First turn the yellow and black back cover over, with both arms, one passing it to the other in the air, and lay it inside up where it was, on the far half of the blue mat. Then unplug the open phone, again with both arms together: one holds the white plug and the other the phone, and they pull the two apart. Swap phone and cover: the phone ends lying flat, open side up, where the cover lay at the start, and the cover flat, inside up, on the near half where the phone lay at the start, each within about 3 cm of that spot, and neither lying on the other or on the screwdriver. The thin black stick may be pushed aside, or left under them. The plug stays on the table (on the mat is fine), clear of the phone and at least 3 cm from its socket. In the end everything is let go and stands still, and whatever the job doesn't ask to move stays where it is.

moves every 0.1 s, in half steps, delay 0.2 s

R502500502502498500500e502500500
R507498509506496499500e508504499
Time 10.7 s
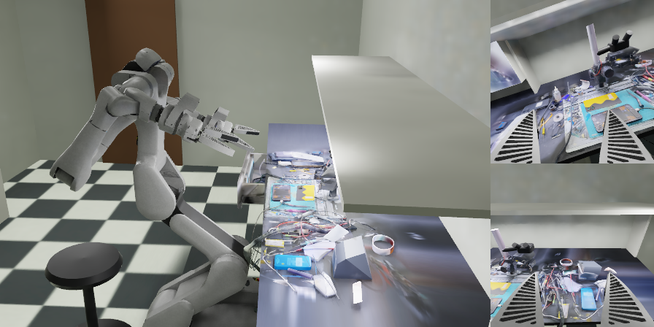C521 R490622597592538493491503400119e369648590 L509663742594534491481527406119e371605807

R516498518514492498500e516508498
R525494527522486496500e526512499
R532488535528482495500e534516498
R537488544532480497500e542516495
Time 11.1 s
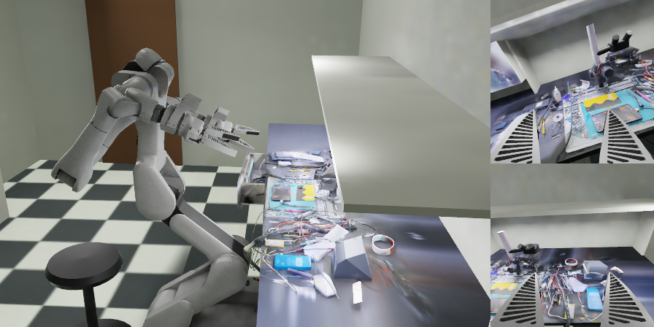C521 R493622601593537504499514401119e373649590 L509663742594534491481527406119e371605807

R542486552536476496500e548516497
R546484557542472495500e552518498
R549484559544470497500e556518500
R549488565544468501500e560516499
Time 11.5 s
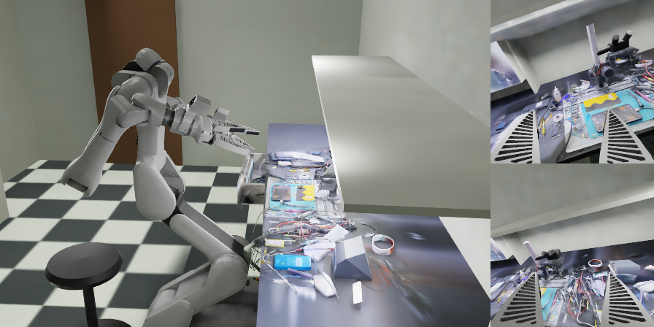C521 R501621612591533527514537408119e380652590 L509663742594534491481527406119e371605807

R550490569547468503500e564514501
R550494569547466505500e563514503
R550500571547466507500e563512505
R548508573545468509500e563510505
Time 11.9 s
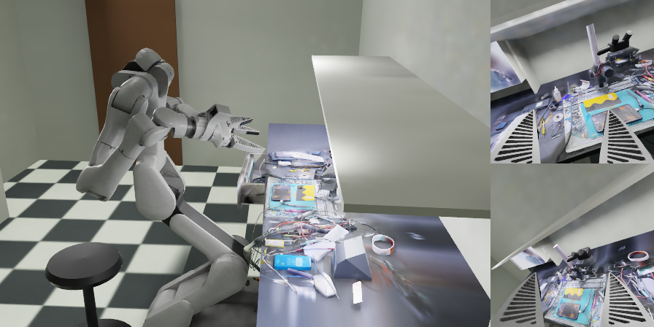C521 R510621628579521557532565431119e392655591 L509663742594534491481527406119e371605807

R544518576544468513500e561508507
R542526574540468516500e563504505
R542536570536470520500e561500503
R536548569533472523500e555498504
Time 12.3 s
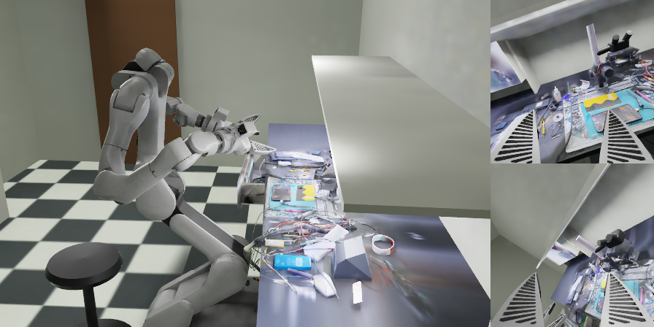C521 R519627645561506579538585464119e403657592 L509663742594534491481527406119e371605807

R531558563529476523500e549498505
R525564560525478523500e545496503
R520572554521482526500e540496502
R517576544517484526500e536494502
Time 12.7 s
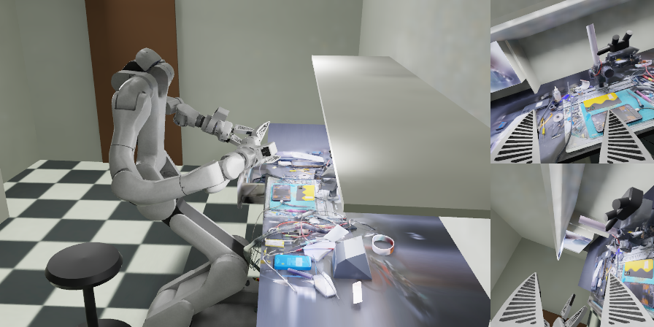C521 R524639661545497589526596490119e413657593 L509663742594534491481527406119e371605807

R514578535513488525500e534494500
R509576527511490523500e530492499
R504574520506492521500e526492497
R503568512504494518500e522492498
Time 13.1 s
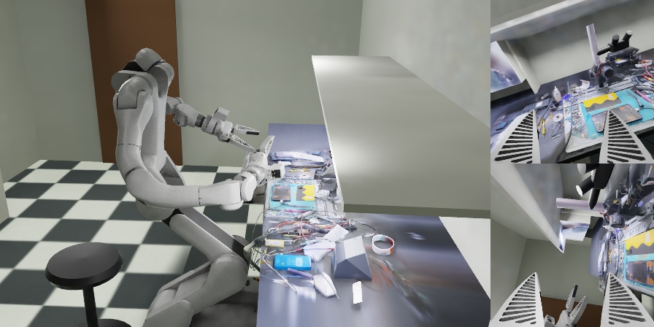C521 R524656671536495593508600503119e419657594 L509663742594534491481527406119e371605807

R503558506504496516500e518494498
R502546502501498512500e514494498
R502534500499498508500e510496497
R502520498501500506500e506496497
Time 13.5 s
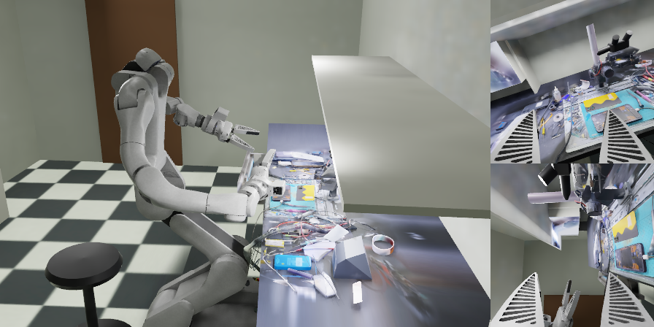C521 R524669673533496594496600505119e423656594 L509663742594534491481527406119e371605807

R502508498e502498500
hold
hold
hold
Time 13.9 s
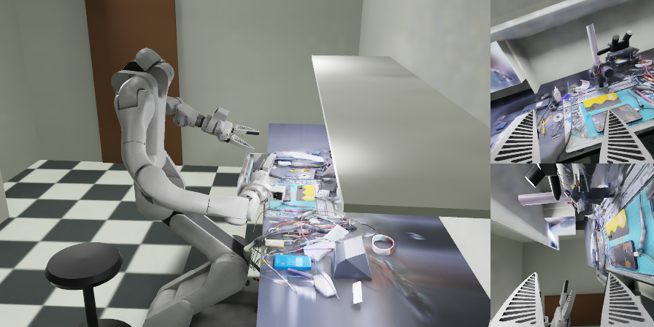C521 R524672673533497594493600505119e423655593 L509663742594534491481527406119e372606808

hold
L517508492504506504500
L534516484509510509500
L553518474513514511495
L565516469515518510495
L567512471513518511500
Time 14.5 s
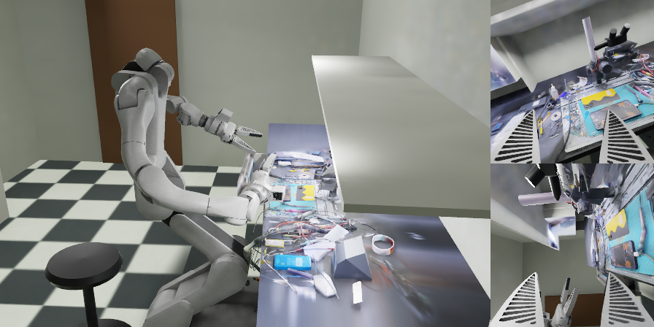C521 R524672673533497594493600506119e423655593 L514667740591541488474530408117e379610809

L568510475515518510500
L572510474517518510500
L570508476515518508500
L574506478515518506493e624472513
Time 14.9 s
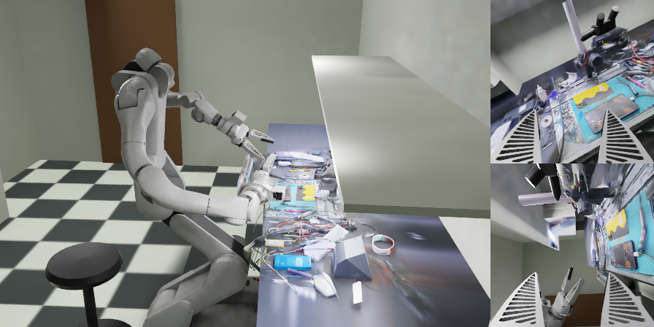C521 R524672673533497594493600506119e423655593 L525673734584551481460534415114e399616813

L572514476517518510493e631456506
L567508483517516508500
L577496488517516506500
L574508480517520512500
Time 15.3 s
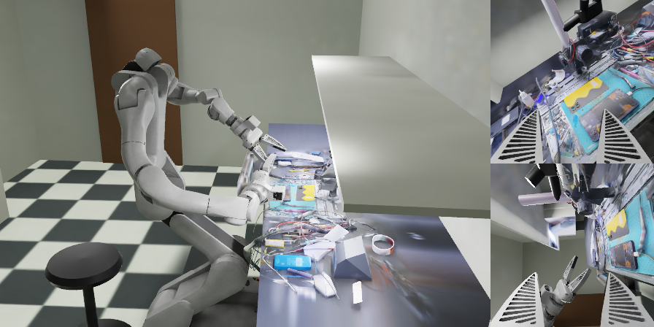C521 R524672673533497594493600506119e423655593 L536678728576560476447538424107e422612814

L574486494517514504500e587492482
L582480491517516504494e586512475
L578498477517522512494
L584490481519524512493
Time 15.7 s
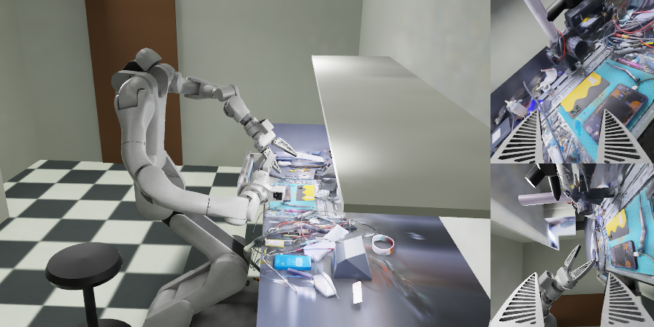C521 R524672673533497594493600506119e423655593 L544686724565572474433538436105e442607810

L585482483519524510500
L572486482519522512495
L563488483519522512500
L553490484517524512495
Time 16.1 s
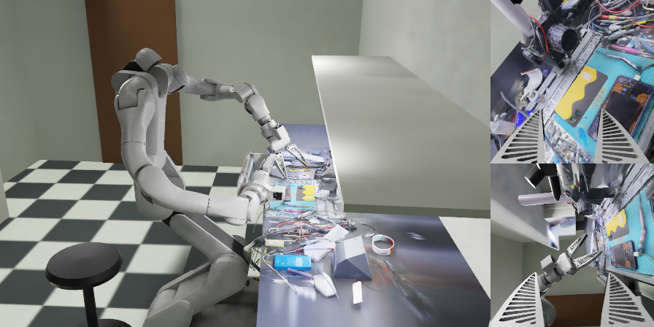C521 R524672673533497594493600506119e423655593 L554692721549583475418536456097e461605802

L547490485517524512500
L539494488518524514495
L531496487518524514500
L523498489518526514495
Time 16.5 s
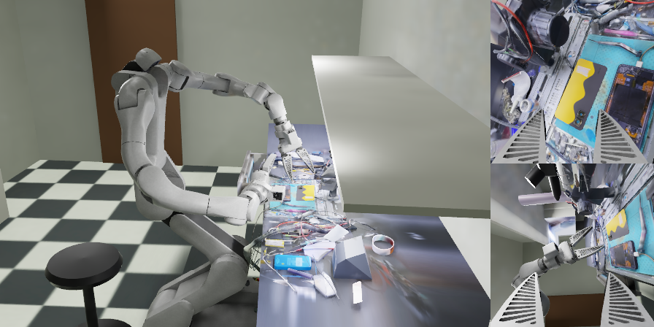C521 R524672673533497594493600506119e423655593 L559696720533592481407528475091e475597792

L517502490518526516500
L515504490518524514500
L515502488513520511500
L511504491511516509500
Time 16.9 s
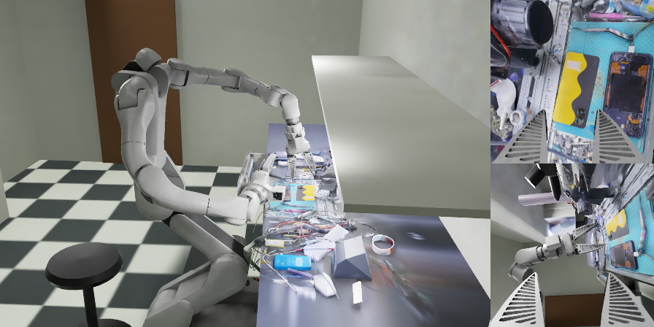C521 R524672673533497594493600506119e423655593 L560700720519598489402518494087e485591781

L508502495507510505500e518474464
L505500493507508505500e516474466
L511494495506510503500
L507502493507512505500
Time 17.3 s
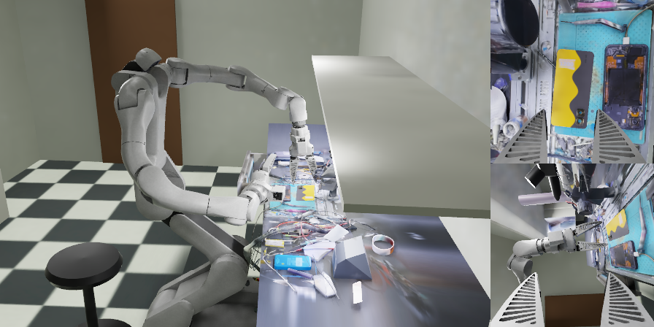C521 R524672673533497594493600506119e423655593 L560702719512599494401512503087e490588772

L504508496507510507500
L504506496509510507500e517480450
L504502496506508503500e512476462
L511488491
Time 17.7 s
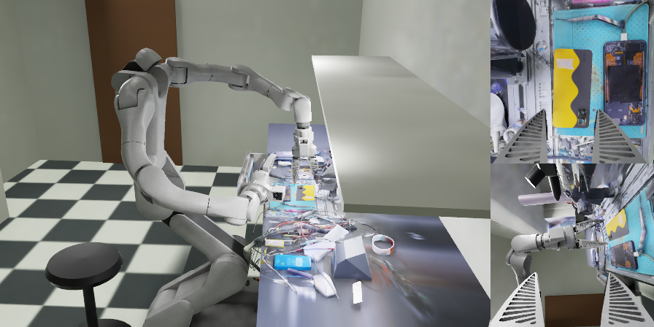C521 R524672673533497594493600506119e423655593 L560704720506600499401506510087e492586766

L508492495
hold
hold
hold
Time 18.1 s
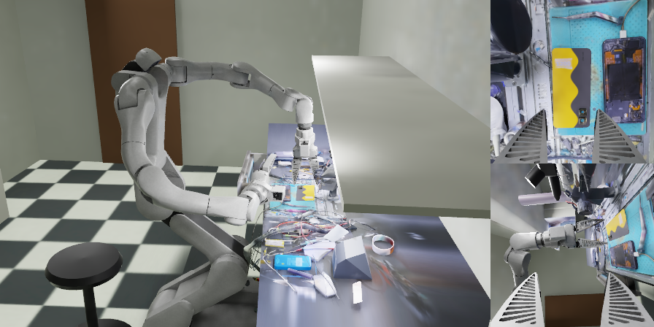C521 R524672673533497594493600506119e423655593 L561703719507600500401507512087e493583763

L500504498
L500508498
L500510498
L496514498498500502500
L496516498e503492488
L496516498e502490486
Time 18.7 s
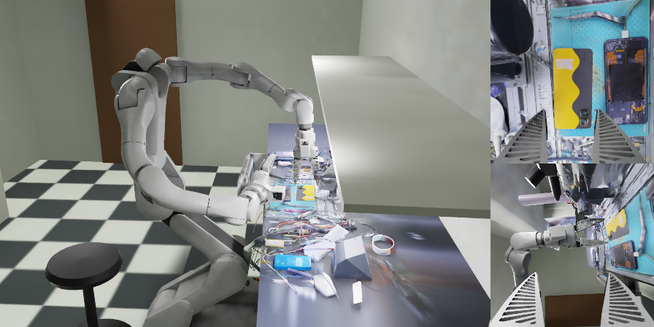C521 R524672673533497594493600506119e423655593 L562704719507600499401507512087e493583762

L508500495
L506502495
L500510500
L498512500
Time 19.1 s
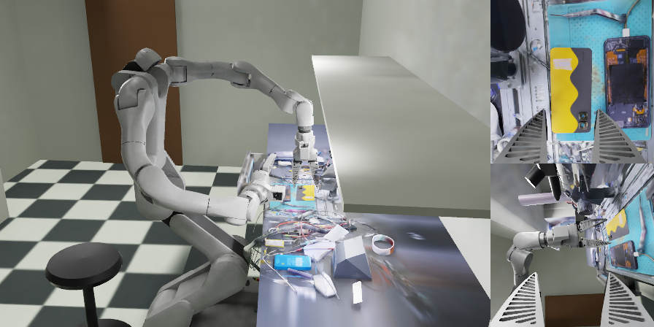C521 R524672673533497594493600506119e423655593 L562706718506600499401506512087e494583761

L496512500
L496510498e503494490
L496510500e503492490
L504502498
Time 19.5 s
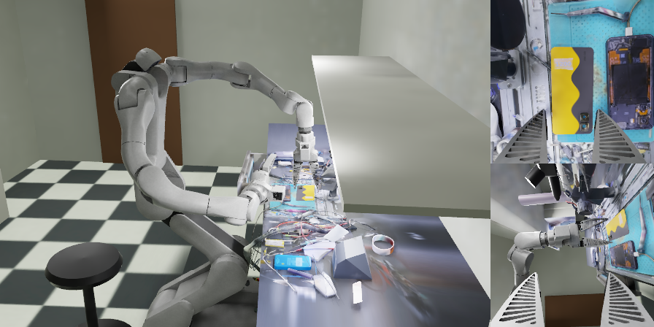C521 R524672673533497594493600506119e423655593 L561709719506600499401506511087e494583760

L500500500
hold
L500498502
hold
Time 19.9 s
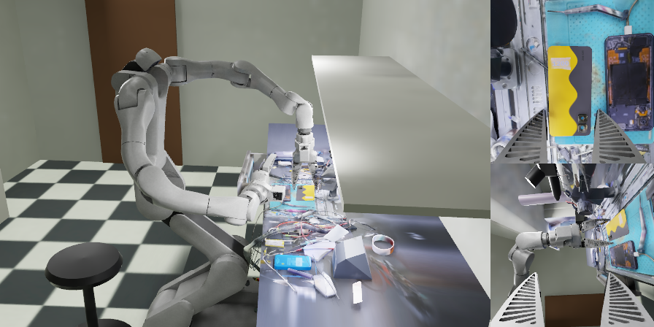C521 R524672673533497594493600506119e423655593 L561709718506600499401506512087e494582759

L500500502500500500472
L498500500500500502472
L498500500500500502487
L498502500500500500489
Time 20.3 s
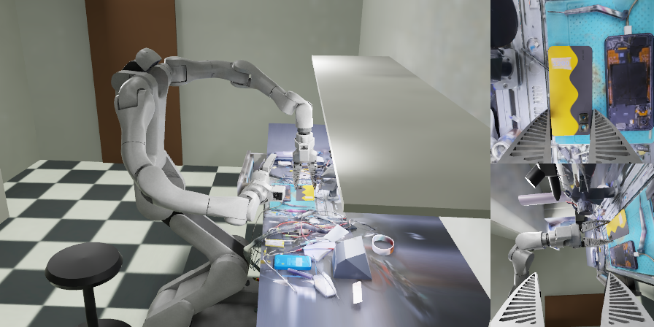C521 R524672673533497594493600506119e423655593 L561708719506600499401506512071e494582760

L498502500500500500489
L500500502500498500489
hold
hold
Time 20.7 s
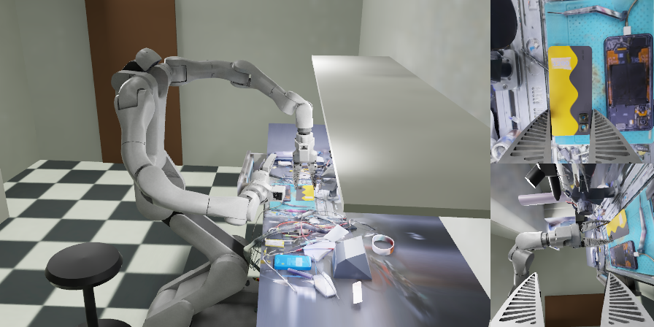C521 R524672673533497594493600506119e423655593 L561708718506600499401506512071e494582760

hold
hold
L496486498500500500507
L492470499
L491462495493506491500
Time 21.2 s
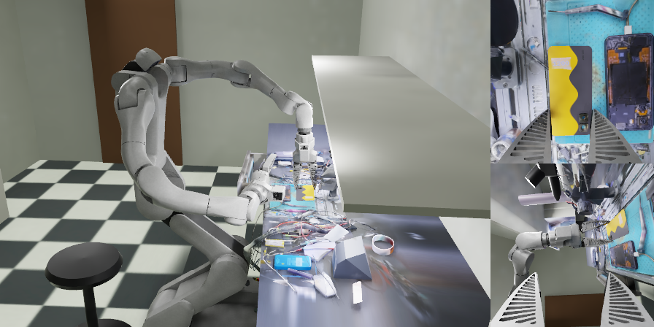C521 R524672673533497594493600506119e423655593 L560708719506600499401506511071e493581762

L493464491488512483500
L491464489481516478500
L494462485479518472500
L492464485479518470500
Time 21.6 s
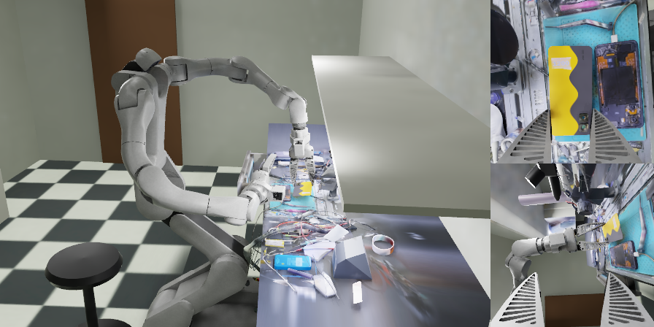C521 R524672673533497594493600506119e423655593 L558701716517598489404518519069e488578775

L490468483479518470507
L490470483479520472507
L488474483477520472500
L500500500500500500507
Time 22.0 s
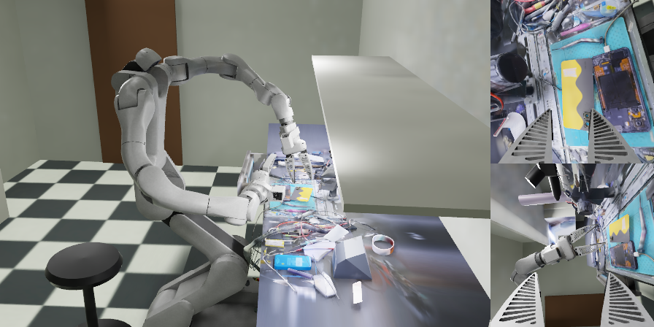C521 R524672673533497594493600506119e423655593 L557695712532591473412538526065e480578788

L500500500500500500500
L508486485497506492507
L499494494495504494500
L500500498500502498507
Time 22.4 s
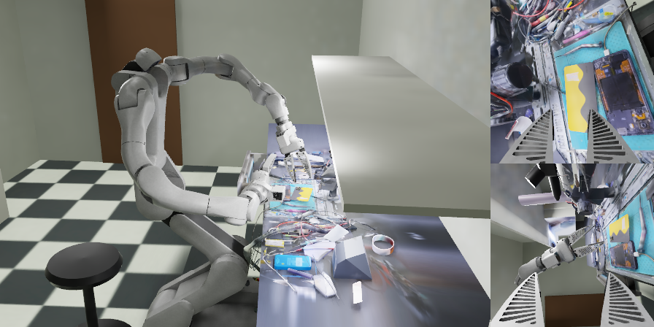C521 R524672673533497594493600506119e423655593 L557694711535588469414544527062e476579792

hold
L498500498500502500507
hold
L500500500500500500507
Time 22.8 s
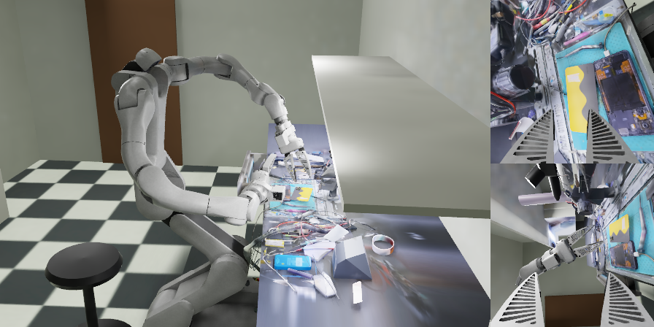C521 R524672673533497594493600506119e423655593 L557694711535588469415544528059e475579793

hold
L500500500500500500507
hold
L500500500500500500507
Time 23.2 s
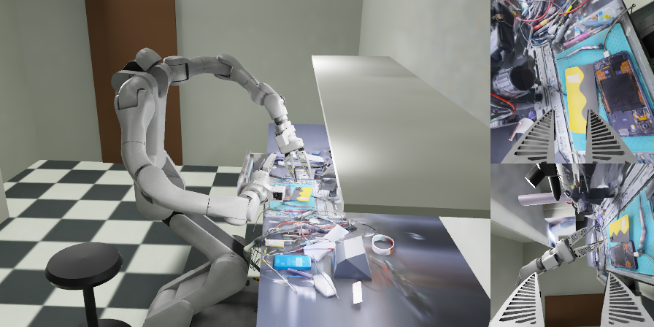C521 R524672673533497594493600506119e423655593 L556694711535588468415544528056e475579793

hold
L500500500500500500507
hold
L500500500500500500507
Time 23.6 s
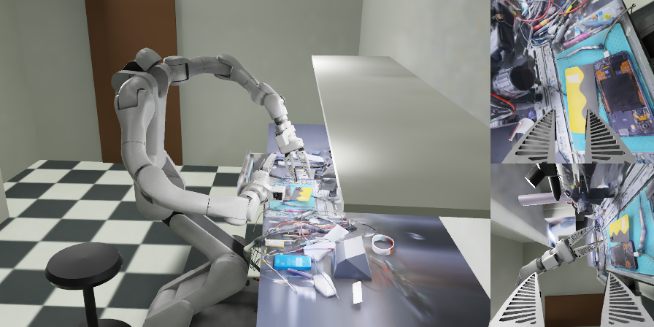C521 R524672673533497594493600506119e423655593 L556694711535588468415544528053e475579793

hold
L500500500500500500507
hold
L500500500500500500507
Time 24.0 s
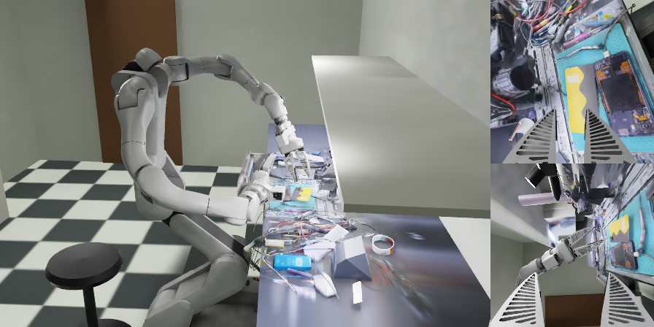C521 R524672673533497594493600506119e423655593 L556694711535588468415544528050e475579793

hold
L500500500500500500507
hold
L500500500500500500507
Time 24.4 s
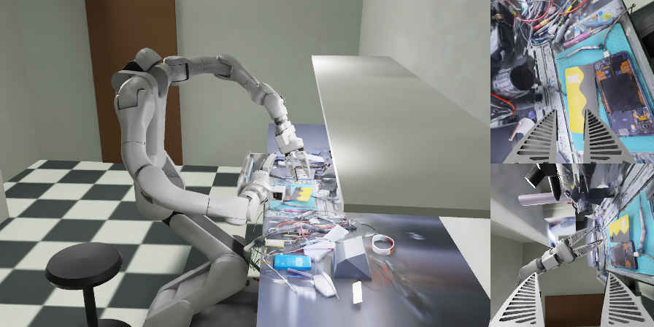C521 R524672673533497594493600506119e423655593 L556694711535588468415544528047e475579793

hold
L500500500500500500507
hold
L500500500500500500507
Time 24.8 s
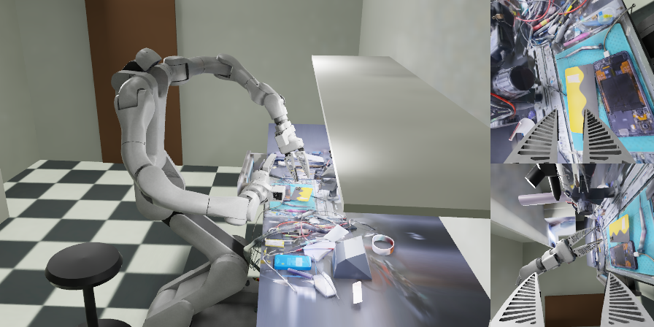C521 R524672673533497594493600506119e423655593 L556694711535588468415544528044e475579793

hold
L500500500500500500507
hold
L500500500500500500507
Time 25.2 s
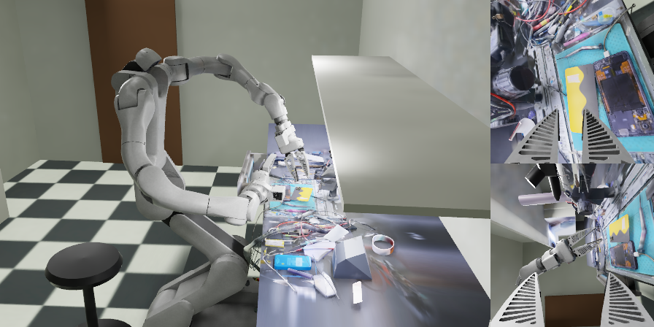C521 R524672673533497594493600506119e423655593 L556694711535588468415544528041e475579793

hold
L500500500500500500507
hold
hold
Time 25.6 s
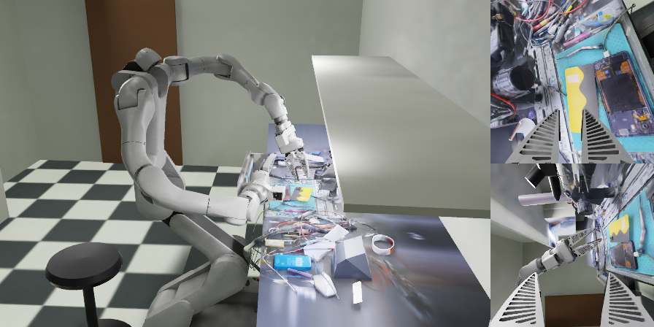C521 R524672673533497594493600506119e423655593 L556694711535588468415544528038e475579793

hold
hold
L502506504505498506522
L503512508507496513522
L507516507513494523537
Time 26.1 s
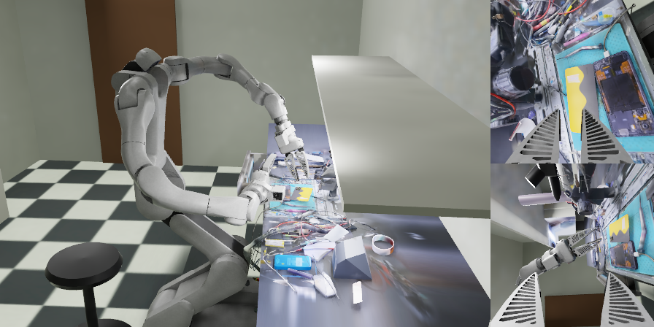C521 R524672673533497594493600506119e423655593 L556694712534589470414543528046e477579791

L513520509517494526526
L512510499512496515515
L508508495510496515500
L504512500512494519500
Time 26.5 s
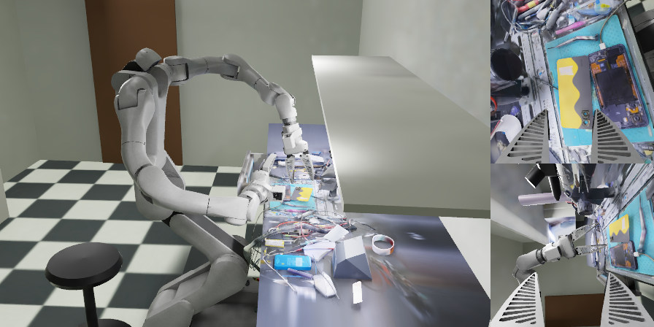C521 R524672673533497594493600506119e423655593 L557699714522595479408527528081e484578782

L508514497512496519500
L501510492505498511500
L499508490503498508500
L497508494505498510500
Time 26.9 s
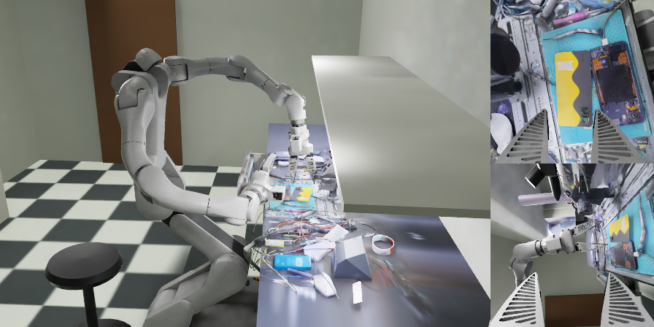C521 R524672673533497594493600506119e423655593 L559701715511599487405514526082e489578772

L499510494505498511500
L497510492505498511500
L497512492505498511500
L497512492505500511500
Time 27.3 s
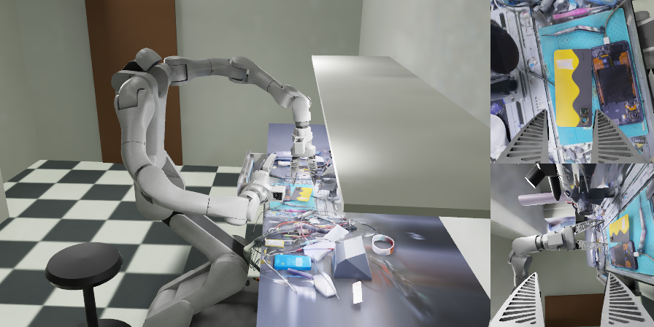C521 R524672673533497594493600506119e423655593 L559703716505600492403507525082e492579765

L497508492503500506500
L495504492
L495502494
hold
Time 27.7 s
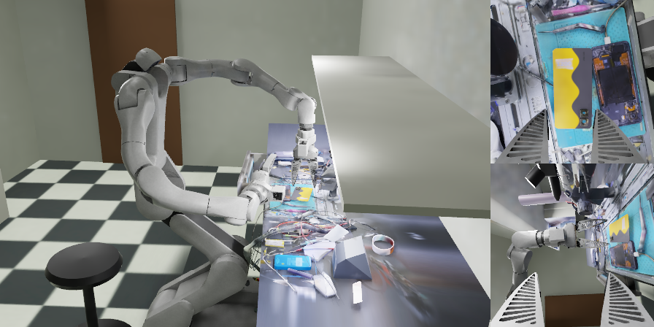C521 R524672673533497594493600506119e423655593 L558704715501600494403502525082e494580760

hold
hold
L500504500
L500508500
L500512500498498502500
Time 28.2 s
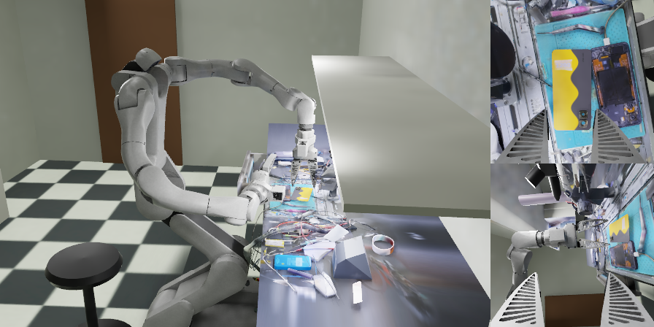C521 R524672673533497594493600506119e423655593 L558704715501600494403502524082e494581760

L500512498
L500508496e502494486
L497506494e502490484
L507498493
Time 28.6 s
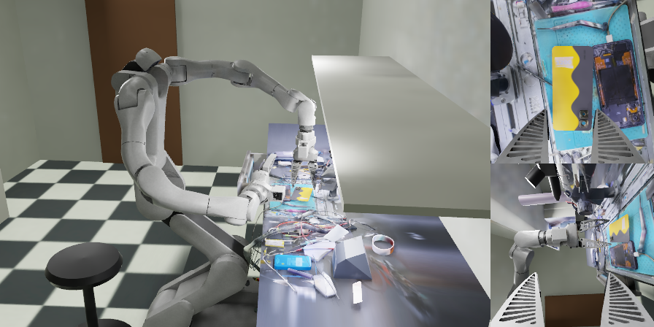C521 R524672673533497594493600506119e423655593 L557707715499600494403500523082e494581759

L507498493
L504504496
L502506496
L500508496
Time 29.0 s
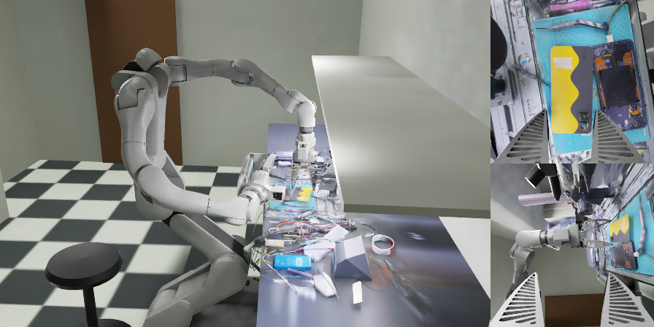C521 R524672673533497594493600506119e423655593 L559707715500600493403501523082e494581757

L500508496
L498506496e503494488
L498506496e502494486
L500500500
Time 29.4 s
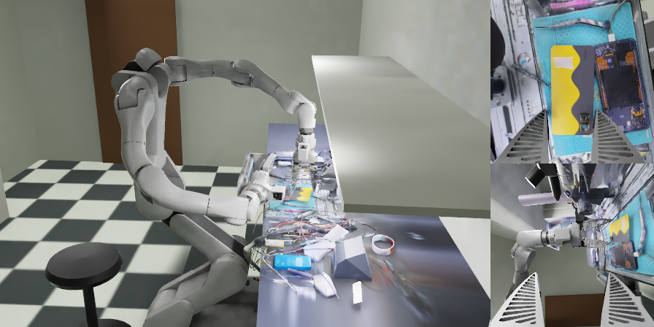C521 R524672673533497594493600506119e423655593 L559709715500600493403501523082e494581757

L500500500500500500500
L498504502
hold
L500500500500500500476
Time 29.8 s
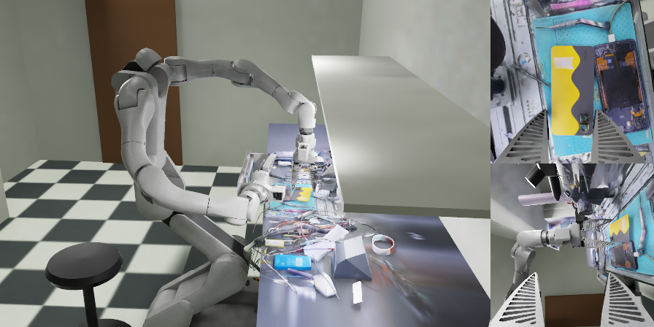C521 R524672673533497594493600506119e423655593 L559709715500600493403501523082e494581757

L500500500500500500476
L500498502500500500488
L504496502500500498488
L504496500500500498488
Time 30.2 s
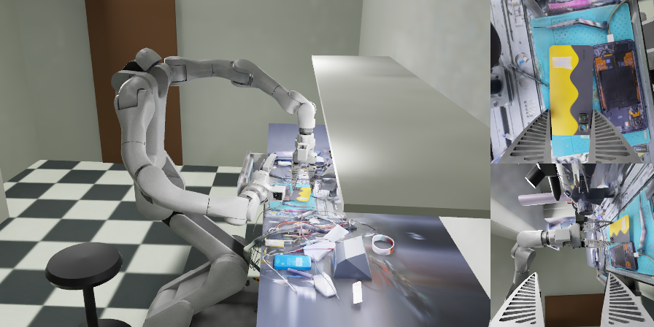C521 R524672673533497594493600506119e423655593 L558709715499600493403501522071e494581757

L502496500
L504496502
hold
hold
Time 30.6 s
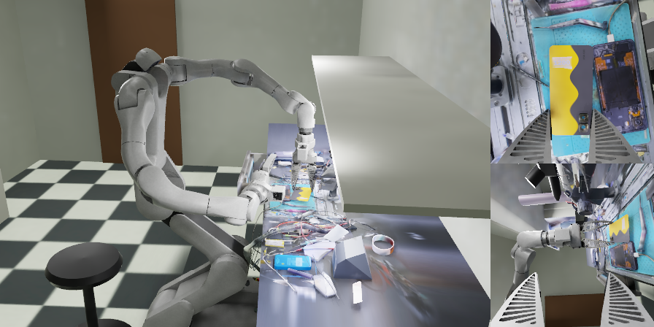C521 R524672673533497594493600506119e423655593 L558708715500600493403501522071e494580758

hold
L502484500500500500507
L502470498
L495464494493506491500
L493466489486510483500
L489466489481512478500
L487468489479512474500
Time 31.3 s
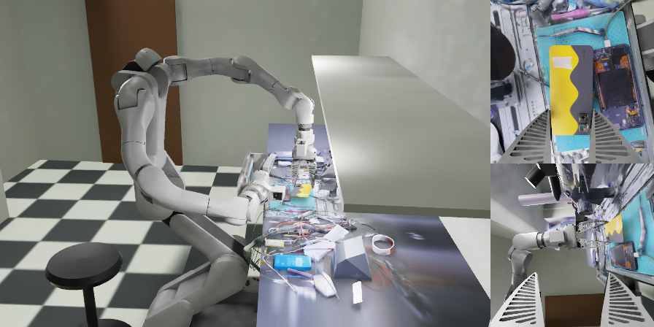C521 R524672673533497594493600506119e423655593 L558702713505599488404508526071e491577765

L485472490477514474500
L483472488477514474500
L482474484477516474500
L480474482477516474500
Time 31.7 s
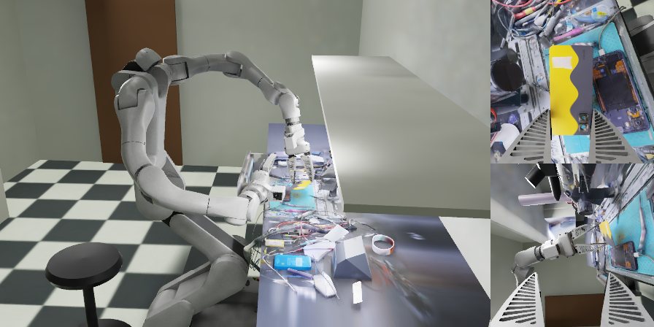C521 R524672673533497594493600506119e423655593 L556697710522594473410531532071e482575783

L480476482475516473500
L480478482475516473500
L474482483475516477500
L474482481477516476500
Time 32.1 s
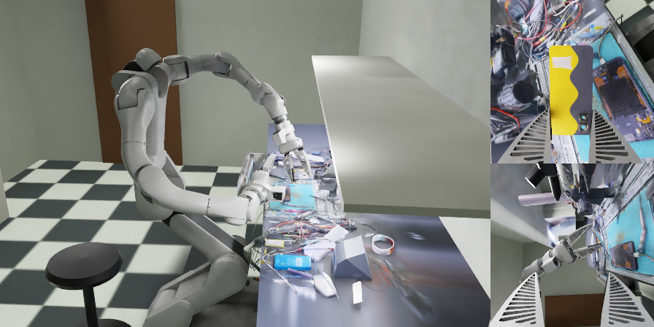C521 R524672673533497594493600506119e423655593 L554691706536581455423554535071e471578797

L474484479477516474500
L474484479477516474500
L472486479475516477500
L471486477475516477500
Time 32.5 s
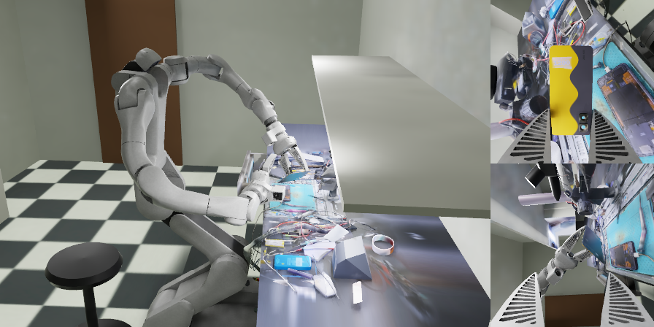C521 R524672673533497594493600506119e423655593 L551686702545565438440573533071e463583804

L472490479477516476500
L469490477479516476500
L469492475477516476500
L471490473478516478500
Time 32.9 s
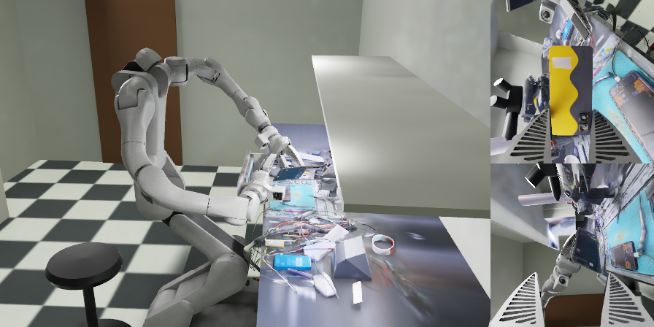C521 R524672673533497594493600506119e423655593 L548681698548544424460588525071e461588805

L468494469480516478500
L470490467479518476500
L472488463477518476500
L476484460477518476500
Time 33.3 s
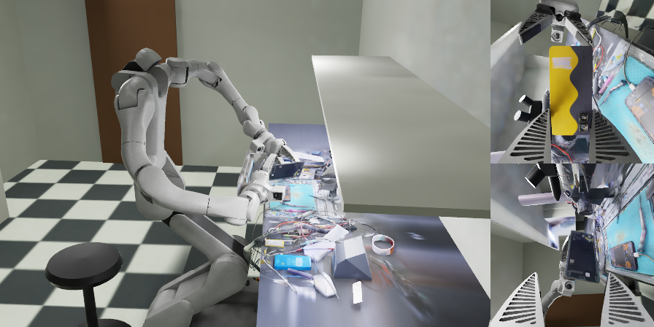C521 R524672673533497594493600506119e423655593 L544676692545519413482598512071e465594802

L485486455486512485500
L497488452493506495500
L503488472
L501496488
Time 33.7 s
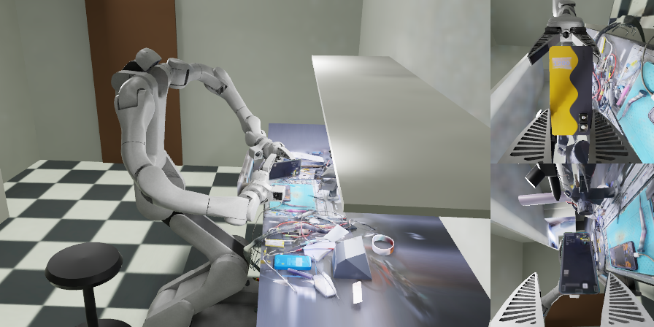C521 R524672673533497594493600506119e423655593 L542672684540507409493600504071e470598798

hold
hold
hold
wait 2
R502502500
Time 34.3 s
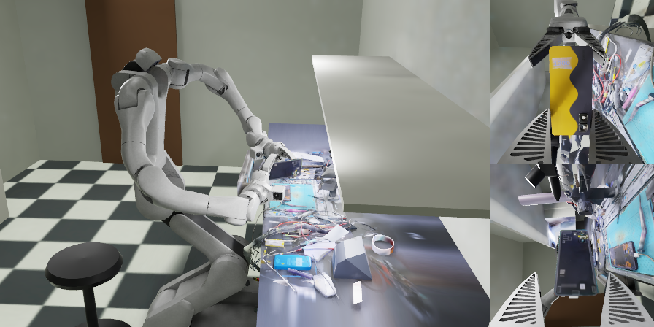C521 R524672673533497594493600506119e423655593 L542672683540507408493600504071e471598797

hold
R500504502
R500504502e503482475
R500504502e503480472
R509500491
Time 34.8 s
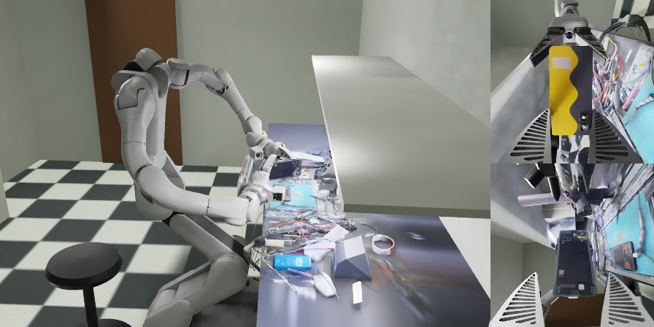C521 R523673674532496595492599506119e423655593 L542672683540506409493600504071e471598797

R508496495500500496460
R504500500500498498460e507494493
R502498500500500500460
R506498495498502498483
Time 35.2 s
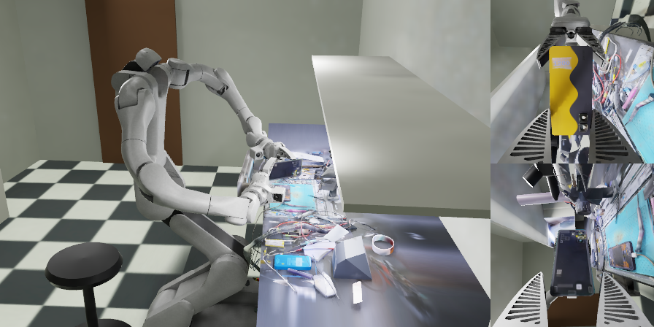C521 R523673674532496595493600506076e423653590 L542672683540507409493600504071e471598797

R504500498500500498484
R504500498500500500484
R502498500500500500484
hold
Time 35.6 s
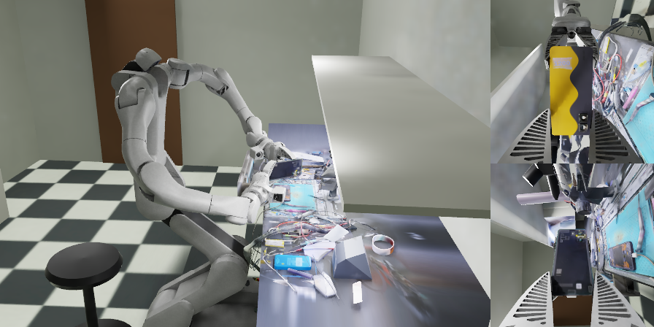C521 R524673673532497595494600506075e424652589 L542672683540506409493600504071e471598797

hold
hold
hold
L498502500500502500522
L498502500500502500522
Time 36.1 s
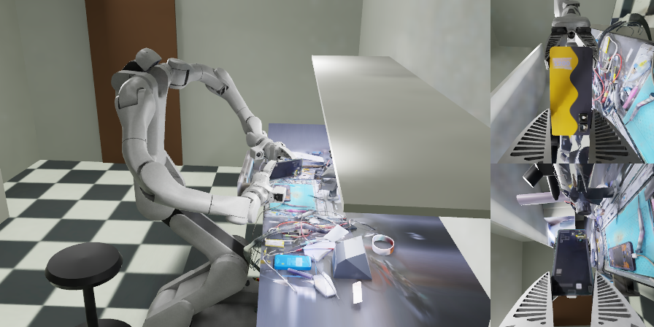C521 R524673673532497595494600505075e424652589 L543672683540506409493600504071e471598797

L498500500500500500514
hold
hold
hold
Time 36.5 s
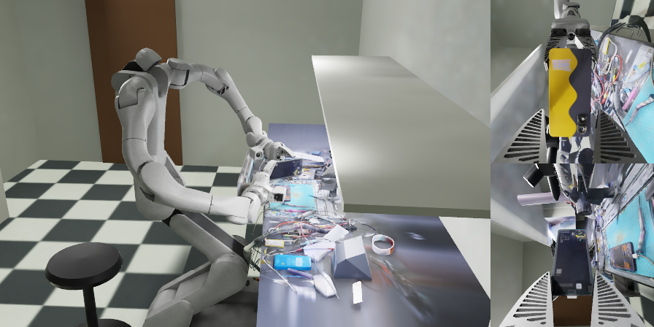C521 R524673673532497595494600506075e424652589 L542672683539506408492600503091e471598797

hold
L494500521
L484498542
L491506547505494513500
L505516544513488525500
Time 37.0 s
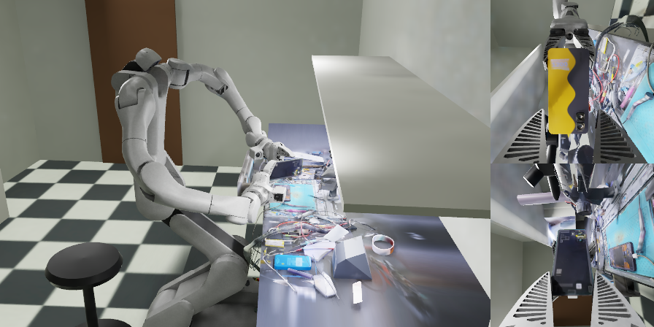C521 R524673673532497595494600506075e424652589 L540673688540509409491599505091e468597799

L516516532513486531500
L519514522513486531500
L513514513513486531500
L509512513515486529500
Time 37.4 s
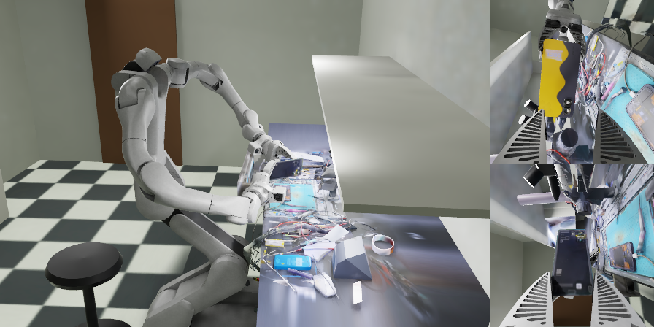C521 R524673673532497595494600506075e424652589 L542679694545525414471595513091e463593804

L506512515515486529496
L502512516515484529500
L496512517515484531500
L494512517513484531500
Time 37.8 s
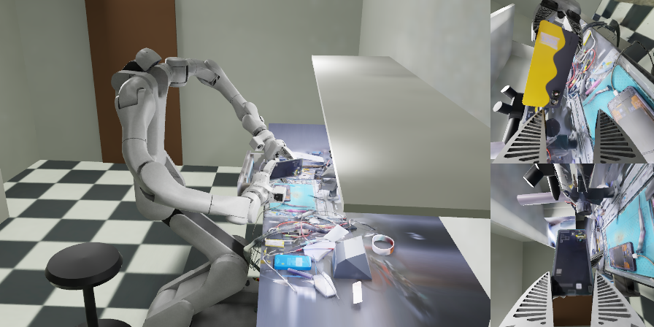C521 R524673673532497595494600506075e424652589 L542683697545545423450584520087e459588806

L492512517513486529500
L490512517515486529500
L488510517515486529500
L486510516515486529500
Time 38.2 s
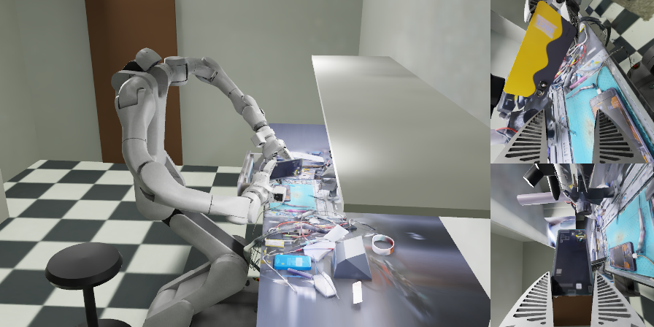C521 R524673673532497595494600506075e424652589 L539688701540563433430568522087e457585807

L483512514515486531500
L483512514515486531500
L483512514517486528500
L481514512517486528500
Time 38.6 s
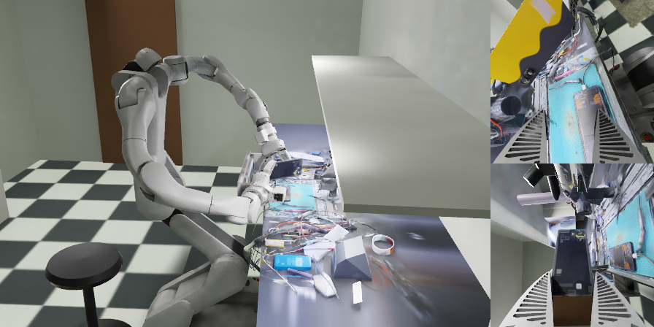C521 R524673673532497595494600506075e424652589 L535692706530578445414548520087e460581805

L479514512515486531500
L480516516515486531500
L491506509510492517500
L492506505510494515500e529480473
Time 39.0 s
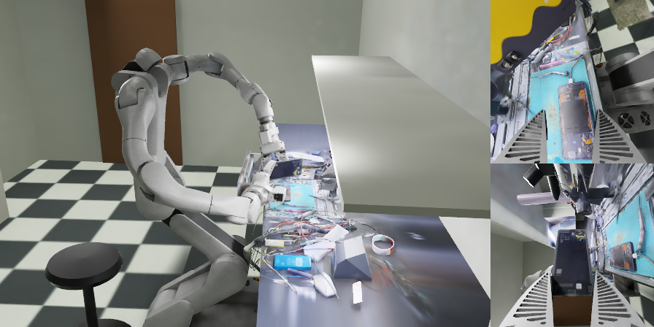C521 R524673673532497595494600506075e424652589 L530697710516589458404524515087e468577800

L487508507510492519500e531482470
L491506507510492517500
L496502502505496510500
L494502503505498508500
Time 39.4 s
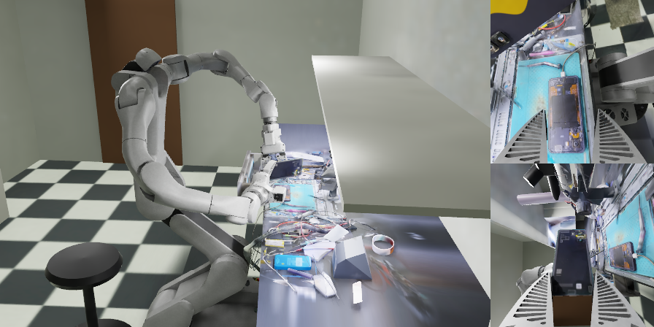C521 R524673673532497595494600506075e424652589 L528698711508593464402513511087e472575796

L492504503505496510500
L492504501505496510500
L494504501503496510500
L492504501503496510500
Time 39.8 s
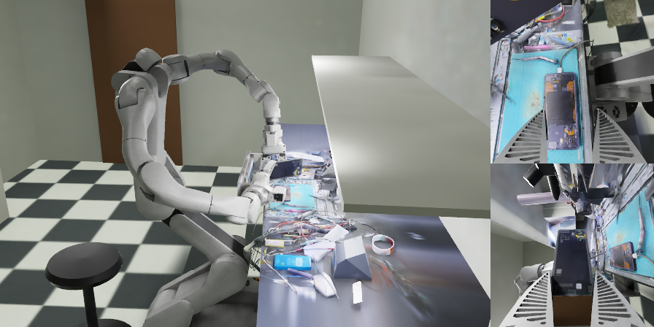C521 R524673673532497595494600506075e424652589 L527700712504595468401507509087e475574792

L492504503505496510500
L492504501503496508500
L496502498
L496500496
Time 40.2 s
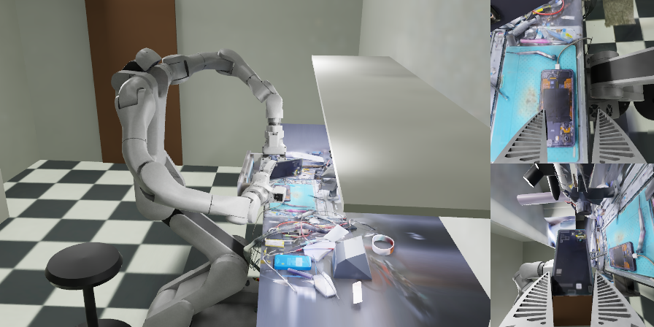C521 R524673673532497595494600506075e424652589 L526700713499596471400501507087e477573790

L496498496
L496498496
L498498496
hold
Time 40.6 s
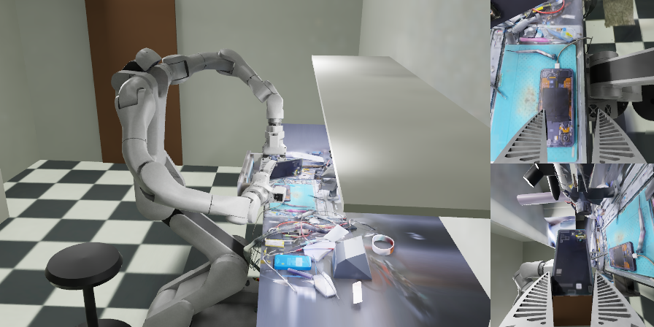C521 R524673673532497595494600506075e424652589 L526701713499596470400501506087e478573790

hold
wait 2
R502504504498500498490e502498500
R510514515491498495490e514496500
R525526529483496488490e530490503
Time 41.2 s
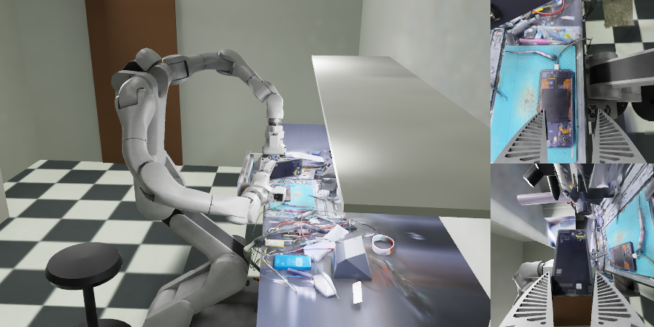C521 R524674674532498595494600504075e426652589 L526700713499595470400500506087e478573790

R539532542474492479490e547484503
R552528549468490467490e561476503
R562524548463486458490e569468503
R569520545458484450490e575458502
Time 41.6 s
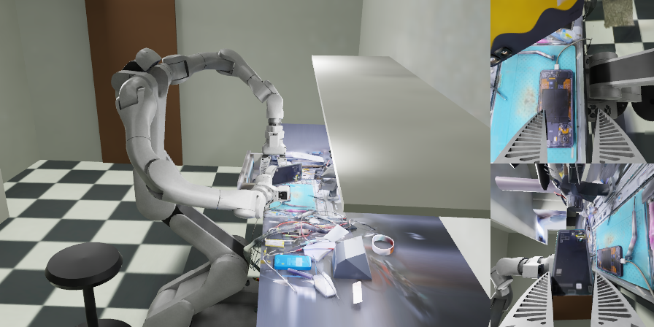C521 R528683682526511596506599487075e432649590 L526700713498595470400500506087e478573790

R577510538455480442490e578450499
R577500528455474435490e580440499
R579488520454468431490e578430497
R576476510454464429490e574424496
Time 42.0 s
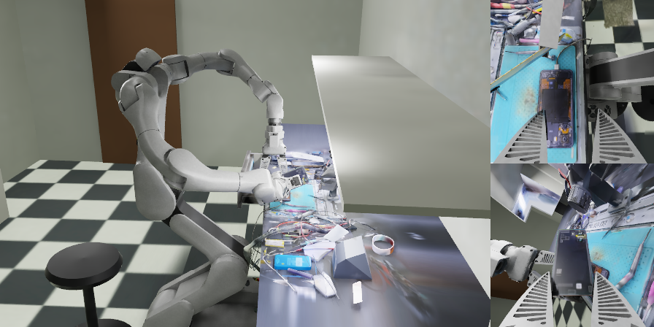C521 R538693689519535592543581460075e445641590 L526700713498595470400500506087e478573790

R570466498456460428490e566420493
R559464490458458432490e555418492
R550464480461458438490e547418491
R540462476464458446490e539422492
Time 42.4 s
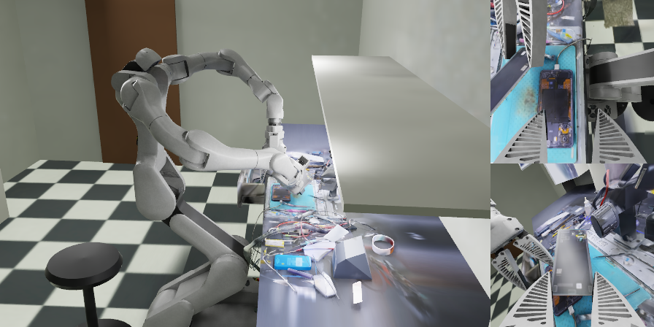C521 R549693688516556581583537458075e457627589 L526700713498595470400500506087e478573790

R531466470467462455490e531428493
R523470471472468465490e524440495
R517474476479474474490e516454496
R511480487488484485490e510472499
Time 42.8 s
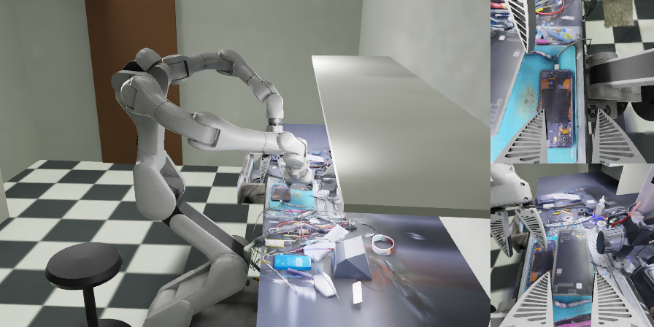C521 R554691682515570569598500478075e463615587 L526700713498595470400500506087e478573790

R506488497495494494490e506486499
R502494502
R500496502
hold
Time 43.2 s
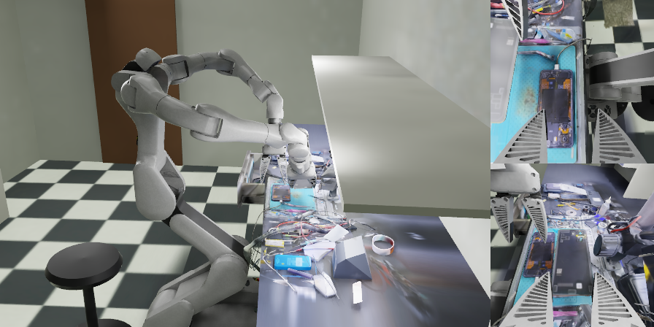C521 R555689680515573566599493485075e465610587 L526700713498595470400500506087e478573790

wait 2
R501508510 L502502500
R504516518 L504502498
R502522522 L506502497
R503526524 L506500495
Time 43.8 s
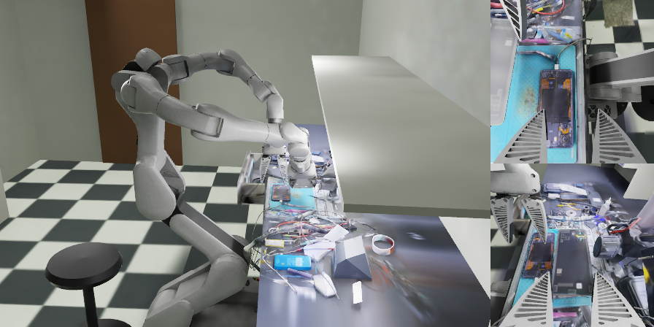C521 R556689682515573566599493485075e465611588 L526701713498596470400500506087e478573789

R503528524 L506500495
R502528522 L506500495
R502520516 L504502496
R502520516 L503500494
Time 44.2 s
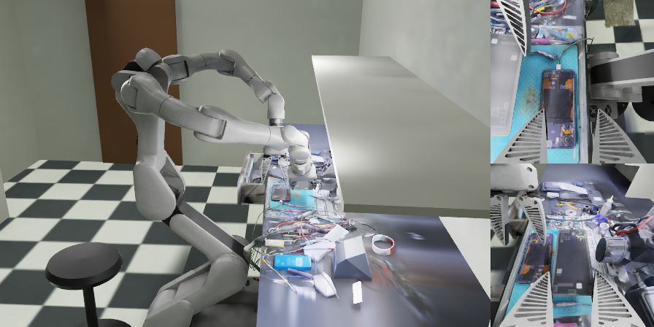C521 R557693686515573567599493485075e467613591 L527701713499596471400500506087e479574789

R504524520 L503500494
R502528522 L505500493
R502528522 L505500493
R502528522 L505500493
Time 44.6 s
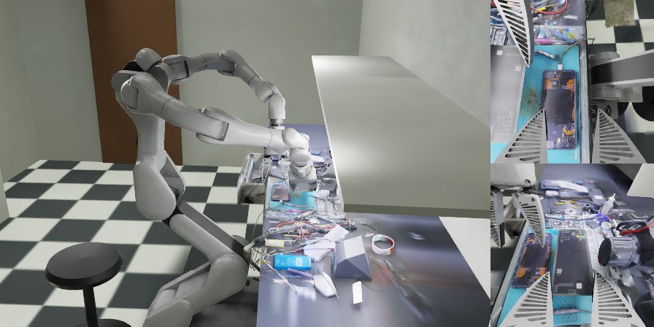C521 R557697689515573566599493485075e468615594 L528701712499596471400500506087e479574788

R502526522 L503500494
R502520518 L504500496
R502522516 L505502493500500502500
R502526518 L509502491
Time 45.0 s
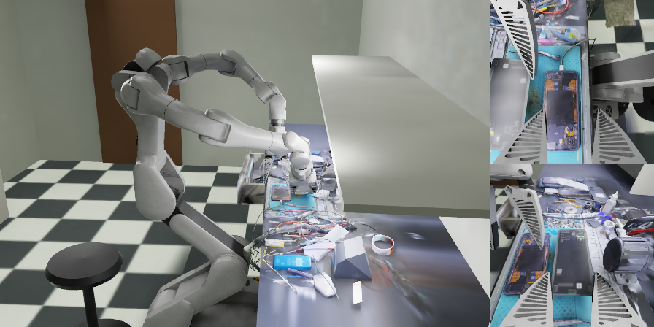C521 R558701693515573566599493485075e469617598 L529701712498596471400500506087e480574787

R500528520 L511502491
R500522514 L506502495
R499516506 L507502491
R498512502 L513502489
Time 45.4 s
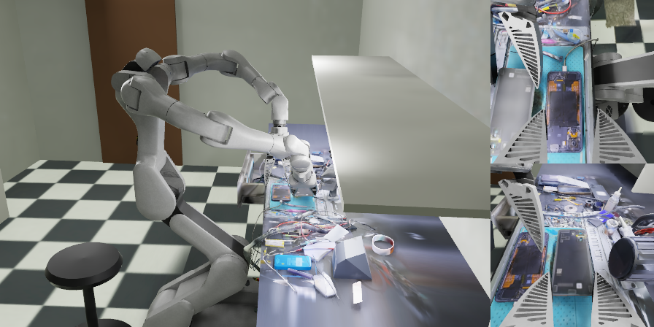C521 R559704696515573567599493485075e470620601 L531702711498596471400499505087e482574785

R498510500502498500514 L513502489
R498508500502498500507 L509502491
R495496494500500500506 L505512491
R495484490 L505522491
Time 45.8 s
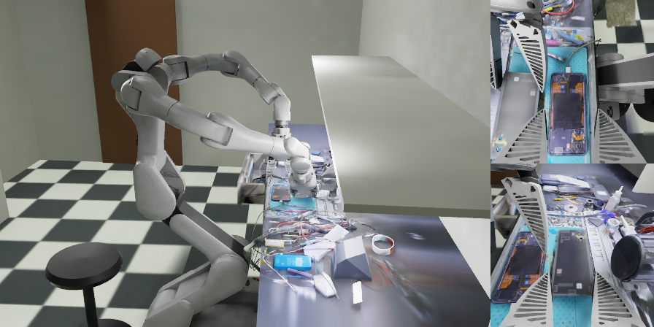C521 R559705696515573567599493486083e470620601 L533702710498596471400499505087e483575783

R500478484 L503526494
R504476481 L504526496
R500482484500500500460 L504520498
R499486488500500500460 L504516498
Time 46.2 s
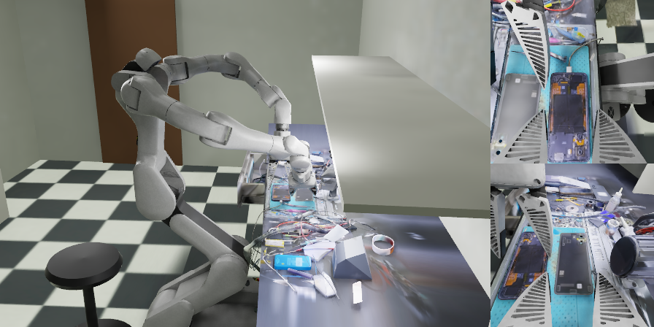C521 R558702694515573567599493486083e469619599 L533706709497596471400499505087e484577782

R499492494500500500461 L504508500500500498473
R500496498500500500486 L504504500500500498473
R500498500500500500494 L504502500500500500487
L504502500500500500487
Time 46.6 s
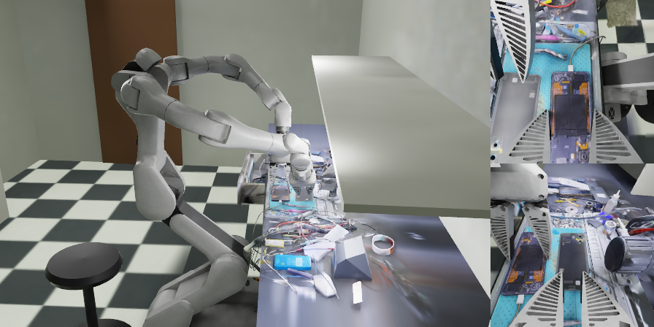C521 R558701693515573567599493486023e469618598 L533708708497596471400499505074e485578781

L502502500500502498487
hold
R495484487 L500490498
R489468475 L502480498
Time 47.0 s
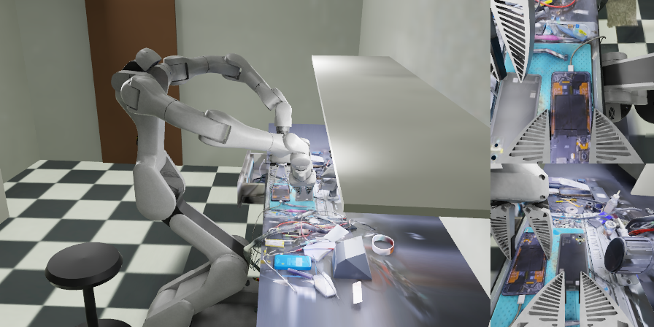C521 R558701693515573567599493486024e469617597 L533708708497596471400499505074e485578781

R486454465 L504466498
R484450464 L504456496
R491468475 L504468496e493494509
R499488488 L506484499e497504506
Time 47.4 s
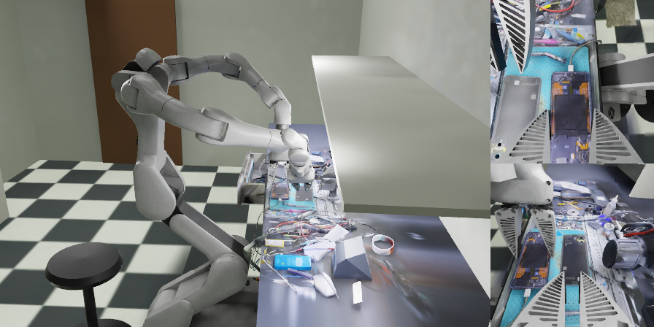C521 R555693687515573567599493486024e467614592 L533703708497596471400499506074e484576782

L501502506
L498502504
hold
L502498502
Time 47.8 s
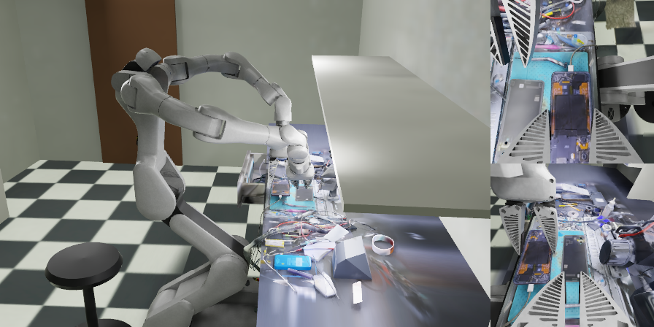C521 R555692686515573567599493486024e466612589 L533702707497596470400499506074e484576782

hold
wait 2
R494502505498500502500e502498500
R479510510490500505500e509490505
R460518516483496508500e515480512
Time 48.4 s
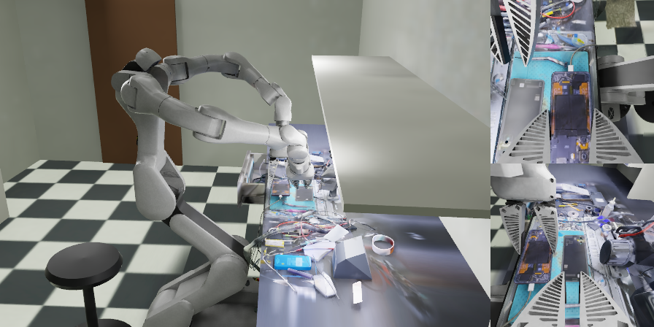C521 R554692686514574566599494486024e467611590 L533702707498596471400499506074e484576783

R445522516475496511500e522472520
R438522507469496511500e527466525
R437520495465494510500e527462527
R442516484464494506500e525464525
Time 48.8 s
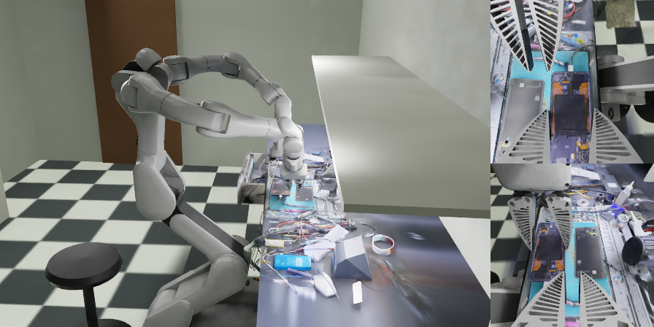C521 R543697688507584554599499488024e470607592 L533702707498596471400499506074e484576783

R456510481470496503500e518468520
R474504483482498502500e511480513
R491498493492500499500e505490506
hold
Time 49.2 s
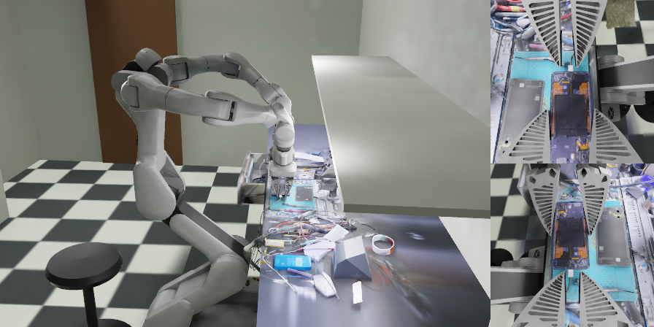C521 R534700684502593536600502491024e473602596 L533702707498596471400499506074e484576783

hold
R504500502
R504500502
hold
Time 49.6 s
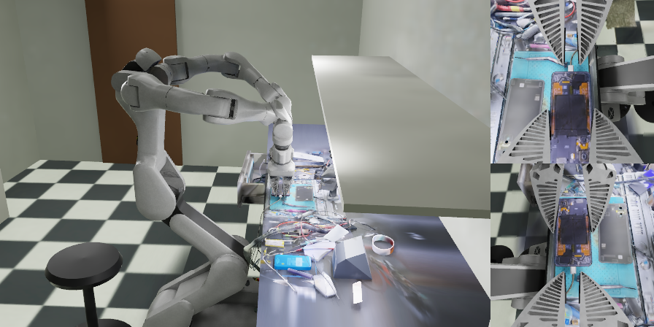C521 R534700684503594535600501490024e474601597 L533702707498596471400499506074e484576783

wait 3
R503510506
R503522510
R499524510
R497522508
R497522506
R496516502500498500483
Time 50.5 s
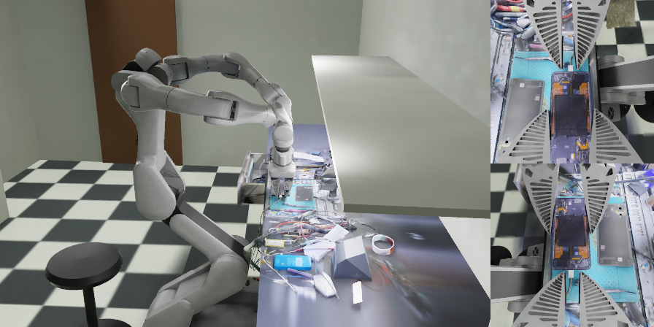C521 R535703686503594535600500490024e474603598 L533701707498596471400499506074e483576783

R496510500502498500483
R496506500500498502492
R498504498
R498504498
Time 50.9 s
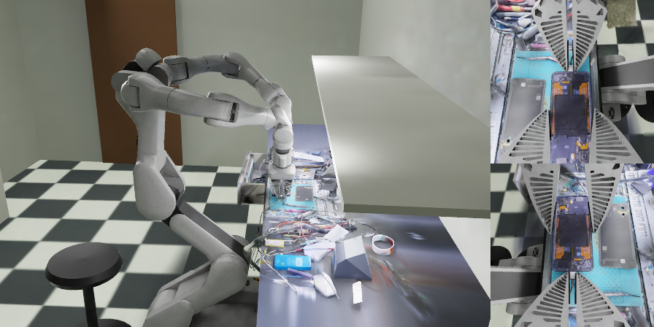C521 R534704686502593536600501491009e474604599 L534701708498596471400500506074e483576783

R498504498
R498504496 L498500502
R497502494 L499500506
R499502492 L499500512
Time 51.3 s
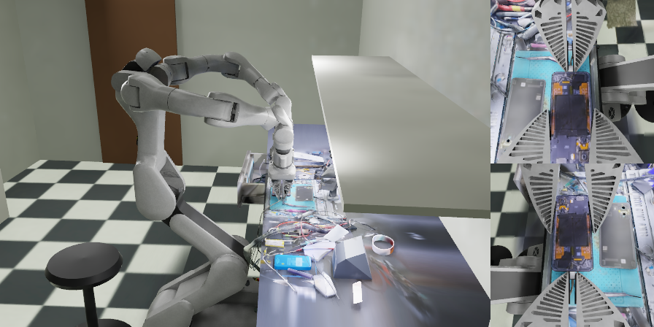C521 R534705686502593536600501491009e474604599 L534701708498596471400500506074e483576783

R501502488 L502500518
R502502486 L505502524
R501500490 L505502524
R489498495 L507500523
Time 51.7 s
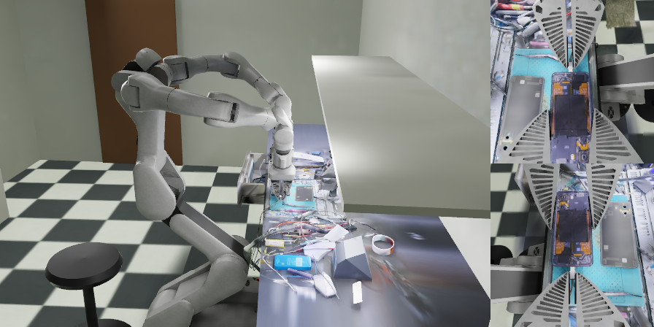C521 R534705685502593535600501491009e474604598 L533701710497596471400499506074e482576784

R479500496 L507500523
R475506495 L506500521
R475510497 L506500519
R479514496 L506500515
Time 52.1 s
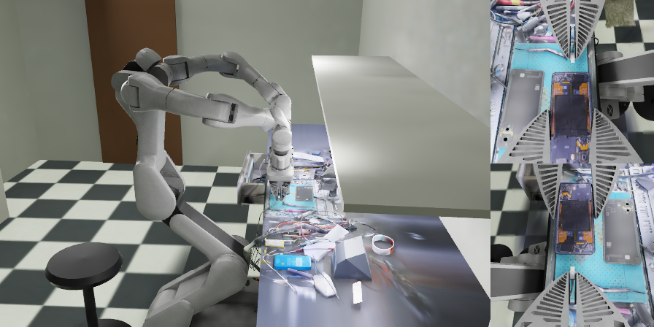C521 R531705684503593535600500492009e473604596 L533701714497596471400499506074e481576786

R484514498 L505500511
R490510499 L505502508
R494508501 L505502506
R496506500500502500511 L503502506
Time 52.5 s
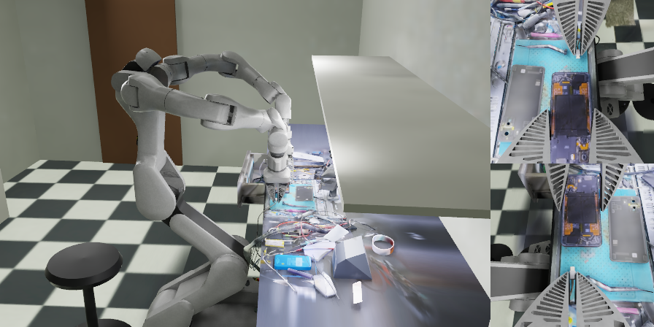C521 R529707684503593535600500492009e472605595 L534701716497596470400499506074e480576787

R496504500500502500511 L503502506
R494502501500500502508 L502500504
hold
hold
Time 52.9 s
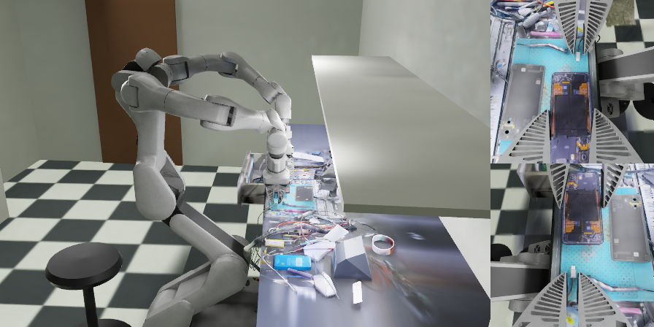C521 R529708683503594535600500491018e472605594 L534701716498596471400499506074e480576787

hold
R498488502504500500500 L504492502
R498476502506500501500 L507482505
R514462502516500500522 L513472509
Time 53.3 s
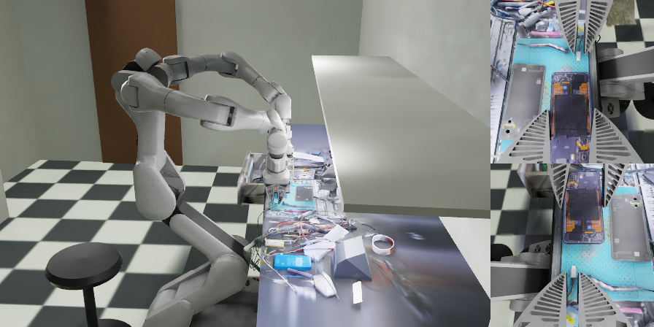C521 R528708683502593536600501491018e471605593 L534701716498596471400499506074e480575787

R533452506528500497522 L515466510
R544456501532502497540 L517464510
R542464499534502496540 L519462510
R526480497520502498537 L513476505
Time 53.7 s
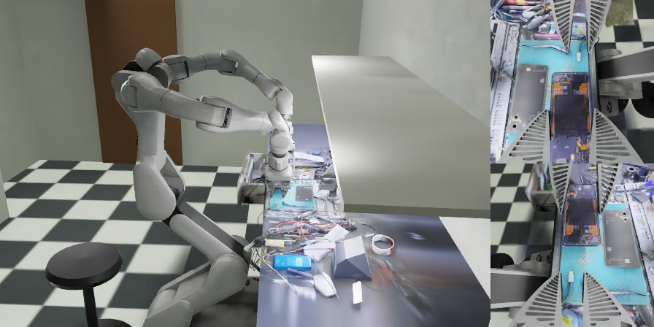C521 R532700685503586550600502492051e468605589 L536696718497596471400499506074e479573788

R509496493506502499519 L508488501
R502498500500500500508 L504496500
R502496502
R502496502
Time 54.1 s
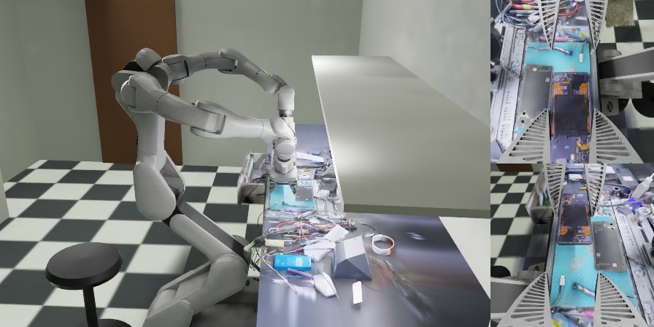C521 R535698685504582557600502491086e465608586 L537693719498596471400499506074e478572788

R502496500
hold
hold
hold
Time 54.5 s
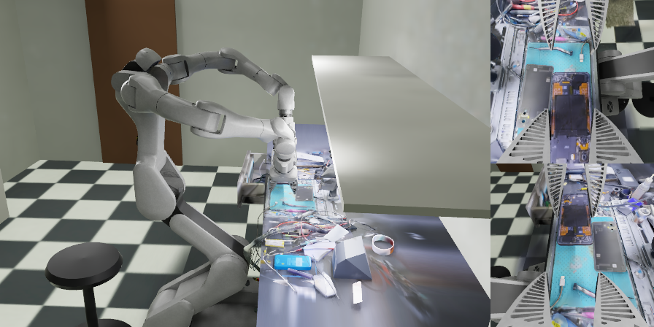C521 R535697685504582558600502491087e465608586 L537692719498596471400499506074e478572788

hold
R508502503e502504504
R529506511504502498500e508512515
R549518525508504495500e513524529
R564524535511504495500e519534542
R571528543513504495500e520542554
R565530543513504495500e518544556
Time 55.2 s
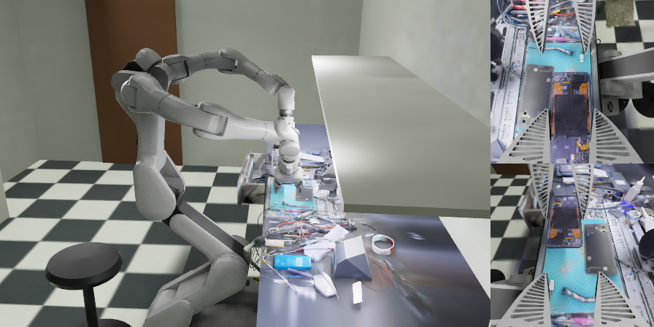C521 R545699688508579561599499489087e467611591 L537692719498596471400499506074e478572788

R553530541511504495500e512542553
R540526534510502495500e507536546
R521518524506502497500e503524530
R505510513e502512514
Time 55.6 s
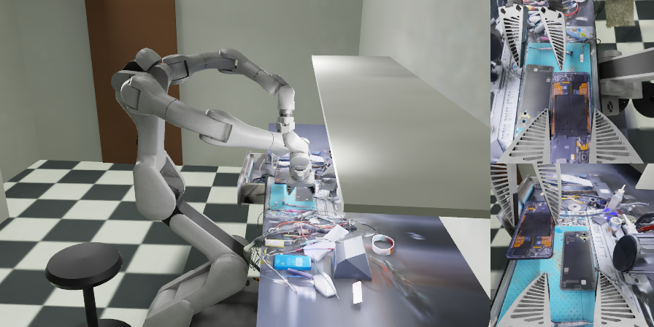C521 R558704695513573567599496485087e470618600 L537692719498596471400499506074e478572788

R500504504
R500504500
hold
hold
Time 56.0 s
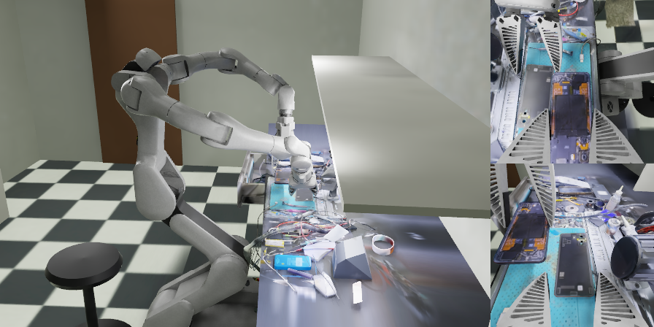C521 R558704696513573567599496485087e470620602 L537692719498596471400499506074e478572788

R502504502
R502504502
R502504502
R502506502
R500504502500498500500
R498504502
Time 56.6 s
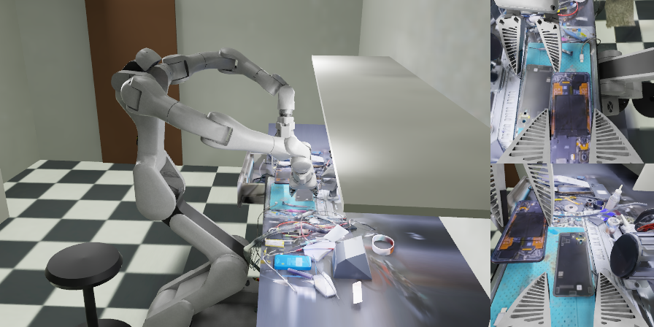C521 R559705696514573567599495484087e470621603 L537692719498596471400499506074e478572788

R498506502
R496508502
R496504502
R496504500
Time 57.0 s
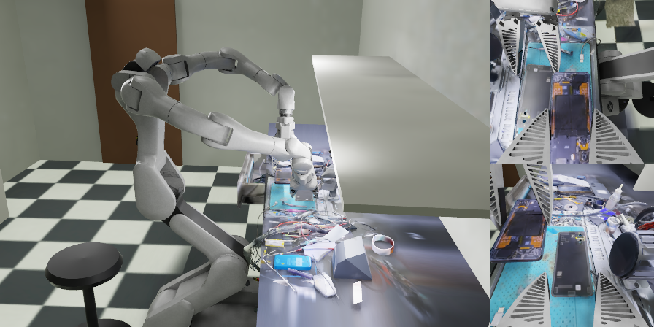C521 R559706696514573567599495485087e470621604 L537692719498596471400499506074e478572788

R496506500
R498508500
R498508500
R496506500
R496506500
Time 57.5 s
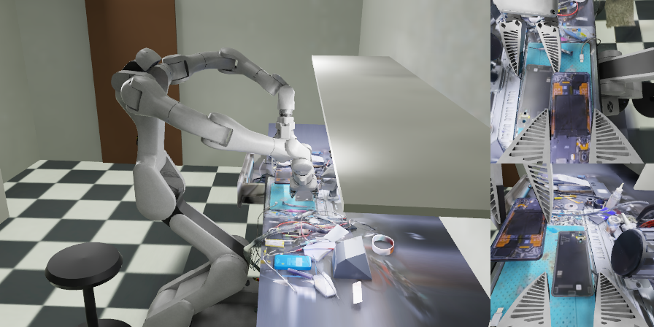C521 R559707696514573567599495485087e470622604 L537692719498596471400499506074e478572788

R498508500
R496508500
R496508500
R500500500
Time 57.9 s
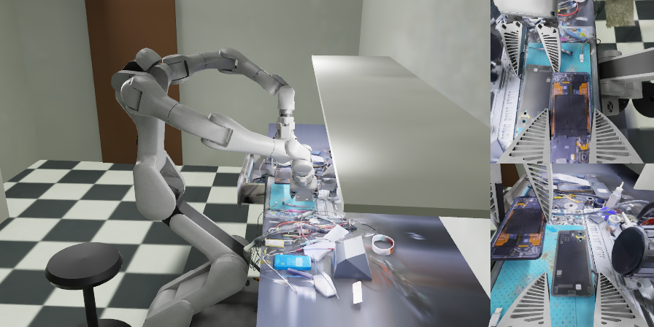C521 R559707696514573567599495485087e470622605 L537692719498596471400499506074e478572788

hold
R500498500
R498498498
hold
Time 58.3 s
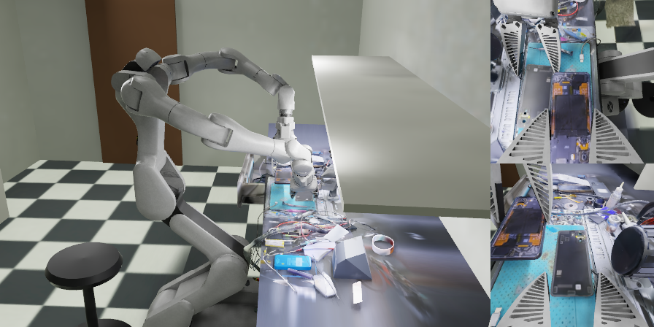C521 R559707696513573567599495485088e470622605 L537692719498596471400499506074e478572788

R500498498500500500471
R502498498500500500471
R502498498500500498486
R502498498500500498491
R502498498500500500491
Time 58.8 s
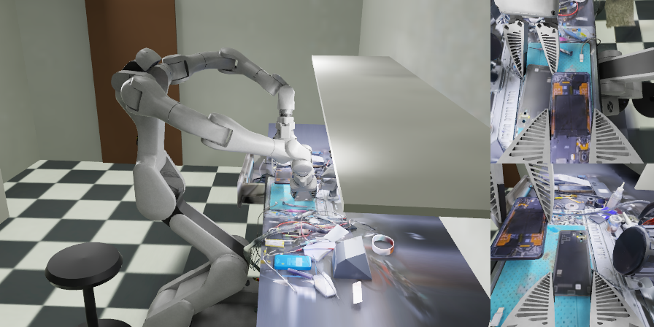C521 R559707696513572568599495485068e470622604 L537692719498596471400499506074e478572788

R502498498500500500491
R500490500
R498484498
R495478492
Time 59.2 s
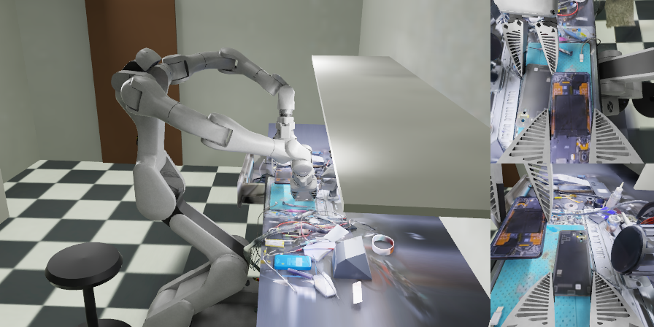C521 R559706696513572568599495486068e470621604 L537692719498596471400499506074e478572788

R493474491
R497482492
R500492496
hold
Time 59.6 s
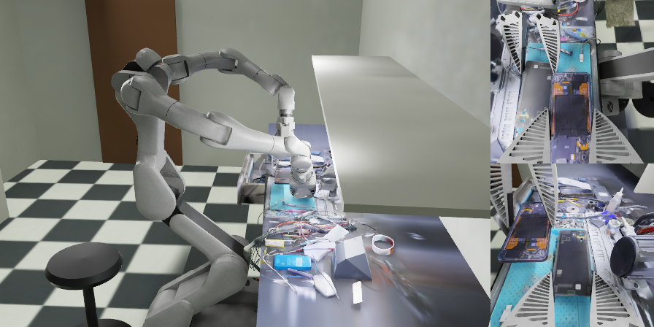C521 R558703695513572568599495486068e470620601 L537692719498596471400499506074e478572788

hold
hold
hold
hold
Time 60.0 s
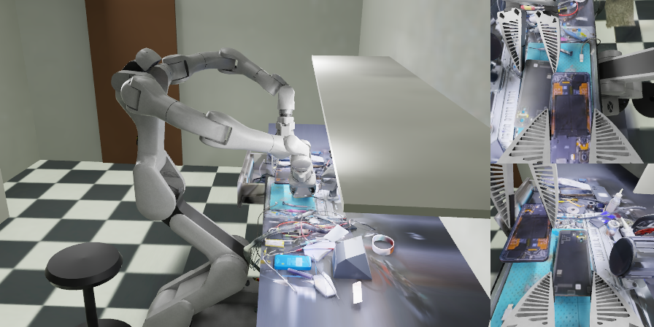C521 R558702695513572568599495486068e470619600 L537692719498596471400499506074e478572788

hold
R488502501500500502506
R476504503500498504500
R470506503501496506500
R474506503500496504500
R472506503
R468506501498498502500
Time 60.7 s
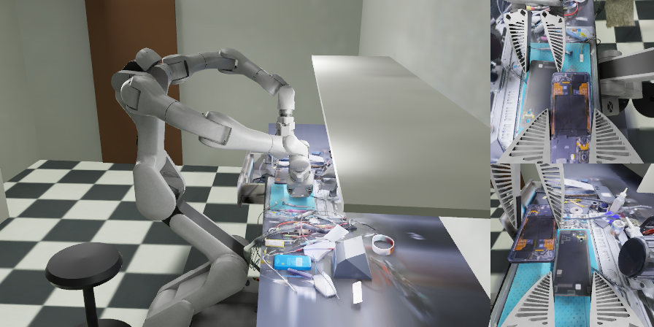C521 R553703696511572568599498487069e469619598 L537692719498596471400499506074e478572788

R468506501
R470504503500498504500
R468504501
R466506502
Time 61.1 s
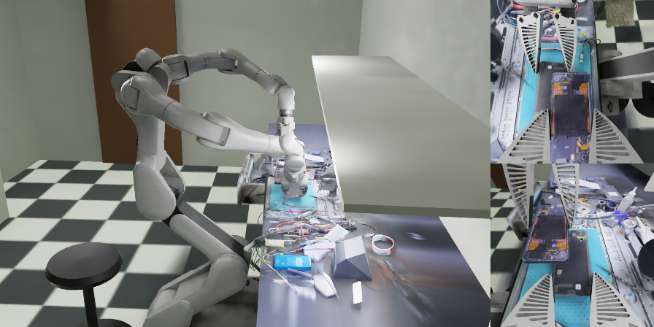C521 R548703697509573568599499488069e467618595 L537692719498596471400499506074e478572788

R466506502
R470506501500498502500
R472508501
R470510503
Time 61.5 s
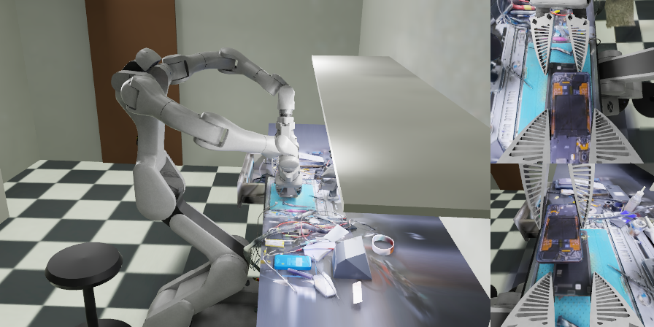C521 R542704697508572569599500489069e465618592 L537692719498596471400499506074e478572788

R468514503
R468516501
R478516500
R488514499
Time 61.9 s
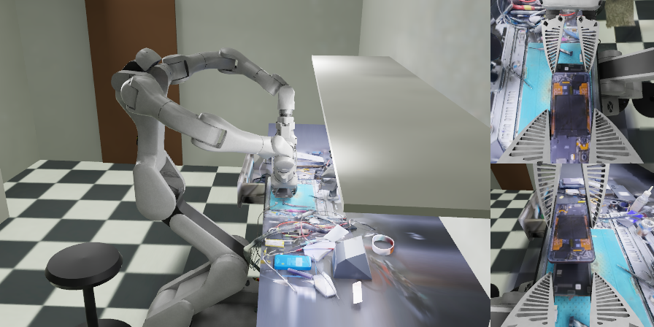C521 R537705698507572569599500490069e464618590 L537692719498596471400499506074e478572788

R494512499498498502514
R496508498500498502512
R496506500500500502509
R494506501
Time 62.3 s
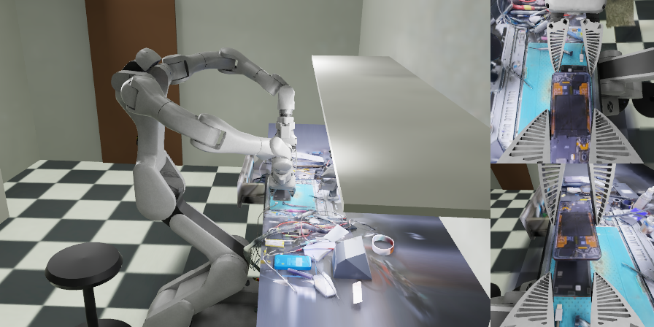C521 R536706698507573568599501490079e463619590 L537692719498596471400499506074e478572788

R494506501
R496504500
R497488494
R497474490
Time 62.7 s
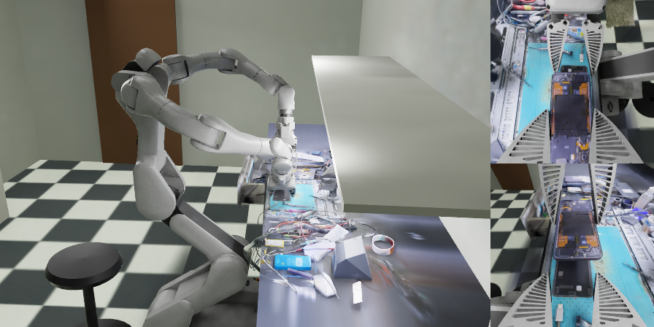C521 R536706698506573569599501490080e463618589 L537692719498596471400499506074e478572788

R498452478
R498436466
R499418450
R497408438
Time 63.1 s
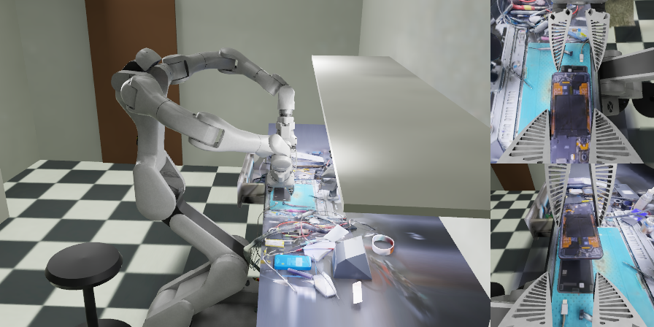C521 R534700694506573568599502490080e461615585 L537692719498596471400499506074e478572788

R500422444
R501438456
R502464478
R505482493
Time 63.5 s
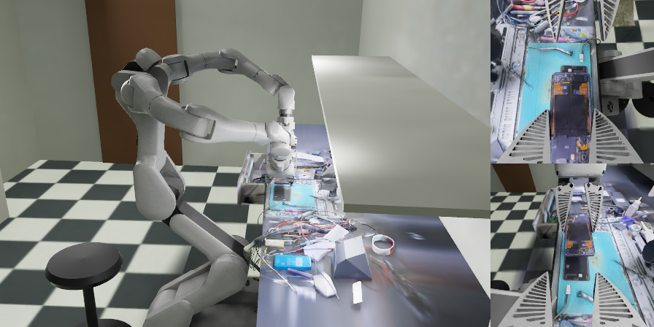C521 R532687684506573568599502490080e457608578 L537692719498596471400499506074e478572788

R502492502
R502492502
R502492502
R502492502
R502496500
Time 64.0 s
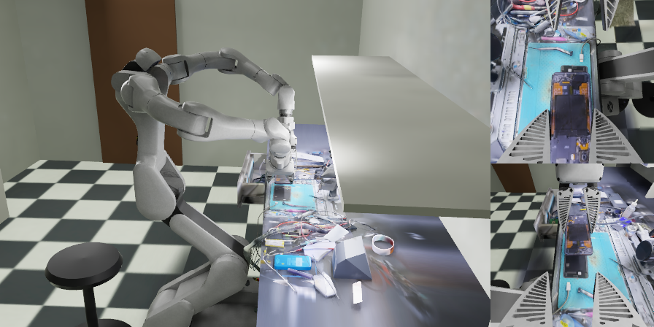C521 R532685683506573568599501490080e456607577 L537692719498596471400499506074e478572788

hold
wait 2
L517514492
L537526486500500498490
L546538479500502496490
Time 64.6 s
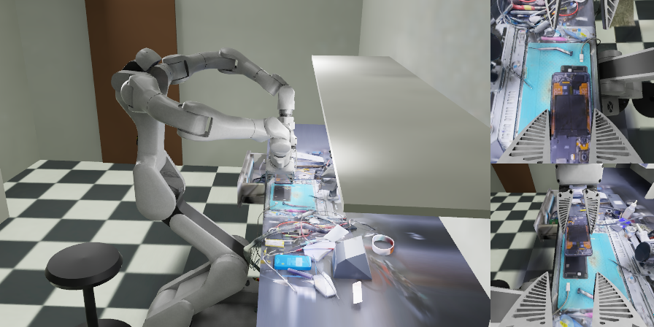C521 R532684683506573568599501490080e456607577 L540693719499596471400500506074e481573786

L550542476
L548542477500502496490
L536534482
L527528485500502498490
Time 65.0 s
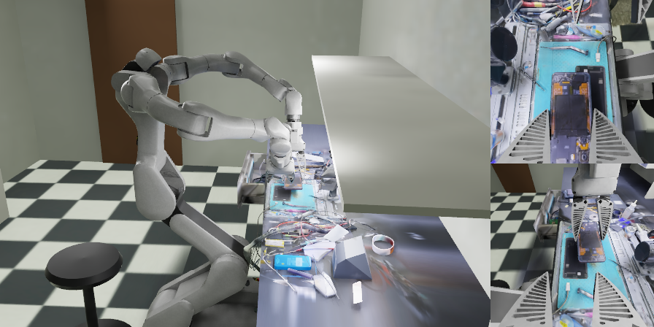C521 R532684683506573568599501490080e456607577 L550700715501595470400503506074e485576779

L525524487500504496490
L519522490
L517518492
L513514495
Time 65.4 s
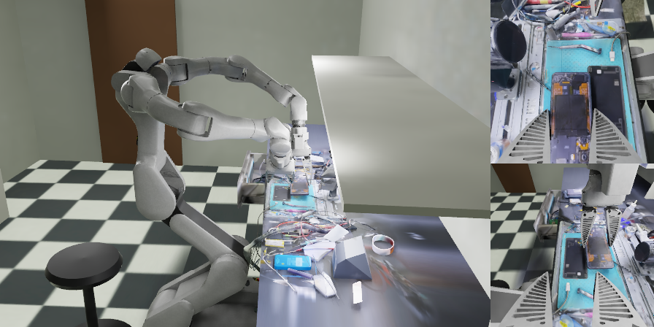C521 R532684683506573568599501490080e456607577 L555703713503595470400505508074e488580775

L510514495502502498490e504518496
L506512495e502516500
L498516500
L502514502
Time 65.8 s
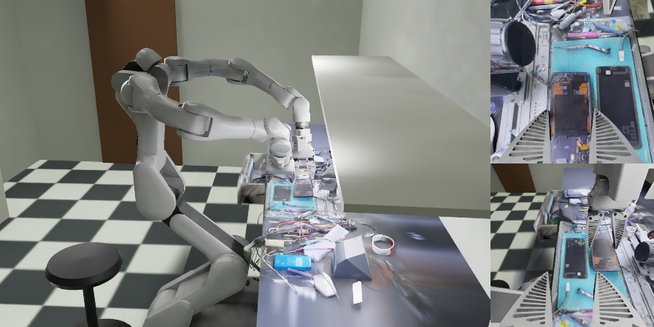C521 R532684683506573568599501490080e456607577 L558704711504595470401507509074e490581773

L506510499
L504510498500500498490
L502508498
L500506500
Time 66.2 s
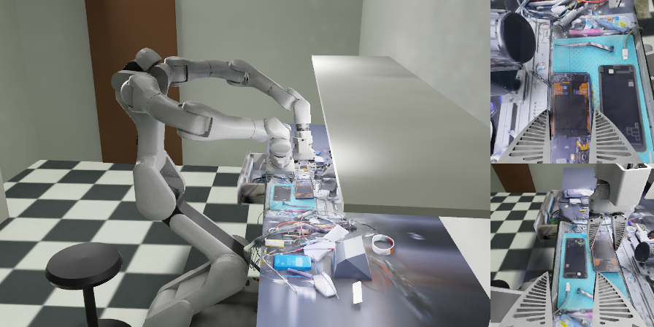C521 R532684683506573568599501490080e456607577 L559706711504595470401507508074e490583772

L500504502
L500504502
L500504502
L500504502
L500504502
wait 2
L498500502500500500514
L498500502500500500511
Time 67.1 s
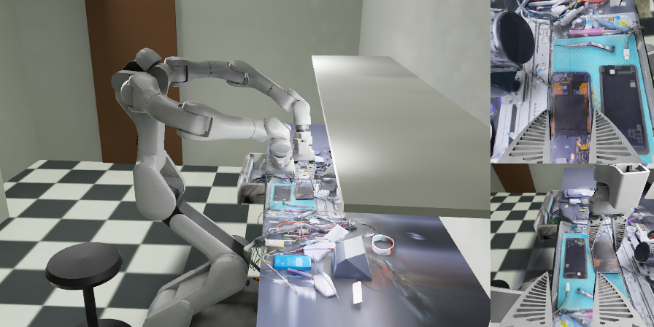C521 R532684683506573568599501490080e456607577 L559707711504595470401507508074e490583772

L500500500500500500509
hold
hold
hold
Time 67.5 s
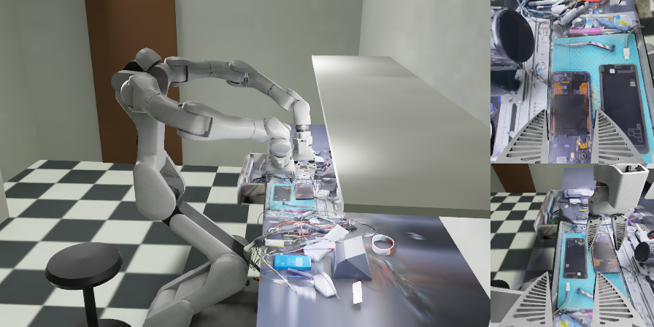C521 R532684683506573568599501490080e456607577 L559707711505595470401507508083e490583772

L498490500
L498478502
L499460510
L496450517
L489438527
L484430538
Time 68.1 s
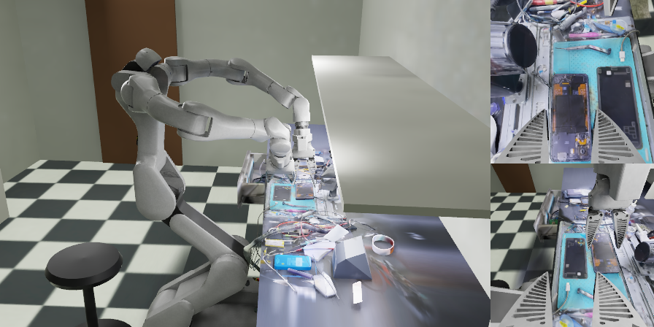C521 R532684683506573568599501490080e456607577 L558701712504595470401507509083e488580775

L488438536
L491452529
L494474517
L499488508
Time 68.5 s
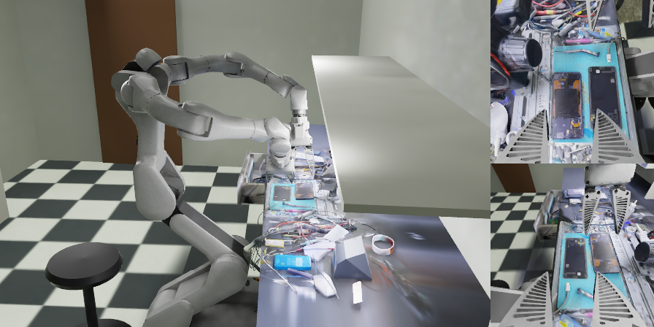C521 R532684683506573568599501490080e456607577 L555689717505595470401507509083e484574781

L500498504
L498500504
hold
hold
hold
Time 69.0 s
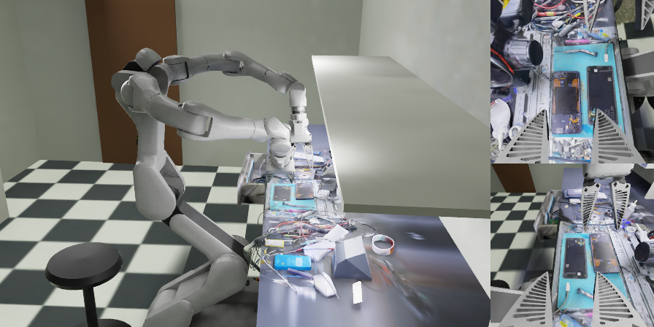C521 R532684683506573568599501490080e456607577 L555689718505595470401507508083e483573782

hold
hold
hold
hold
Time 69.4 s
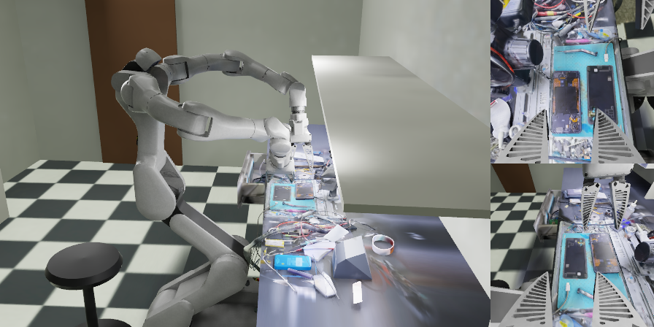C521 R532684683506573568599501490080e456607577 L555689718505595470401507508083e483573782

hold
hold
hold
hold
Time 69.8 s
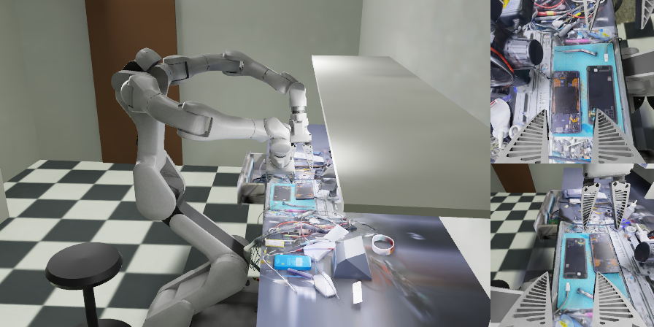C521 R532684683506573568599501490080e456607577 L555689718505595470401507508083e483573782

hold
hold
hold
hold
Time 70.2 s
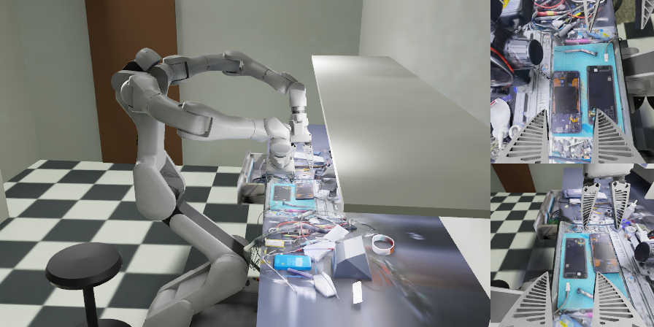C521 R532684683506573568599501490080e456607577 L555689718505595470401507508083e483573782

done
